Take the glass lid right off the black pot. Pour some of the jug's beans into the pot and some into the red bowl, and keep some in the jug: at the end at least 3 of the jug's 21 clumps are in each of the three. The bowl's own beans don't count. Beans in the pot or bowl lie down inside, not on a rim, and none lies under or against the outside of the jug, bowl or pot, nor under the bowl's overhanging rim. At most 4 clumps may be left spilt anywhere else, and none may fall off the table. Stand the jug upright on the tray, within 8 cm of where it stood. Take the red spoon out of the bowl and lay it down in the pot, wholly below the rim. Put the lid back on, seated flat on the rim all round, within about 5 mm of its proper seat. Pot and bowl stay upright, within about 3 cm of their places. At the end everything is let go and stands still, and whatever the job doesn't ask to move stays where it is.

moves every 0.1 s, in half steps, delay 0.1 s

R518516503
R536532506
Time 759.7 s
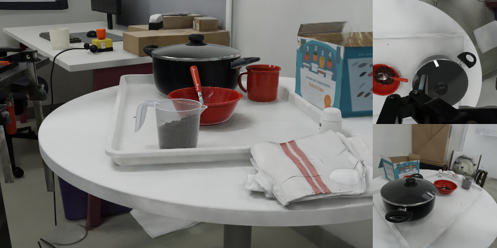C518 R455462538499600506492494600088e344375494

R575564510498500499500
R609590513496498500500
R633608516494498500500
R647616519493498502500
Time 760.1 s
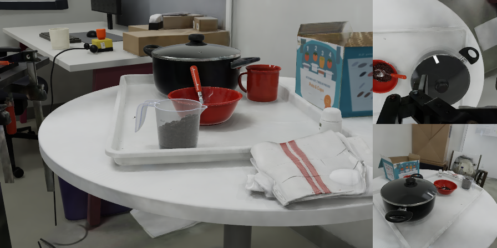C518 R464470539500600506492494599088e353375495

R652618524493500502500
R653616526493500502500
R651614525494500500500
R651612527
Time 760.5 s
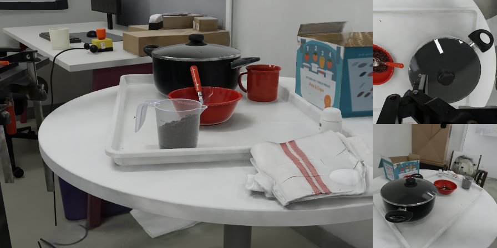C518 R483488541500600502490498599088e378380498

R637610524496502500500
R626610520
R596610512496502499500
R570608508
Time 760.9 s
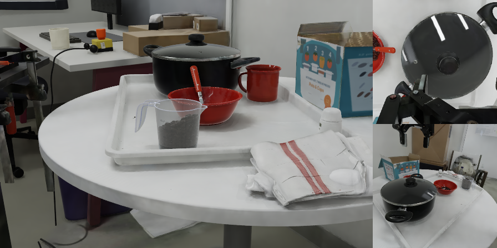C518 R500504544499600501490499599088e398390501

R545590507
R528568505
R520536504495502496500
R516514502495502496500
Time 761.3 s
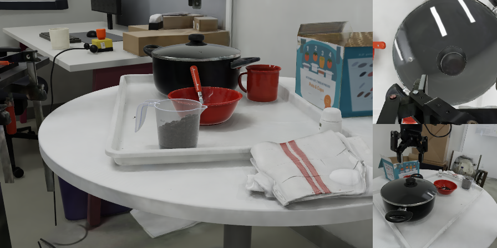C518 R505519545498600501489498599088e408398502

R513500499495502496500
R512496498495502496500
R510496496
R509498495
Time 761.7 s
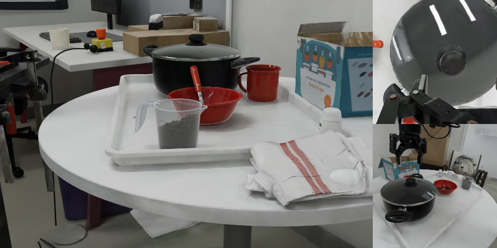C518 R506520545499600501490499599088e409399503

R508500497
R504500500
hold
hold
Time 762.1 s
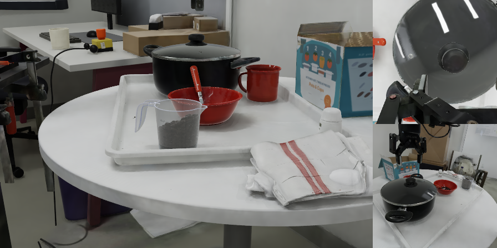C518 R507520545500600499490501600088e409399503

hold
hold
R500516500500500500482
R500530500500500500482
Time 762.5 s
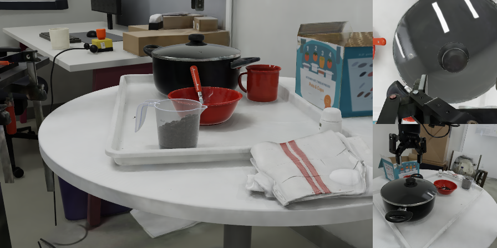C518 R507520545500600499490501600087e409399504

R499558502500500500484
R497580501502500501494
R497582501
R497576501
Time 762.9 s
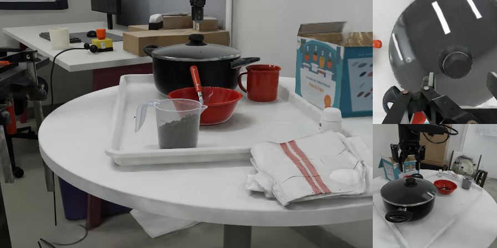C518 R507527545500600499490501600070e412402504

R499552502
R501534503
R503514503
R504502501
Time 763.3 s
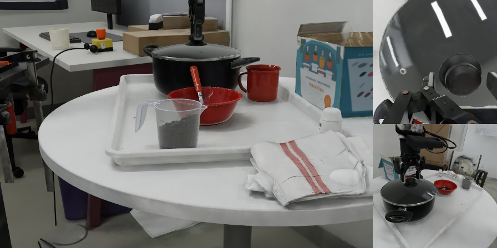C518 R506537545499600499490500600070e416406505

R504496501
R502496501
hold
hold
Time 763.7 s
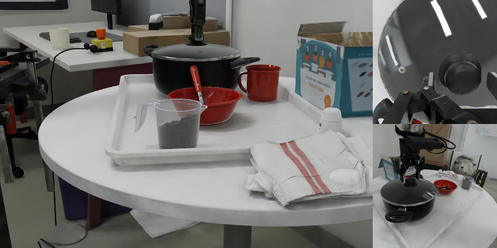C518 R507537545500600500490500600070e416407505

R498500499500500500460
R498500499500500500460
R498500499500500500460
R498500499500500500460
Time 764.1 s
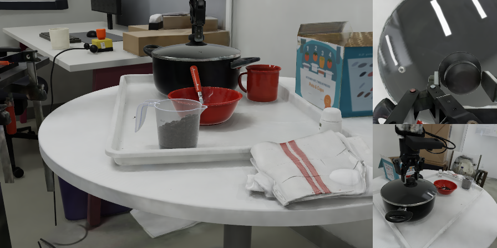C518 R507537545500600500490500600054e416407505

R498500499500500500460
R496500499500500500460
R496500499500500500460
R496500499500500500460
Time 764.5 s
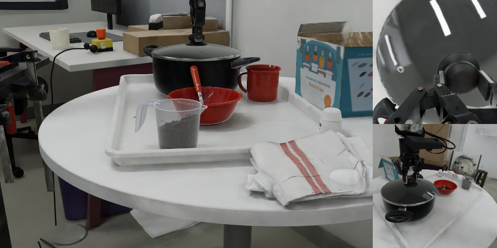C518 R507537545500600500490500600045e416407505

hold
hold
hold
hold
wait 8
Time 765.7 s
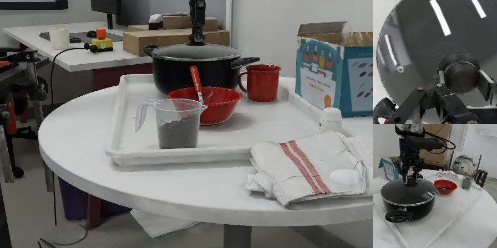C518 R507537545500600500490500600045e416406505

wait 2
R498490499
R498480499
R498448499
R498418499
R478404479499500497490
R455396461500500496490
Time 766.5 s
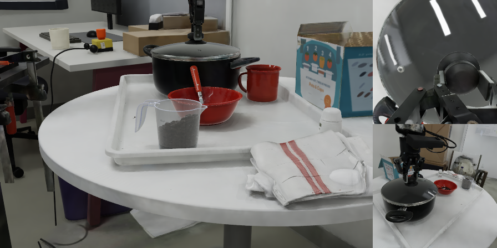C518 R506534545501600499490501600045e414404504

R418418431501500492490
R390442407503500488490
R375462392504498484490
R365472384505496483490
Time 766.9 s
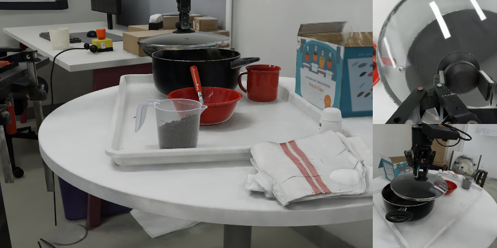C518 R496528535504600499492502600045e404394501

R365470384503496482490
R370466388504494480490
R377464393502494479490
R384464396503494477490
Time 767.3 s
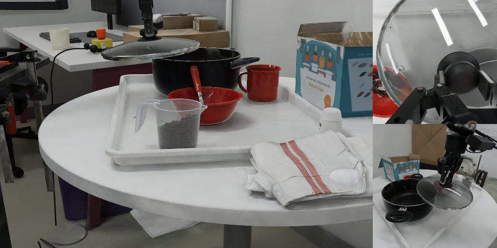C518 R474530518510600500493501600045e391385495

R400478405502494479490
R416492413502494479490
R445520433500494483490
R469542447500494485490
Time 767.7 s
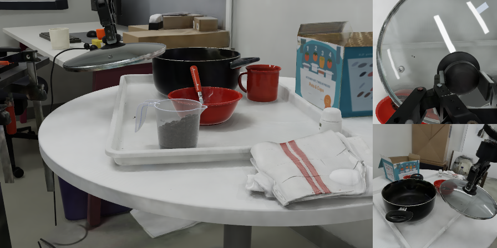C518 R455533503516599501493500600045e381380492

R497570469499494487490
R519596486499496491490
R534596496498494493490
R542588497498494495490
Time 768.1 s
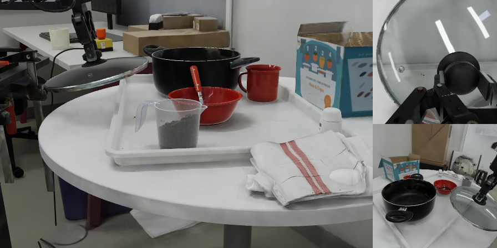C518 R446543498520598502493499600045e389384492

R553566495498496495490
R560548496498496493490
R561530498497498492490
R558518499498498493490
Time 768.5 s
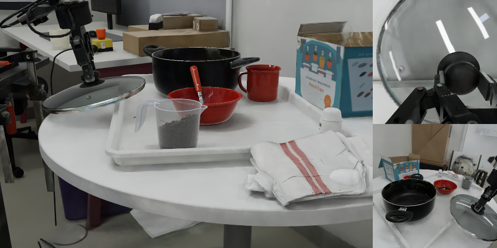C518 R445553497519598502491499600045e402392495

R554508500498498493490
R554502500498498493490
R551498501498498493490
R551496501498498493490
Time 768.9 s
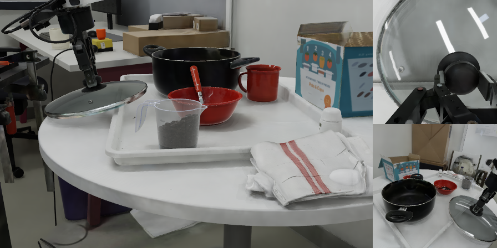C518 R445556497519598502491500600045e405394496

R549496500498498493525
R549496500498498493525
R543498500498498493525
R526502500499498497518
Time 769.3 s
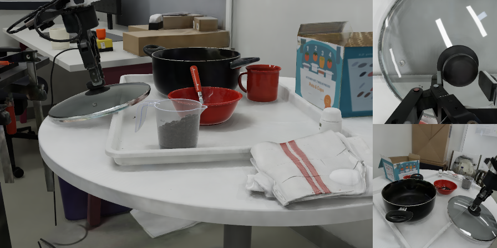C518 R450554497522598502491500600056e405394496

R505508498497500501510
R493512497
R490512498
R492508499
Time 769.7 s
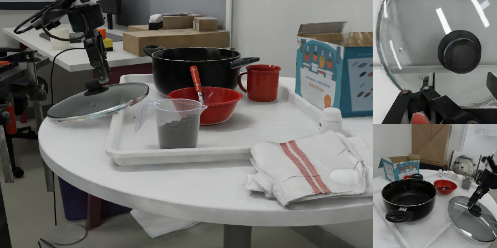C518 R452554497523597502491500600070e406395497

R497504497
hold
R500498496
hold
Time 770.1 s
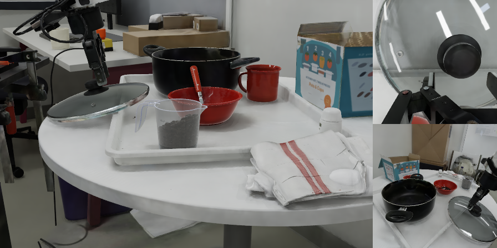C518 R452555497522598501491501600070e407395497

hold
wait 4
R496480500
R491464501
R488430491500500500492
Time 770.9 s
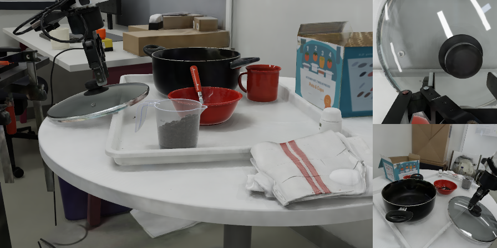C518 R452555497522598501491501600070e405395497

R483400483501502498492
R493392448502506494493
R505396416501510492500
R519412381500514489500
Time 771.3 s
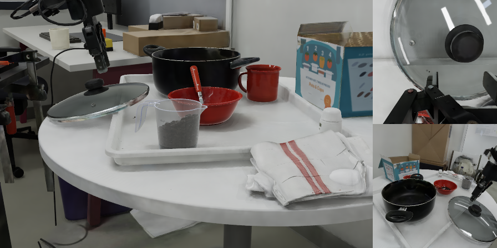C518 R453546493523597500493502600062e397388493

R530426364501516487500
R536444359500518485500
R546454357498522482500
R555470361498528478500
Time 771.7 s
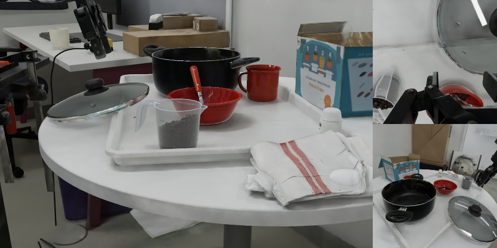C518 R458536471529596497503503600062e387383482

R563484368500532474500
R566506376499536470500
R566528376500542468500
R565556405500534472500
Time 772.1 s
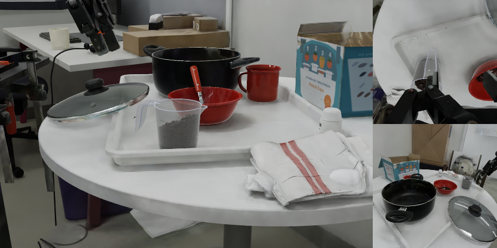C518 R465531449540591489520503598062e389385476

R565576433501524481500
R557576464503514488500
R550568483504508491500
R538544496503506493500
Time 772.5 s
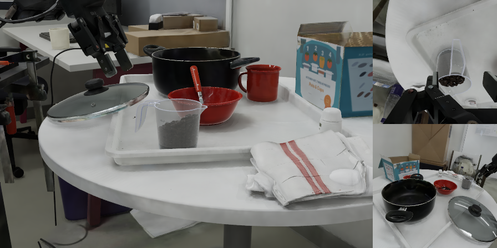C518 R471539438544588483531503595062e401394471

R529526503503504493500
R520512508505504493500
R517504511505504493500
R514502514505504493500
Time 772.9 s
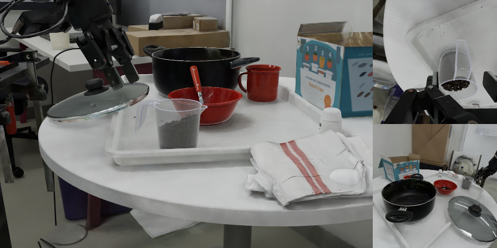C518 R474543436545588482531503595062e406398470

R512504513505504493500
R508504512504504495500
R505506509
R503504503
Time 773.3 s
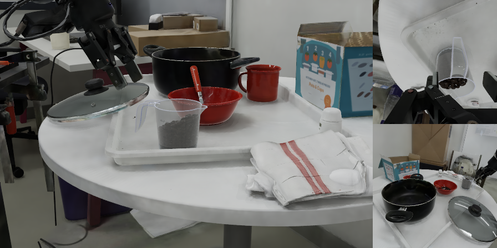C518 R475543437546587483533501594062e407399470

hold
hold
hold
hold
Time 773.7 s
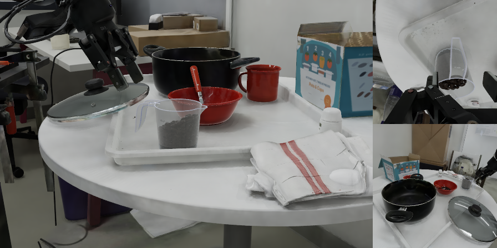C518 R476544437547587483534500594062e408400470

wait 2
R504510500500500500491
R512520498500500500491
R525542497500500500492
R536560495
R539566494
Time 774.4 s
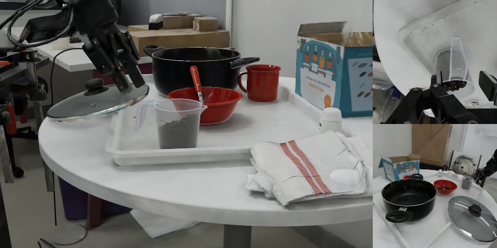C518 R477546437547587483533500594052e409402469

R538564491
R529552492
R523538492
R514522493
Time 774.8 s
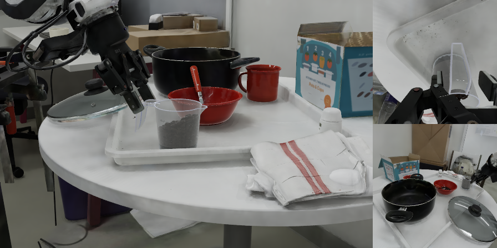C518 R481554437546587483533500594052e415409468

R509510495
R506504496
hold
hold
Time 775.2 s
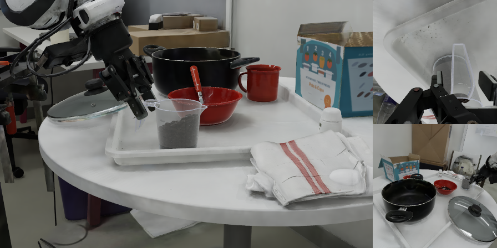C518 R483556436547587483533501594052e417412468

hold
R498502499500502500460
R498502499500502500460
R498500499500500500460
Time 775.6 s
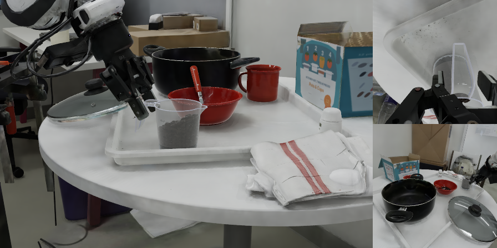C518 R483556436547587483534500594045e417412468

R500500500500500500461
R500500500500500500470
R500500500500500500475
R500500500500500500475
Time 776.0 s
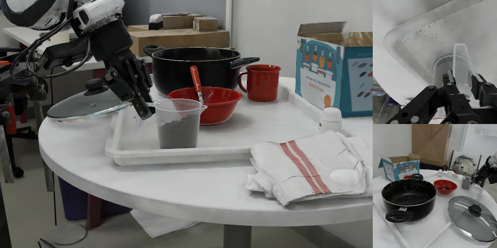C518 R483556436547587483534500594025e417411468

R500500500500500500475
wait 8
R500478500
R500458500
R500414500
R497372501
R487352510500488504490
R475346520501478509490
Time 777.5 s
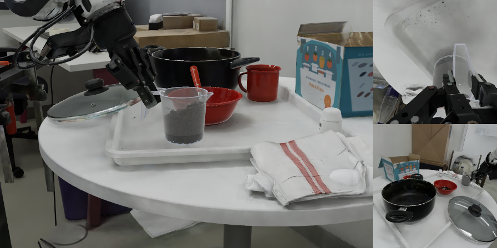C518 R486548435549585482534500594025e413407468

R464362531501458513490
R458380535500444517490
R456414530497444518490e333444400
R465426518493446517490e344466400
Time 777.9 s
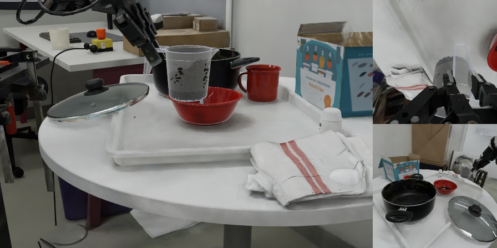C518 R487532441548587493517498598025e396394462

R474436522492440516490e351486398
R485434516489442513490e367494413
R499428523486428514490e375508414
R509428532485416516490e393520417
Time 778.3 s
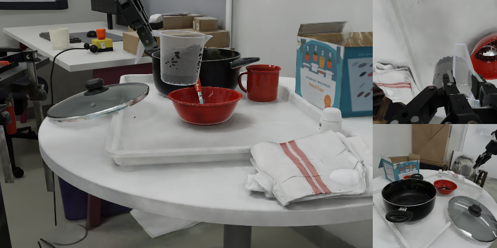C518 R484525445543590502498499600025e380391451

R525432540483410517490e427530428
R540438546484410518490
R549454556482416519490
R552466566479418522490
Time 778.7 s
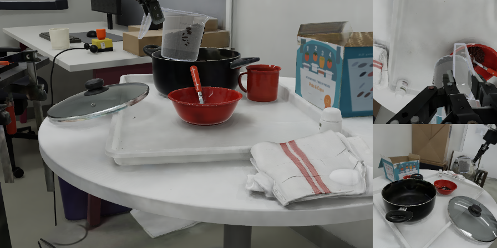C518 R487516452531594509457505590025e370393442

R557472572473420524490
R563474574469420524490
R570474579467420524490
R575474577463420522490
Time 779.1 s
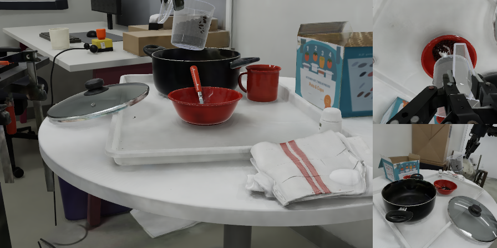C518 R495511466517598510425507566025e379397441

R578478576461422521490
R582482575460424521490
R579490577456430519490e622534583
R579496578452436518490e620536599
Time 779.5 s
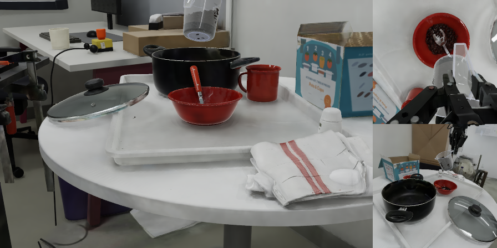C518 R504507484505600498405506531025e395401449

R570504577445444515490
R564506577440452511490
R556512576433460506490
R550516576431466501490
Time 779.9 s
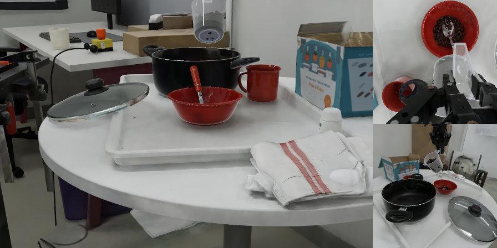C518 R512509502502597476400503501025e410406464

R541516564431474496490
R537514553432482492490
R531506536435492491490
R527500524438498488490
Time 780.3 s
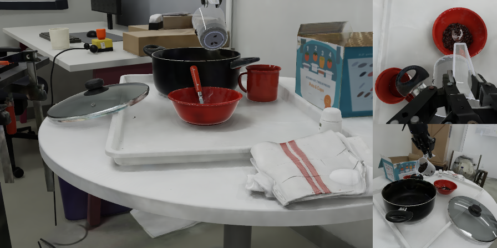C518 R515513517508585448401500484025e421413483

R525496514441502487490
R523494511443504486490
R521492506451504487490
R522490504458504488490e509550587
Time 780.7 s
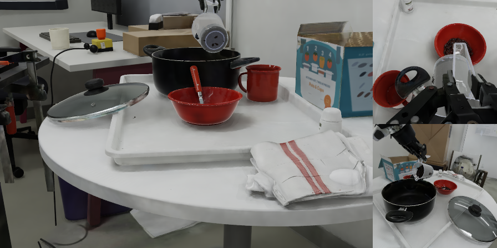C518 R514516524512569428402498482025e425420499

R522484494470504488490e504532560
R524478484478504489490
R524472477485504490490
R521468474487504490490
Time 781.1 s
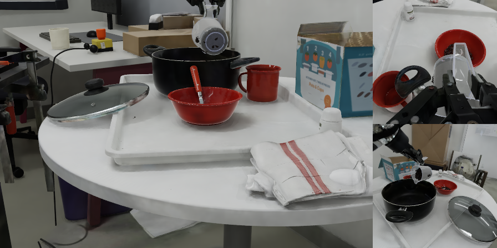C518 R515519527512561422402497482025e427426507

R518470475487504490490
R515472478488502491490
R513478484490502494490
R507486492493500495490
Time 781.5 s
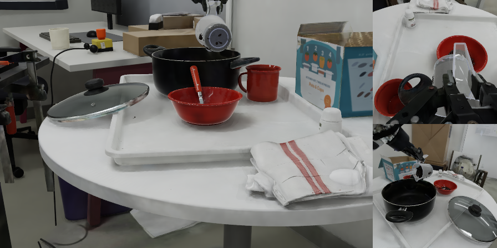C518 R516516524513558420401499484025e427426508

R503492497
hold
hold
hold
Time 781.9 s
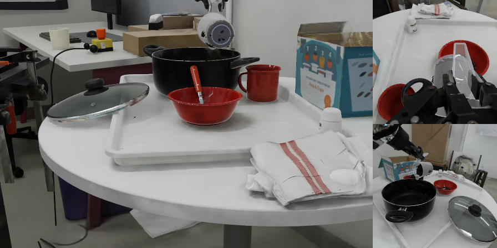C518 R517515524514556418401501484025e427426509

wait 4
R493500538
R486500578
R500500496
R514504400
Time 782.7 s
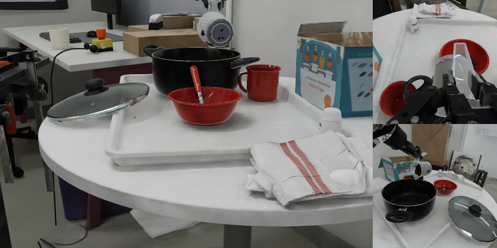C518 R517514528515555418402501483025e426427510

R504508457
R489508554e494518543
R495504519e489486517
R504502448504496501490
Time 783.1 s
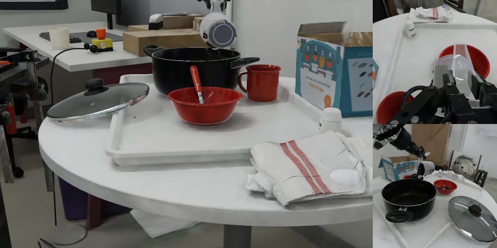C518 R518514522513555417401501485025e427427508

R502504456
R495506491507500505490
R486506525507498505490
R481504542507496505490
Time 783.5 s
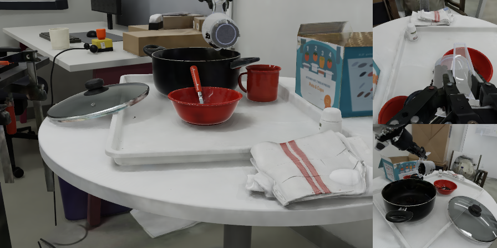C518 R519515519513553417401502485025e426426509

R484502535507496505490
R487502516507500505490
R490502504507502505490
R491502501507502505490
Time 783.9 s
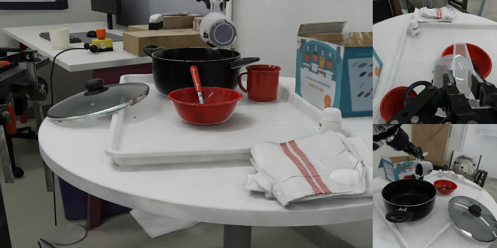C518 R518515523515554417401502483025e426426511

R494500500505502504490
hold
hold
hold
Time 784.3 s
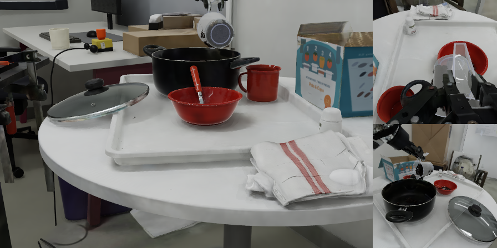C518 R517515523513556418401501485025e426425510

hold
hold
hold
hold
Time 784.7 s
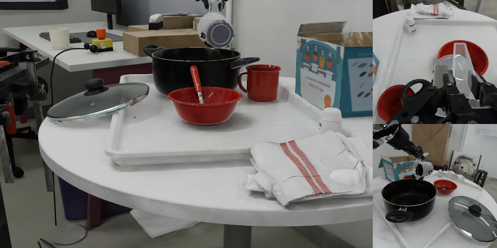C518 R517515523513556418401500485025e426425510

hold
hold
R501494492511498500490
R502488479523498503490
R504478458545500507490
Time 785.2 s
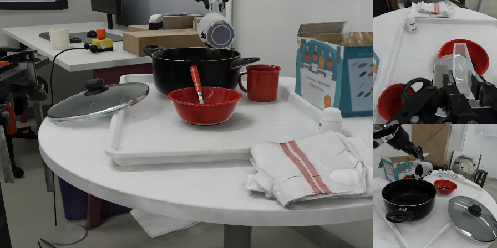C518 R518515523513558420401500484025e425424508

R502468441560500511490
R499466420563500510490
R494468407559500508490
R480482382539498505490
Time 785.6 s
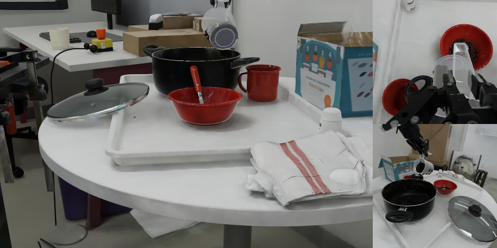C518 R520512514509579440401500485025e422414493

R471496368521498502490
R465504355508496501490
R464506352e444448446
R468502352e447452455
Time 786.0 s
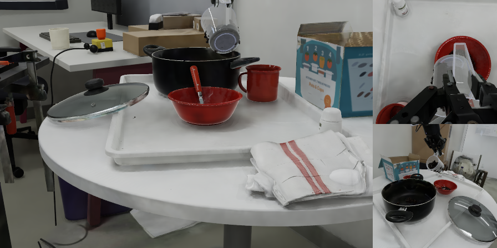C518 R519512492507587450401500485025e415406477

R473498350
R476506370491498496490
R480520389484498496490
R486542432471496493490
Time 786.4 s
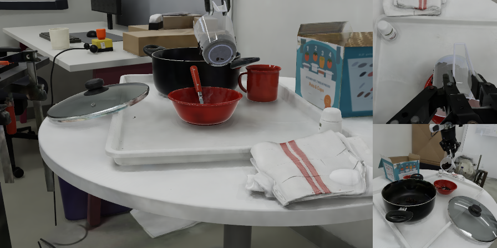C518 R514515467507586450401499486025e410402470

R492562467461494491490
R500558506453496488490
R506550533449498486490
R511530547448500486490
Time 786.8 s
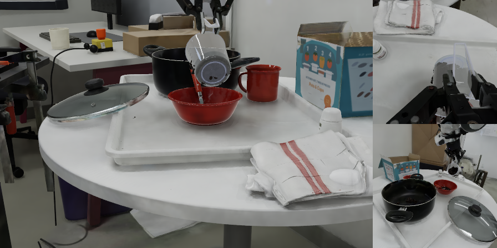C518 R510523459509576436401498484025e412403472

R516516552446500485490
R521506545452500485490
R527504536459502484490
R531502521474502485490
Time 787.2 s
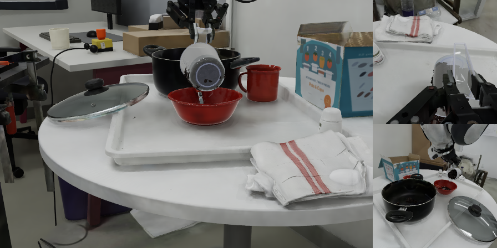C518 R507527466512559420402496483025e418408481

R532502511484502487490
R531500504489502489490
R530498501491502490490
R528498505493502491490
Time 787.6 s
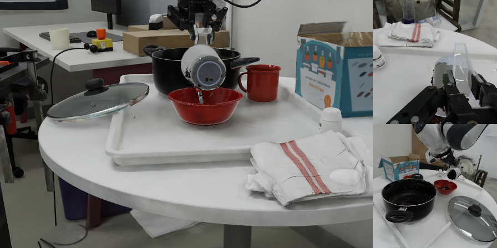C518 R508527467513553416401497483025e420411484

R526500510493500491490
R523502513494500493490
R515504512
R507504509
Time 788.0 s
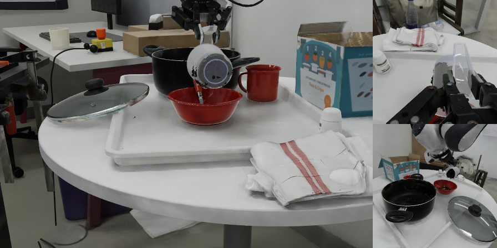C518 R511527467514550415401500483025e421413485

R503500503
hold
R499496497
R497496497
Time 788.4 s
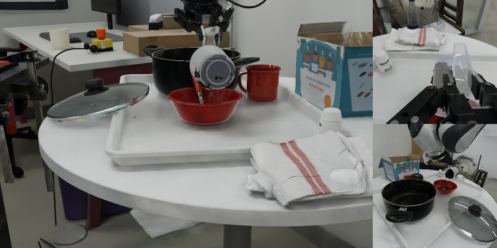C518 R512527468514550414401500484025e422414485

R497498497
R496498499
R496498499
R496498499
R496498499
R496498499
R496498500
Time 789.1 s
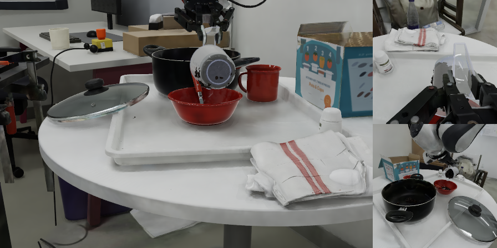C518 R512527468514550414401501484025e422414485

R496498500
R496498500
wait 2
R498496499
R500496500
hold
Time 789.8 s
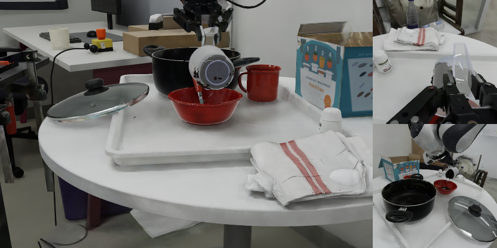C518 R511527468514550414401500484025e422414485

hold
hold
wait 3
R495502539
R488502579
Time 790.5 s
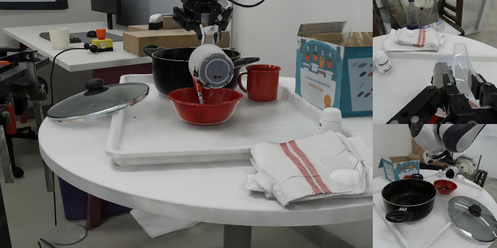C518 R511527468514550414401500484025e422414485

R502502494
R513502396
R499502454500506500490
R487504555
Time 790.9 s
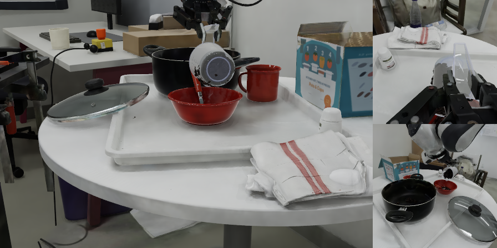C518 R512526468515550415402500483025e422413486

R498504521e500496526
R509502444e497494503
R496502488
R481504570500506500490
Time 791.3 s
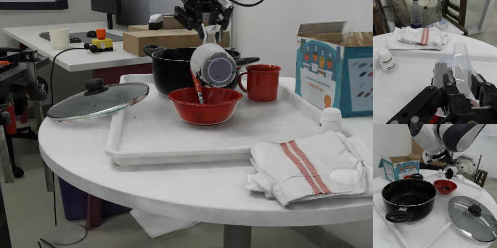C518 R512527467516550415402500482025e422413486

R491504522
R507502438
R494500483498506499490
R481502564501506498490e502502544
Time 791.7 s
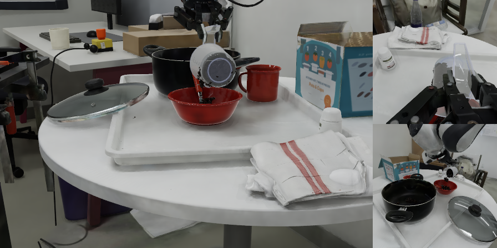C518 R512527467515550415402500482025e421413487

R496504520e500496528
R513502441
R507500445
R497504486503506499490
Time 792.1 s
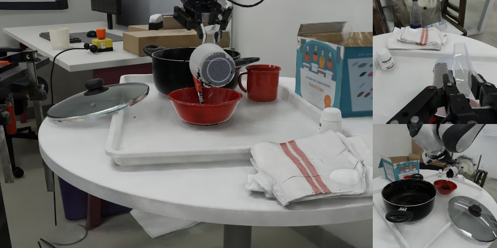C518 R512527467515549414402500482025e421412489

R494504526
R495502545
R495502535
R492502516
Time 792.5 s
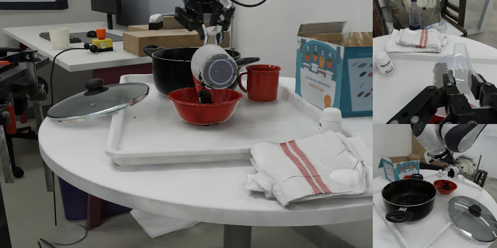C518 R512527466516550415402500482025e421412488

R490502504500506500490
R488502502500506500490
R491502501
R496500500
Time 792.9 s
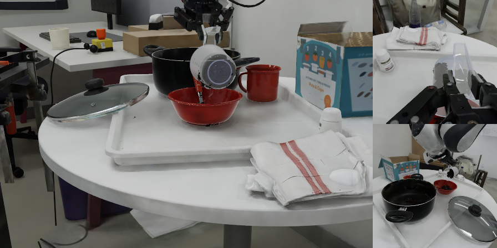C518 R512527468515551415402500482025e421412489

hold
hold
hold
hold
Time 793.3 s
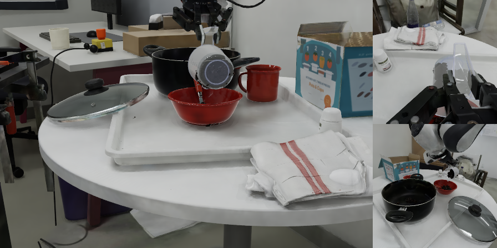C518 R511527468514550415401499483025e421412489

hold
hold
hold
hold
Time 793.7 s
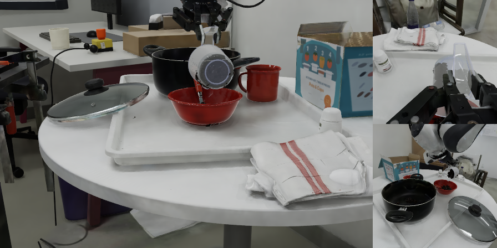C518 R511527468514550415401500484025e421412490

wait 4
R493502540
R488502579
R501502496
R517502397
R508504454
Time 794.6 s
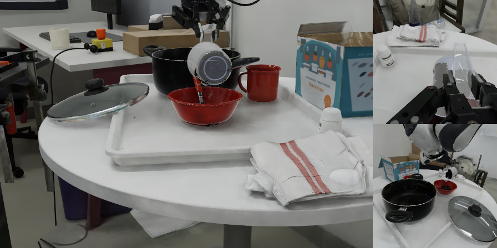C518 R511526472515550414401500483025e421412492

R494506554
R505506519504494501490
R519506441502494501490e497496486
R511506446e497496490
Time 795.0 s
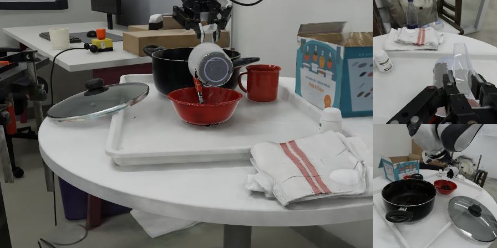C518 R511526470514550414401501485025e421412491

R503506486
R502504529503494503490
R503504546503492503490
R501504530503494503490
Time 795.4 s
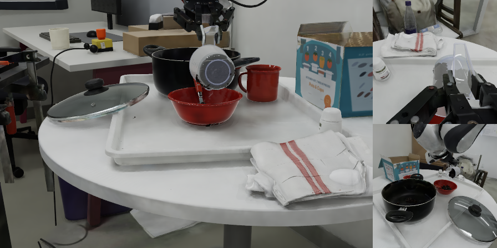C518 R511527465513549414401501486025e421412491

R500502511
R498502499
R497502497
R497502497
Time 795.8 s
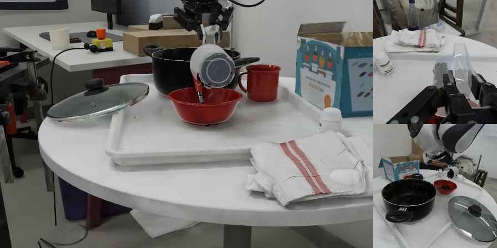C518 R512527468514549414401501484025e421412492

hold
hold
R499502504
R499502504
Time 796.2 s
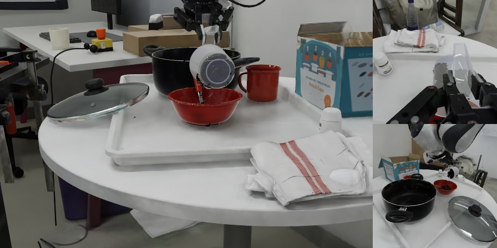C518 R511527467514549414401501484025e421412491

hold
hold
hold
hold
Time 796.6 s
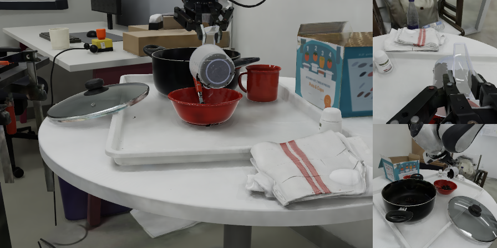C518 R511527468514550414401500484025e421412492

R499500504496500499490
R500498506493500497490
R492498546493500497490
R488498585493500497490
R501498498493502497490
R518500395493502495490
R506502451495506496490
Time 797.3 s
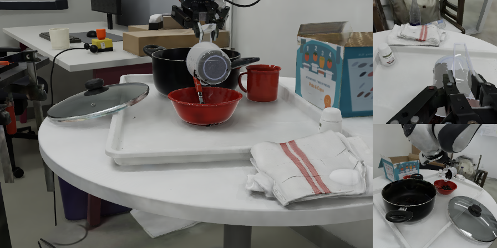C518 R510526473515549414402499482025e421412494

R495504552
R508502518
R521502442497496497490e501500498
R508502484495500496490e502504518
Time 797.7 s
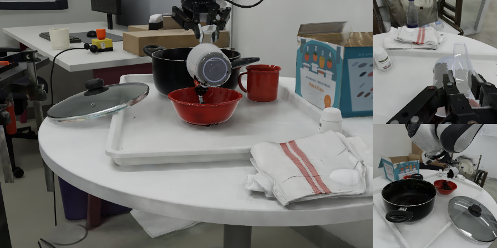C518 R510527471514549414401499483025e421412493

R493502566
R505498521
R518496438
R513494441495502496490
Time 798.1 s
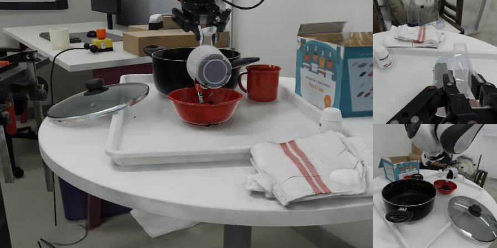C518 R510528471514549414402499483025e421412494

R505496481495502496490
R506496522
R509494542497494497490
R507494531497496497490
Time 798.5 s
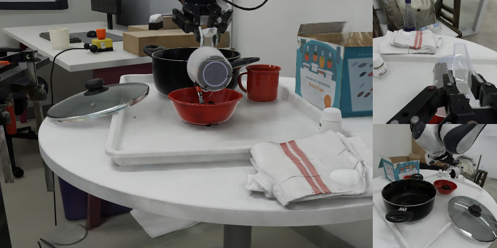C518 R511528466513549414401499485025e421412493

R504494510
R503494499495502496490
R501494496495502496490
R501494496495502496490
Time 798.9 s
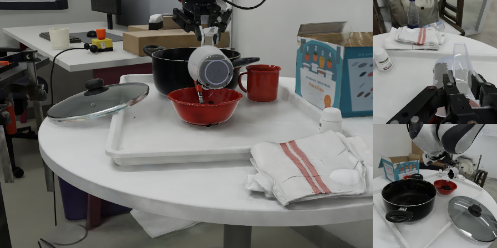C518 R511527469514549414401499483025e421412494

R503496499
R504496500
R504498501
R506498500
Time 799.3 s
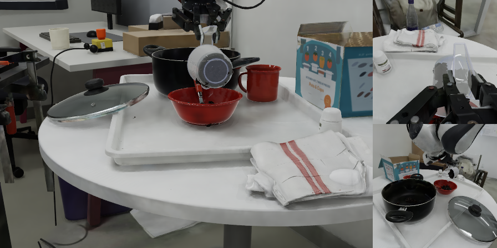C518 R511527469514548413401500484025e421412494

R504500500
R504500500
R504502500
R504502500
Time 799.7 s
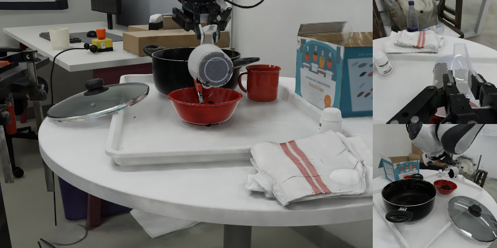C518 R511526469514547413401501484025e421412495

R504502500
hold
hold
hold
R500504500
R500504500
R500504500
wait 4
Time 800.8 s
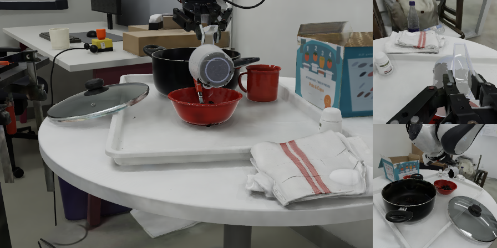C518 R511527469515547413401501484025e421412494

hold
R502494490512500503490
R503486477524500505490
R505478459548500508490
R503466443568500514490
R497458437580500515490
R491452436583498513490
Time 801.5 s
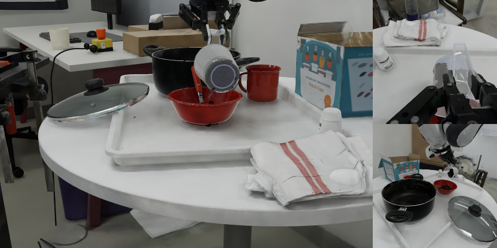C518 R514526462511564424401501486025e418409486

R478462446580504506490
R468474455575510502490
R453486460567522494490
R445492461563534488490
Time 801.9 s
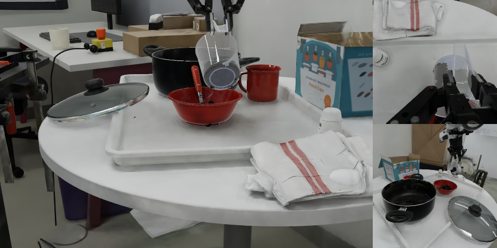C518 R514522449505588453400502494025e410402471

R434494461554546483490
R426492460549556479490
R420492464544562476490
R417490469542568476490
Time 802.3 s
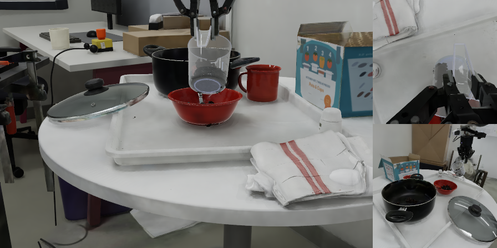C518 R506524440502597477402507521025e403400462

R418490478540572475490
R420490484538576474490
R424492491534578473490
R426494497533578472490
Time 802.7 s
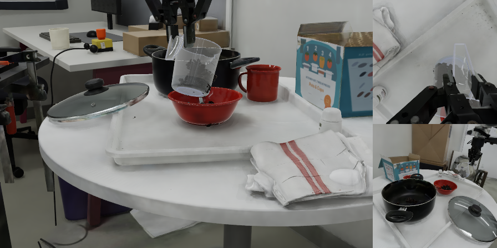C518 R496526434508600497417508556025e396396456

R432498503528578472490
R435500507526580472490
R442504510522580472490
R446508511517582472490
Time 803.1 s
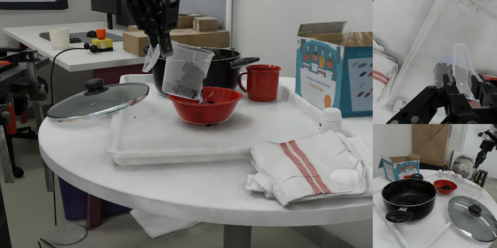C518 R489529433521597508446505584025e389394454

R454514514511584472490e487480521
R459520516507584472490
R469528518502584473490
R479536515499584476490
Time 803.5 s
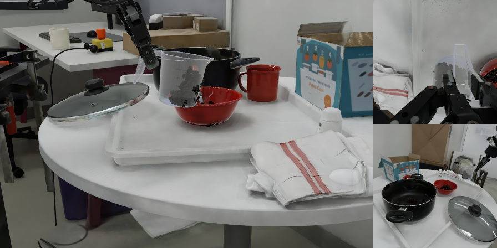C518 R484534435537593504485502599025e389394453

R490548509498578478490
R498556506497572480490
R500572496498552484490
R497586486496536490490
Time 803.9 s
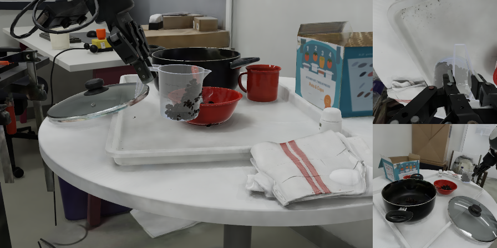C518 R483542440545589490522500598025e399400455

R499576476497522492490
R502560468496514494490
R505536470495510496490e526540489
R508516475493506495490e520522499
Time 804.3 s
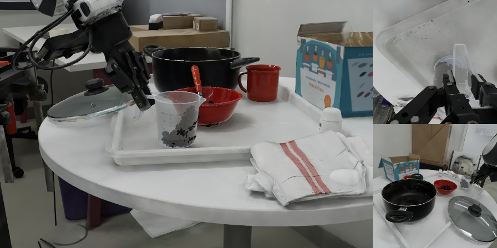C518 R482555440546588486532499595025e407410451

R508500480493504495490
R504496484495504496490
R501496486495504496490
R500496485497504497490
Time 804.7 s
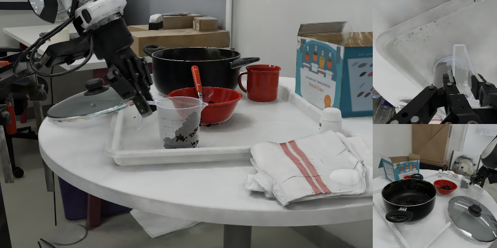C518 R483556439546587485533499595025e408413451

R500496485497504497537
R500496485497504497537
R499496487496502499537
R500494489496502499529
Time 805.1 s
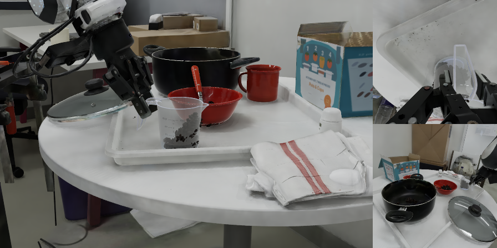C518 R483556438546587484533499594037e409413451

R500494494496502499521
R501494498498500499512
R500496500
hold
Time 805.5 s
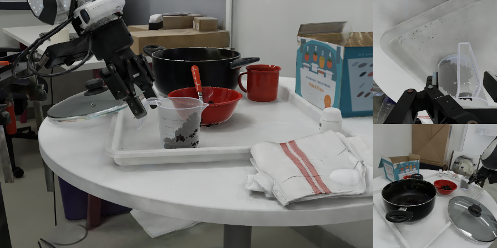C518 R483556437547587483534500594063e409413451

R498496499
hold
hold
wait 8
R497500503
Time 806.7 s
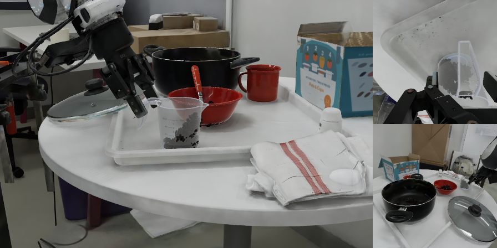C518 R483555437547587483534500594063e409413451

R495502502
R495502502
R495502502
R497502503
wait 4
R490484503
R483468506
R474438518504504501488
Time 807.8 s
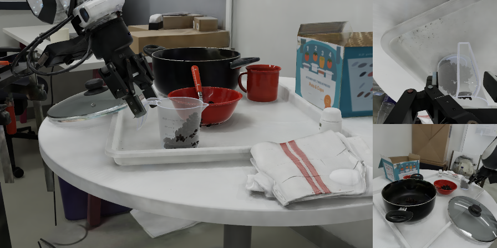C518 R483555437547587483534501594063e408411452

R467412530507510505488
R487404555516524513490
R508402576526536521500
R524420580526538521500
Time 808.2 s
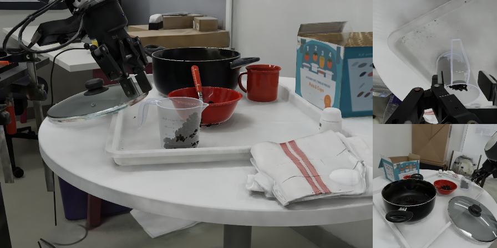C518 R479547441541590484540498592050e404402460

R542428579524534516500e488438693
R543448560520528510500e490466640
R544460556523532513500e495484623
R538472541518530514500
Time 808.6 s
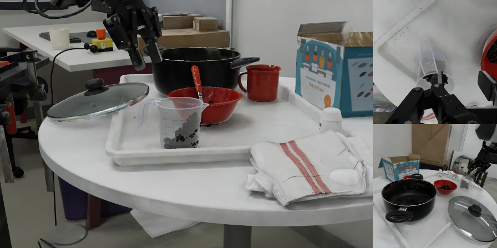C518 R483536452531595490553492584050e401391484

R548472551522536521500
R560470565526544527500
R571470575530550533500
R582474580532554534500
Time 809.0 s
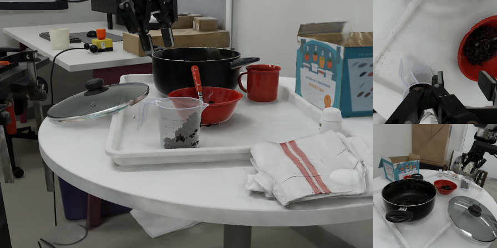C518 R487530464518598501571487569050e399389496

R588490578531554536500
R590506572528554537500
R590524572528554537500
R593536575529552535500
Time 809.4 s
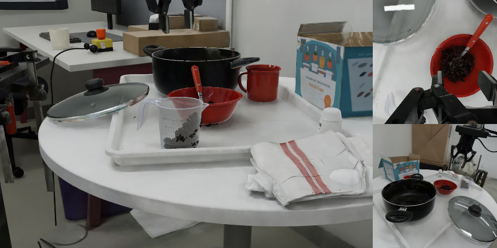C518 R495523480502598519589490544050e402392500

R581560567523542529500
R570580556519532523500
R552590538510520513500
R538590524506510507500
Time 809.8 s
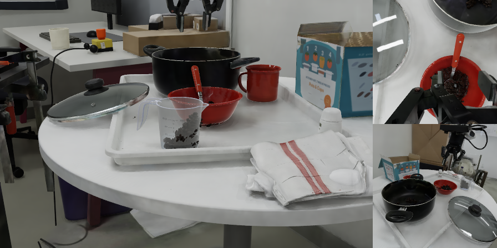C518 R503526490494595532597499523050e410399502

R528570511503504503500
R526550504
R526534500
R526528500
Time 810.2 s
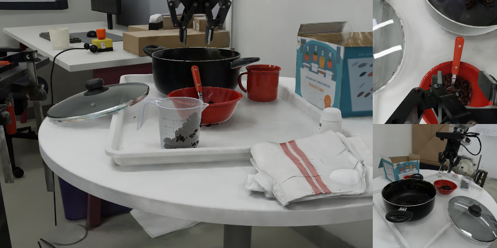C518 R504532493492594533598501521050e414404503

R523528501
R522530500
R518530498
R512524498
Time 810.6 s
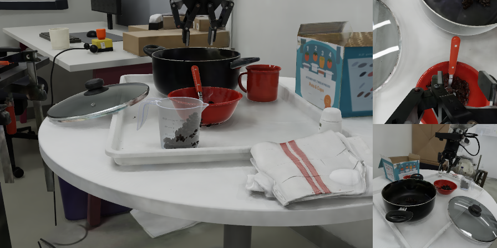C518 R506533493492594534598501520050e415405503

R509514499
R504504500
R502496501
R500494500
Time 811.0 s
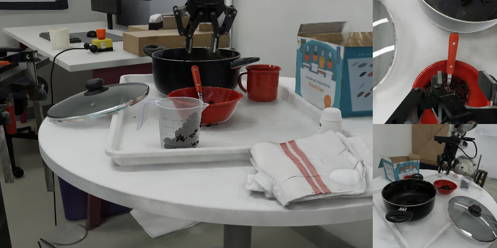C518 R507537493492594534598501520050e418408502

R498494499
R496496499
R496496499
R496496499
R496496499
R496496499
R496496499
R496496500
R496496500
R496498500
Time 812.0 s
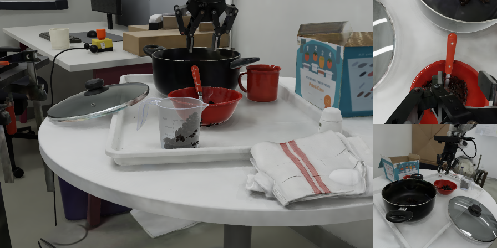C518 R508536493492594534598501520050e418408502

R494498500
R494500500
R496500499
hold
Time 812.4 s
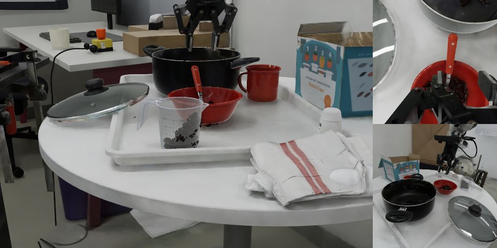C518 R507536493492594534598501520050e417408502

hold
hold
hold
R500514504498502499482
R498524510498502499482
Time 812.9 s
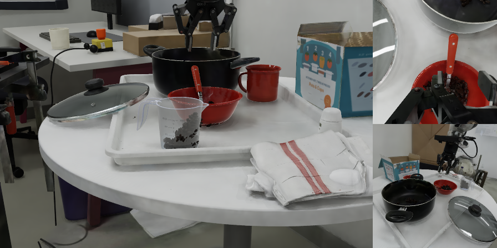C518 R507536493493594534598501520049e417408502

R495552524498504499485
R494574536500506500494
R495590541
R496600537499504502500
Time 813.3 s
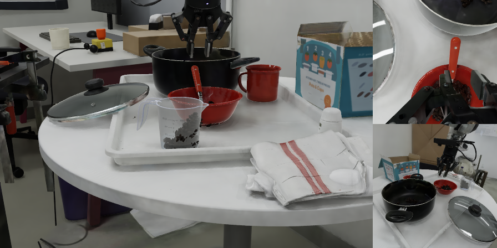C518 R506541496494594534598500518032e418409503

R502592529
R504580523
R511560515
R515544512
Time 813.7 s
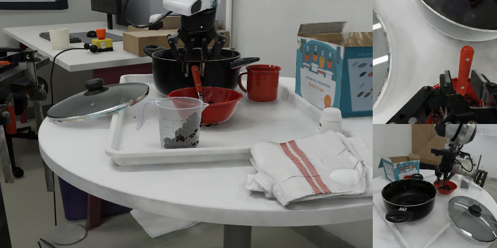C518 R503552500493594534599501516032e420413505

R518530509
R520522508
R521518506
R521518506
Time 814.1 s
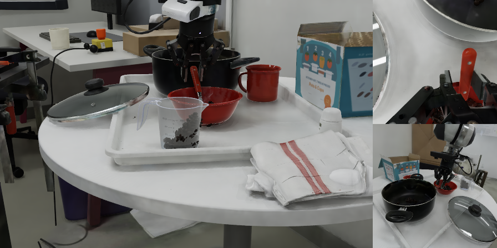C518 R503554501493594534599501516032e421415506

R519518505
R519518505
R516518504500500500468
R510514502500500500468
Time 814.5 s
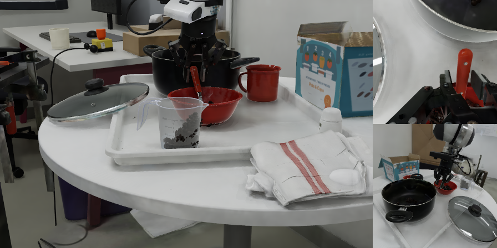C518 R504555501494594534599501516031e422416506

R506508500500502500470
R503502499500502500480
R501498498500502500485
R498498499500502500485
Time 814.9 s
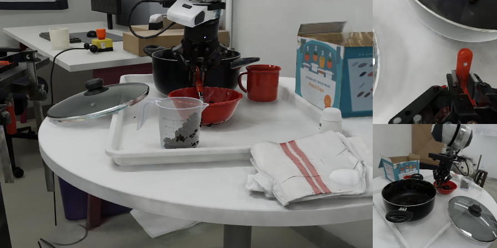C518 R505557501494594534599500516016e423418506

R498498499500502500485
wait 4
R499490497506500502490
R499482497510500502490
R498460493524500505490
R497440492536498508490
R497420490545498507490
R498408488547496506490
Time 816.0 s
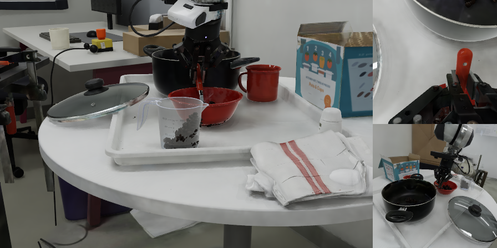C518 R506554500493591542599502514016e424417502

R501400487543496504490
R500396489542496504490
R499410497533496502490
R497426503525494501490
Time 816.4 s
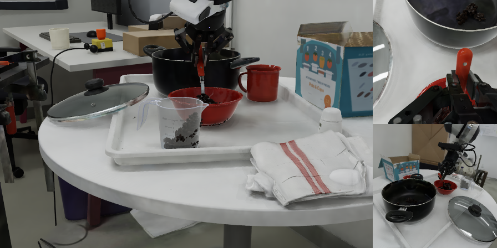C518 R507542496491580559599501514016e424416492

R494450509516494502490
R493468512510494502490
R490478513508494501490
R489482513506494502490
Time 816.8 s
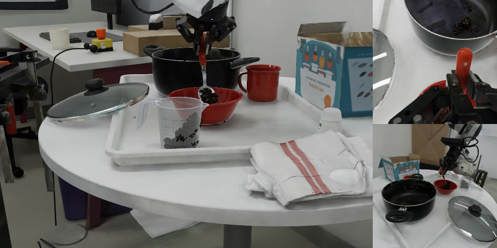C518 R507537495490576564599500514016e423415488

R490482509506496502490
R491484507504496501490
R492484503
R493488502
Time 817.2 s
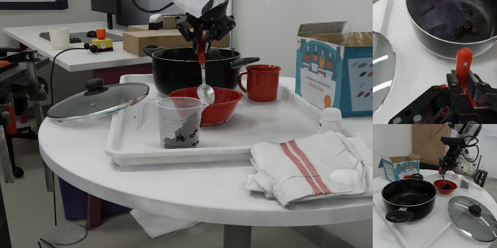C518 R507536496489575565599501515016e423415488

R494492500
R494496498
R495500496
R493502497
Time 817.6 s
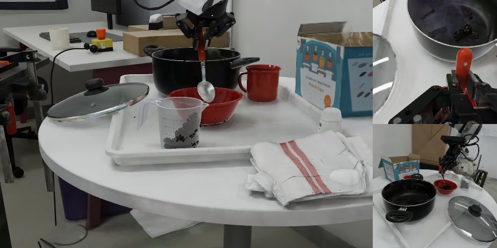C518 R507534497489574566599500516016e423415488

R493502497
R494502498
R494502498
R494502500
R496502500
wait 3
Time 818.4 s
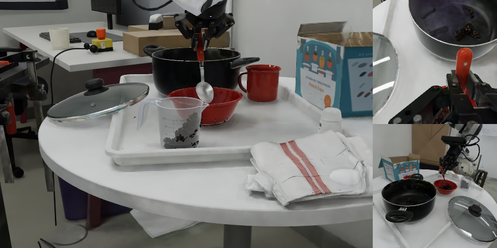C518 R506535496489574566599501516016e423414488

hold
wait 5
R502496501490502498490
R501490503479506498490
R502478507458510496490
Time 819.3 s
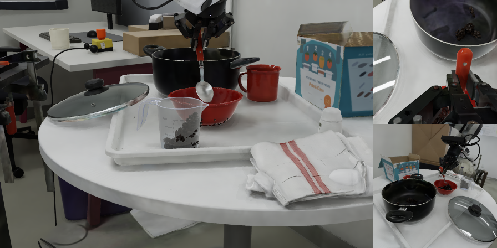C518 R506535496489576564599501517016e422413490

R501466513443516497490
R500458528434520498490
R495454539432522497490
R491464567441520496490
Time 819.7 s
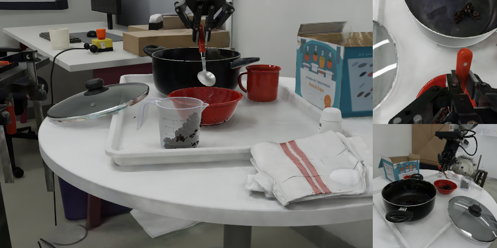C518 R507531497493591541599503512016e416406500

R490476591450518495490
R490490619458516496490
R493498637465516497490
R496500651467514496490
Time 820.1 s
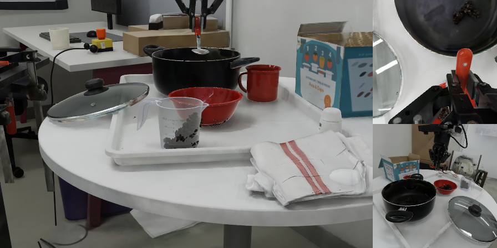C518 R505527513495598517600504505016e407400514

R503502656468514494490
R507504656468514494490
R516510655468514494490
R525534632472512493490e508568583
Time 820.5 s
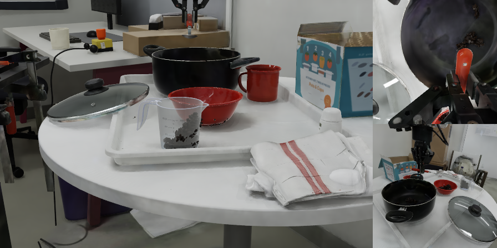C518 R501525538497600502600503500016e401400526

R528556610475510497490e522582575
R529596567481508499490
R529626540487508501490
R529650518491506501490
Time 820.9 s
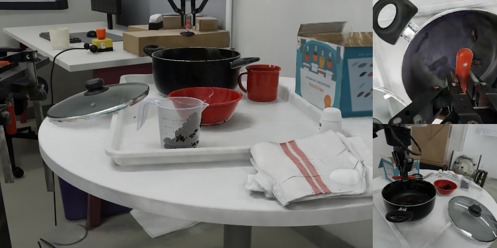C518 R500531555499600492600501498016e400408536

R530664512496506499490
R531658514501506498490
R529648518503506499490
R528620522505506498490
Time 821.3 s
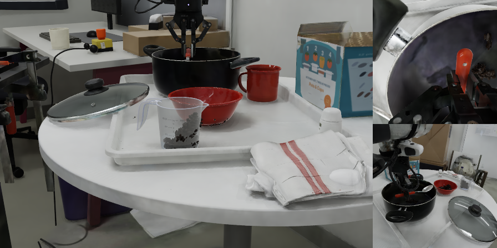C518 R500552553498599486600501498016e406419541

R526598526507506498490
R524572527507506498490
R522556526507506498490
R520542525509506499490
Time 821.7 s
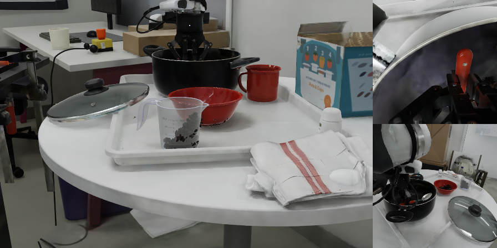C518 R501563553499599485600501498016e409428543

R518532524509508499490
R516528524509508499490
R515526521509508499490
R513526522507506498519
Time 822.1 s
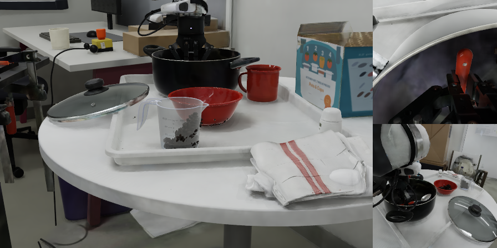C518 R502565554499599486600501498016e410430543

R511528521506506500519
R510524517506506500519
R509518510504504500510
R507510505
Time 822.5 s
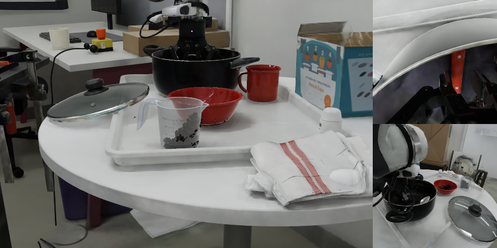C518 R503567556499599489600501495034e411432543

R504502501
hold
R497496501
R496496500
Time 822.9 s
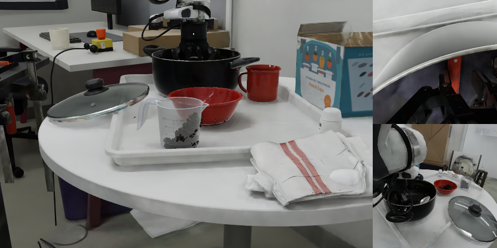C518 R504568556499599489600501495034e412433542

R496498500
R496498499
R496496499
R496496499
R496496499
R496496499
R496496499
R496496499
R496496499
R496498499
R496498499
R496498499
R496498499
R496498499
R497496497
R497496497
R499498497
hold
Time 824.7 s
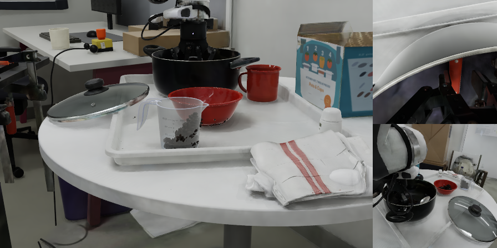C518 R504568557499599490600501495034e412433542

hold
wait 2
R501474498
R501448498
R500398500
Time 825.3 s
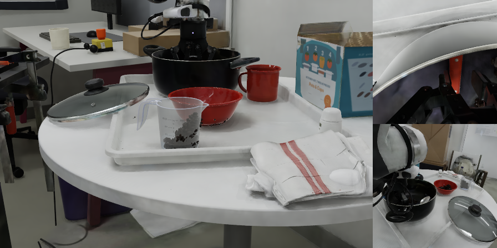C518 R504567556499599489600500495034e411432542

R496358500
R488332497
R481324493498496506500
R459356469496480505540
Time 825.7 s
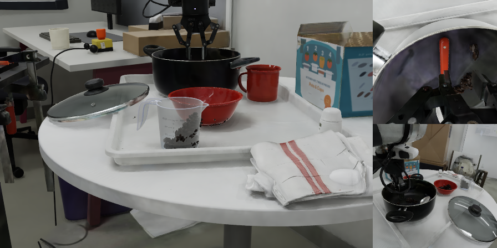C518 R506548558501600490600499495034e407421541

R439390448495466502540
R411440422493444502540
R396472405494428500540
R387488395494416498534
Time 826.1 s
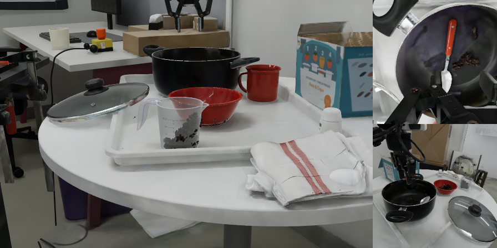C518 R499532551502599488599499511058e399406535

R384490392495412496526
R383484393498410495517
R385478399500408496508
R388474402500408496500
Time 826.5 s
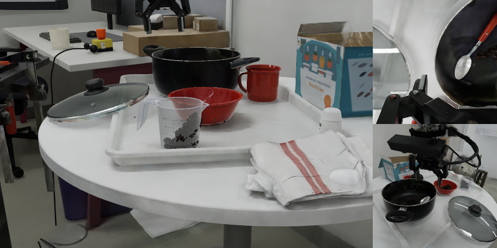C518 R484534534508599486587500550088e391394526

R392472403500408494500
R398472404500410494500
R400472405502410494500
R404472406502410494500
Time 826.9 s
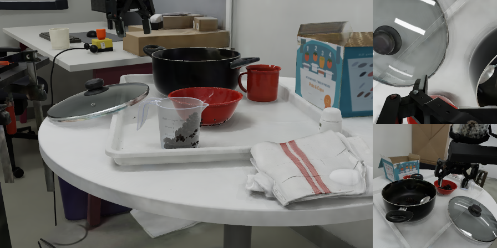C518 R466534519515598489556501583088e384384513

R410470406503410493500
R421476413503416493500
R431482419503422493500
R460504437503438493500
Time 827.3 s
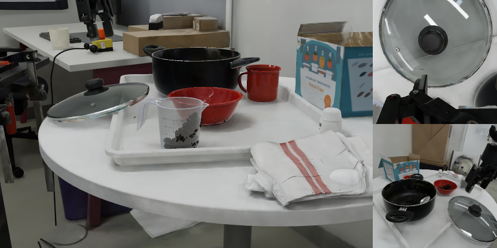C518 R449533504518598495516502599088e378379498

R486524447503452493500
R515538463499468491500
R533550470498480493500e597538527
R534546473495486496500
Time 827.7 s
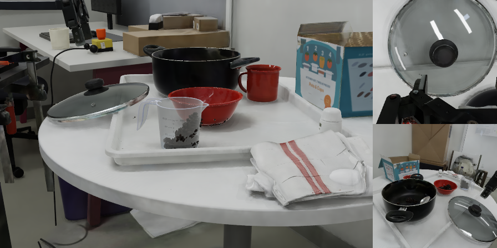C518 R442535500521598503495498600088e378379491

R537536478494490498500
R542520482494492498500
R545510483495494496500
R544504481495496496500
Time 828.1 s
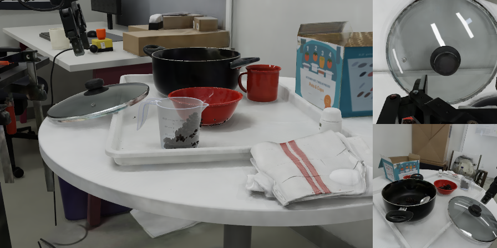C518 R441540499520598503492498600088e386382494

R542502480495496496500
R535502482
R524504488
R513504494
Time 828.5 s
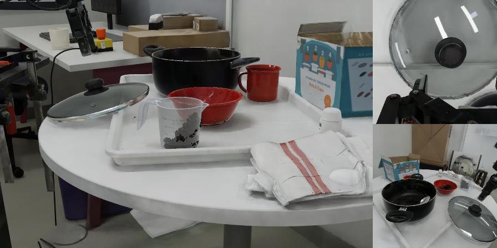C518 R445540497522598502491500600088e387383494

R503502499
hold
R497498501
R497496501
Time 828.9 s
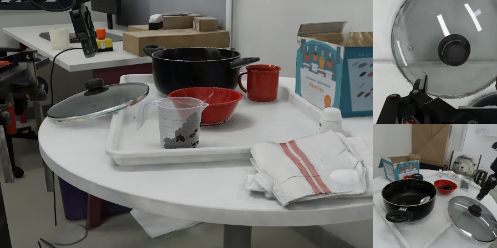C518 R447541497522598501490501599088e389383495

R497496501
R497496501
R497496501
R497496501
R497496501
R497496501
R497496501
R497496501
R497496501
R497496501
R497498501
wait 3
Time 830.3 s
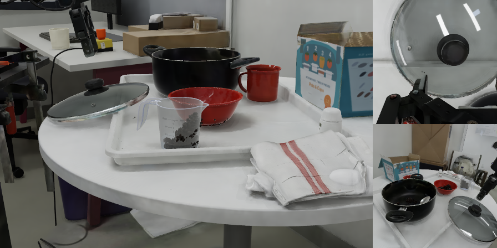C518 R446541497522598502490501599088e389383495

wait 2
R492514499
R484526498500502504500
R488556497500502504482
R499584497499500504482
R509596499499500502485
R518602498497502503494
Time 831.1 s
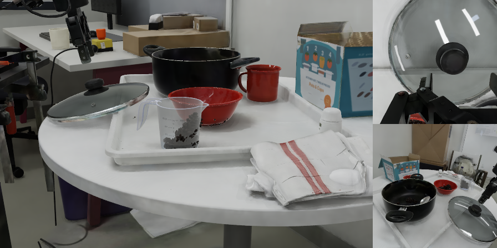C518 R444544497521598503490499599073e393386497

R522588498
R525572497
R522550498
R520536499
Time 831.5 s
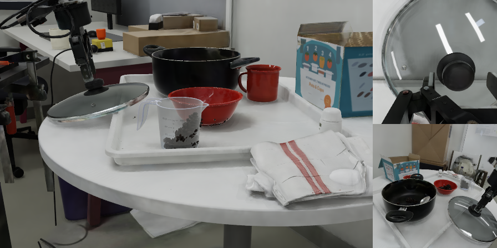C518 R444554497519598502489500599070e404394502

R515526500
R513520501
R513518501
R510518502
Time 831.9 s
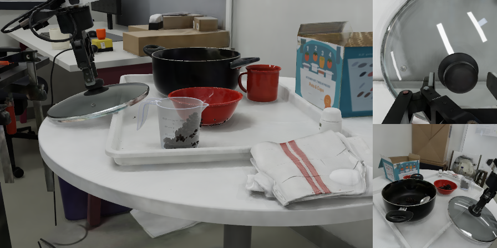C518 R445555497519598502489500599070e406396503

R510518502501502498460
R506516500500500500460
R503510499500500500460
R503504499500500500460
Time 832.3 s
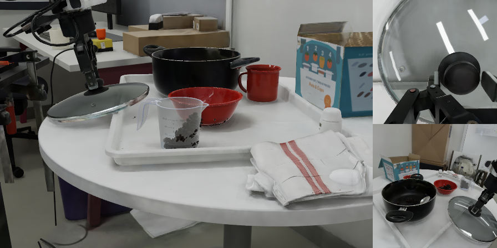C518 R446557497520598502490500600054e408398505

R500498500500500500460
R500496500500500500460
R500496500500500500460
R500496500500500500460
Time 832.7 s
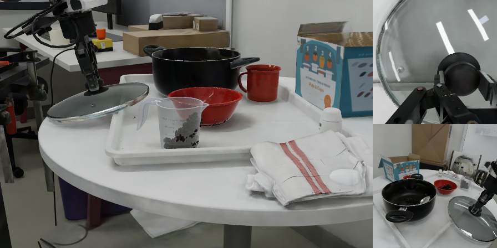C518 R446558497520598502490500600045e409399505

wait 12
R500480500
R500462500
R500424500
R499388504501500503490
R501352509502500507490
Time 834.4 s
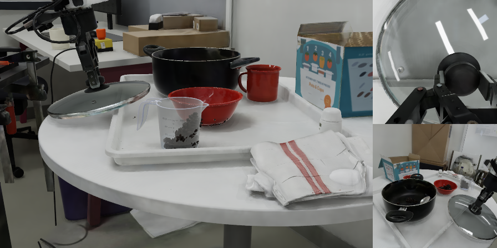C518 R447555497519598500491501600045e405395502

R504326512502500512490
R518322520499498514490e272398468
R524322531496494520490e286420512
R543346566497490525490e349446528
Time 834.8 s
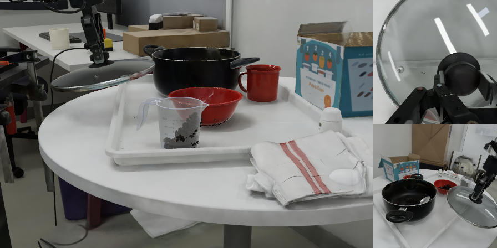C518 R451540498515599500495501600045e388383491

R564372600499488523490e415472529
R593410623502490518490
R610456623500492515490
R620492621502498516490
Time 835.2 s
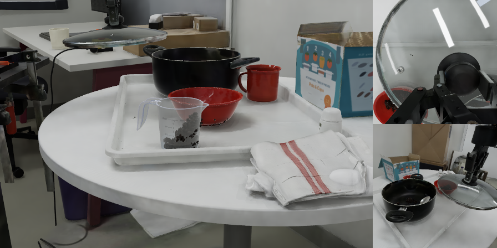C518 R459521510505600498491502600045e374378494

R629512626502500518490e647558493
R636520629502500518490e660572497
R641522629502500518490
R639526617500502515490
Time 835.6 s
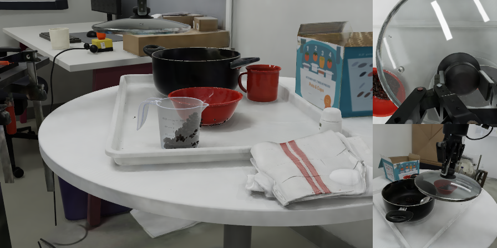C518 R474518527497600498489501599045e387383495

R635530605500502515490
R617544581500502511490
R602556562499502508490
R588568539
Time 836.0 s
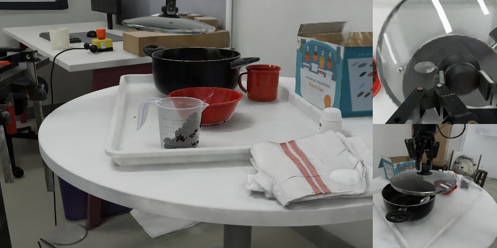C518 R491519541492600500490499599045e403393496

R579572523
R565566515
R553556512
R539542511
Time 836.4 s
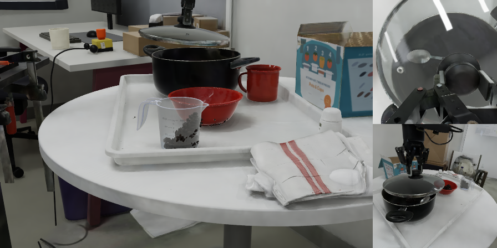C518 R500526544490600501491498600045e413401497

R526530510
R516522508
R510518506
R509518506494498500490
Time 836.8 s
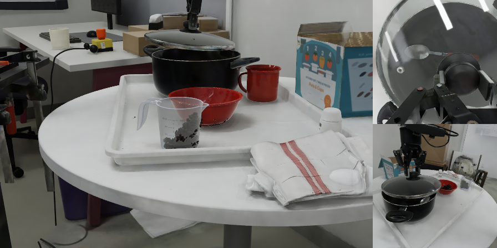C518 R503529544490599501491498600045e416405497

R506516507
R505514504
R504508501
R503502499
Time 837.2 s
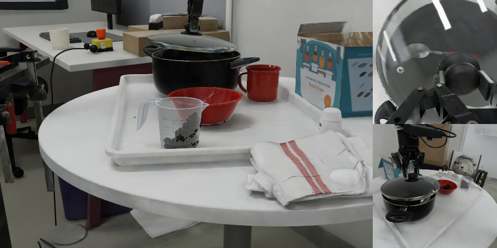C518 R504531545490599498490501599045e417406499

hold
R499496497
R496498499
R496498499
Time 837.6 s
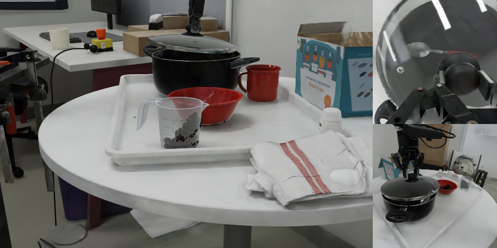C518 R504531545490599498490501600045e417407499

R496498499
R503504499
R508510497
R513514499
R517518500
R516518502
R516518502
R518518503
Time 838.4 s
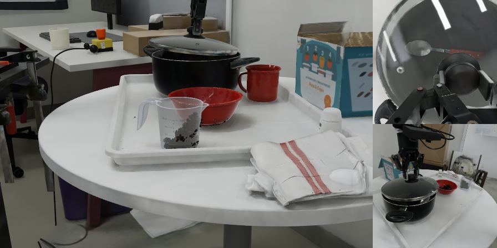C518 R506533545490599498490501600045e418409499

R516514504
R516512504
R516510504
R511508504
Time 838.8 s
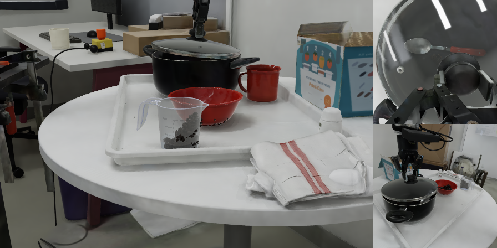C518 R507534545490599498491501600045e420410499

R509506504
R507506503
R507506503
R506506502
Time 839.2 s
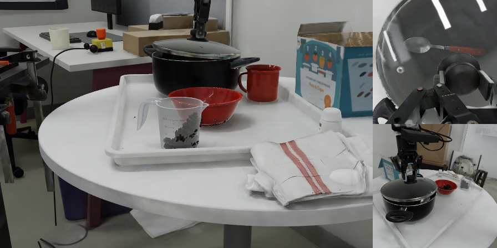C518 R508534545490599498491501600045e420411500

R506506502
R506506500
R504506500
R504506500
R503504499
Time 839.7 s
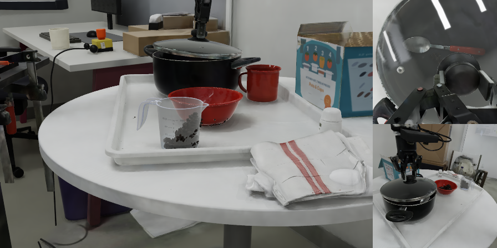C518 R508535545490599498491501600045e420411500

R502504501
hold
hold
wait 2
R498504499
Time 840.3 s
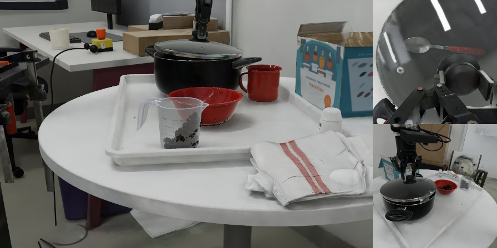C518 R509535545490599498490501600045e421412500

R498508499
R498510499
R498512499
R498510499
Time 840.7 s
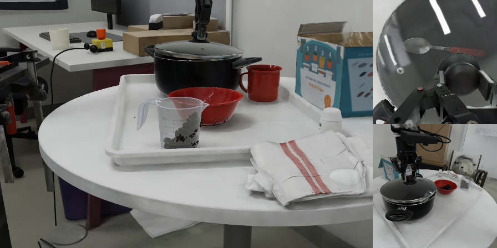C518 R508536545490599498490501599045e421412500

R500506500
R502504501501502498521
R502502501501502498521
R502500501501502498521
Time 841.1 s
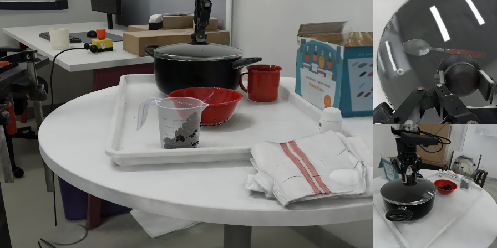C518 R508537545489599498490501599049e421413500

R502500501501502498514
R497504503500500500506
R495504502
R495504502
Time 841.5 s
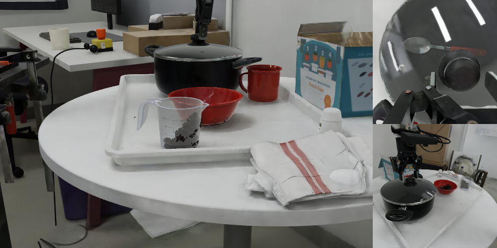C518 R509536545490599498490501599066e421413500

R496504500
R496504500
R496504499
hold
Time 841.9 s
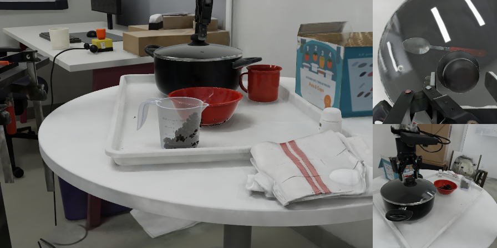C518 R509537545489599498490501599066e421413500

hold
R498486499500502500522
R498472499500502500522
R498438499500502494520
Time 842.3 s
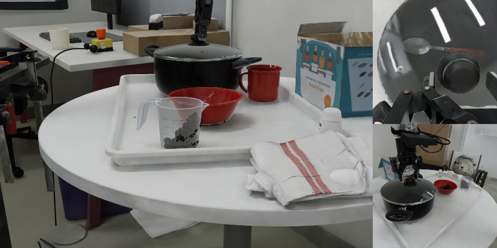C518 R509537545489599498490501599073e421413500

R499404497503502488511
R494392498502502484500
R487394495503502482500
R479426494503502488500
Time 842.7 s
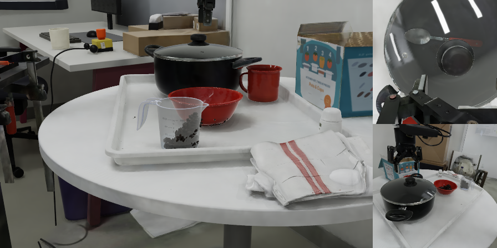C518 R512527546496600499489501599088e418408500

R472458493502504494500
R474480494
R478492496
R484492498
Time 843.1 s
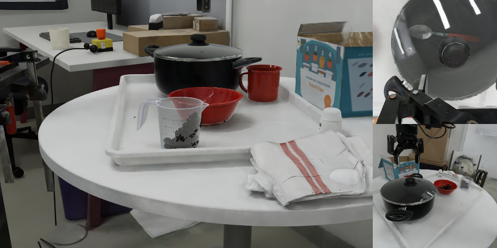C518 R511521545501600498489502599088e413402499

R486490499
R489488500
R491488501
R495492502
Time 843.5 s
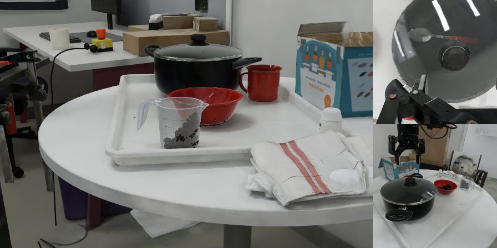C518 R509521545500600499490501600088e413402498

R497496503
hold
hold
hold
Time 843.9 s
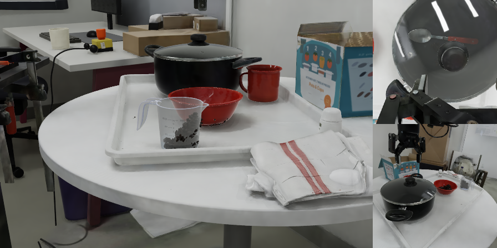C518 R509520545500600499491501600088e412401498

hold
hold
hold
hold
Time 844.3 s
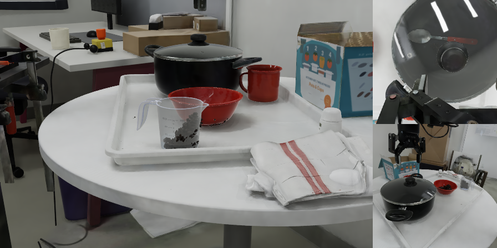C518 R508520545500600500491500600088e412401498

hold
hold
hold
hold
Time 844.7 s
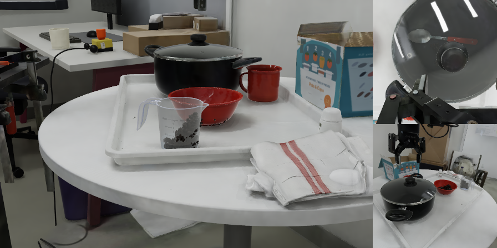C518 R508520545500600500491500600088e412401498

hold
hold
hold
hold
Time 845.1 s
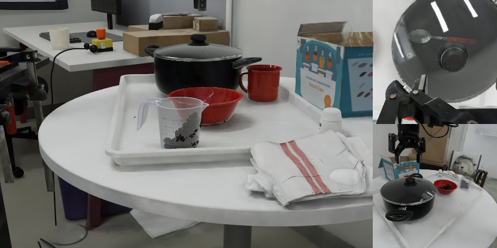C518 R508520545500600500491500600088e412401498

done
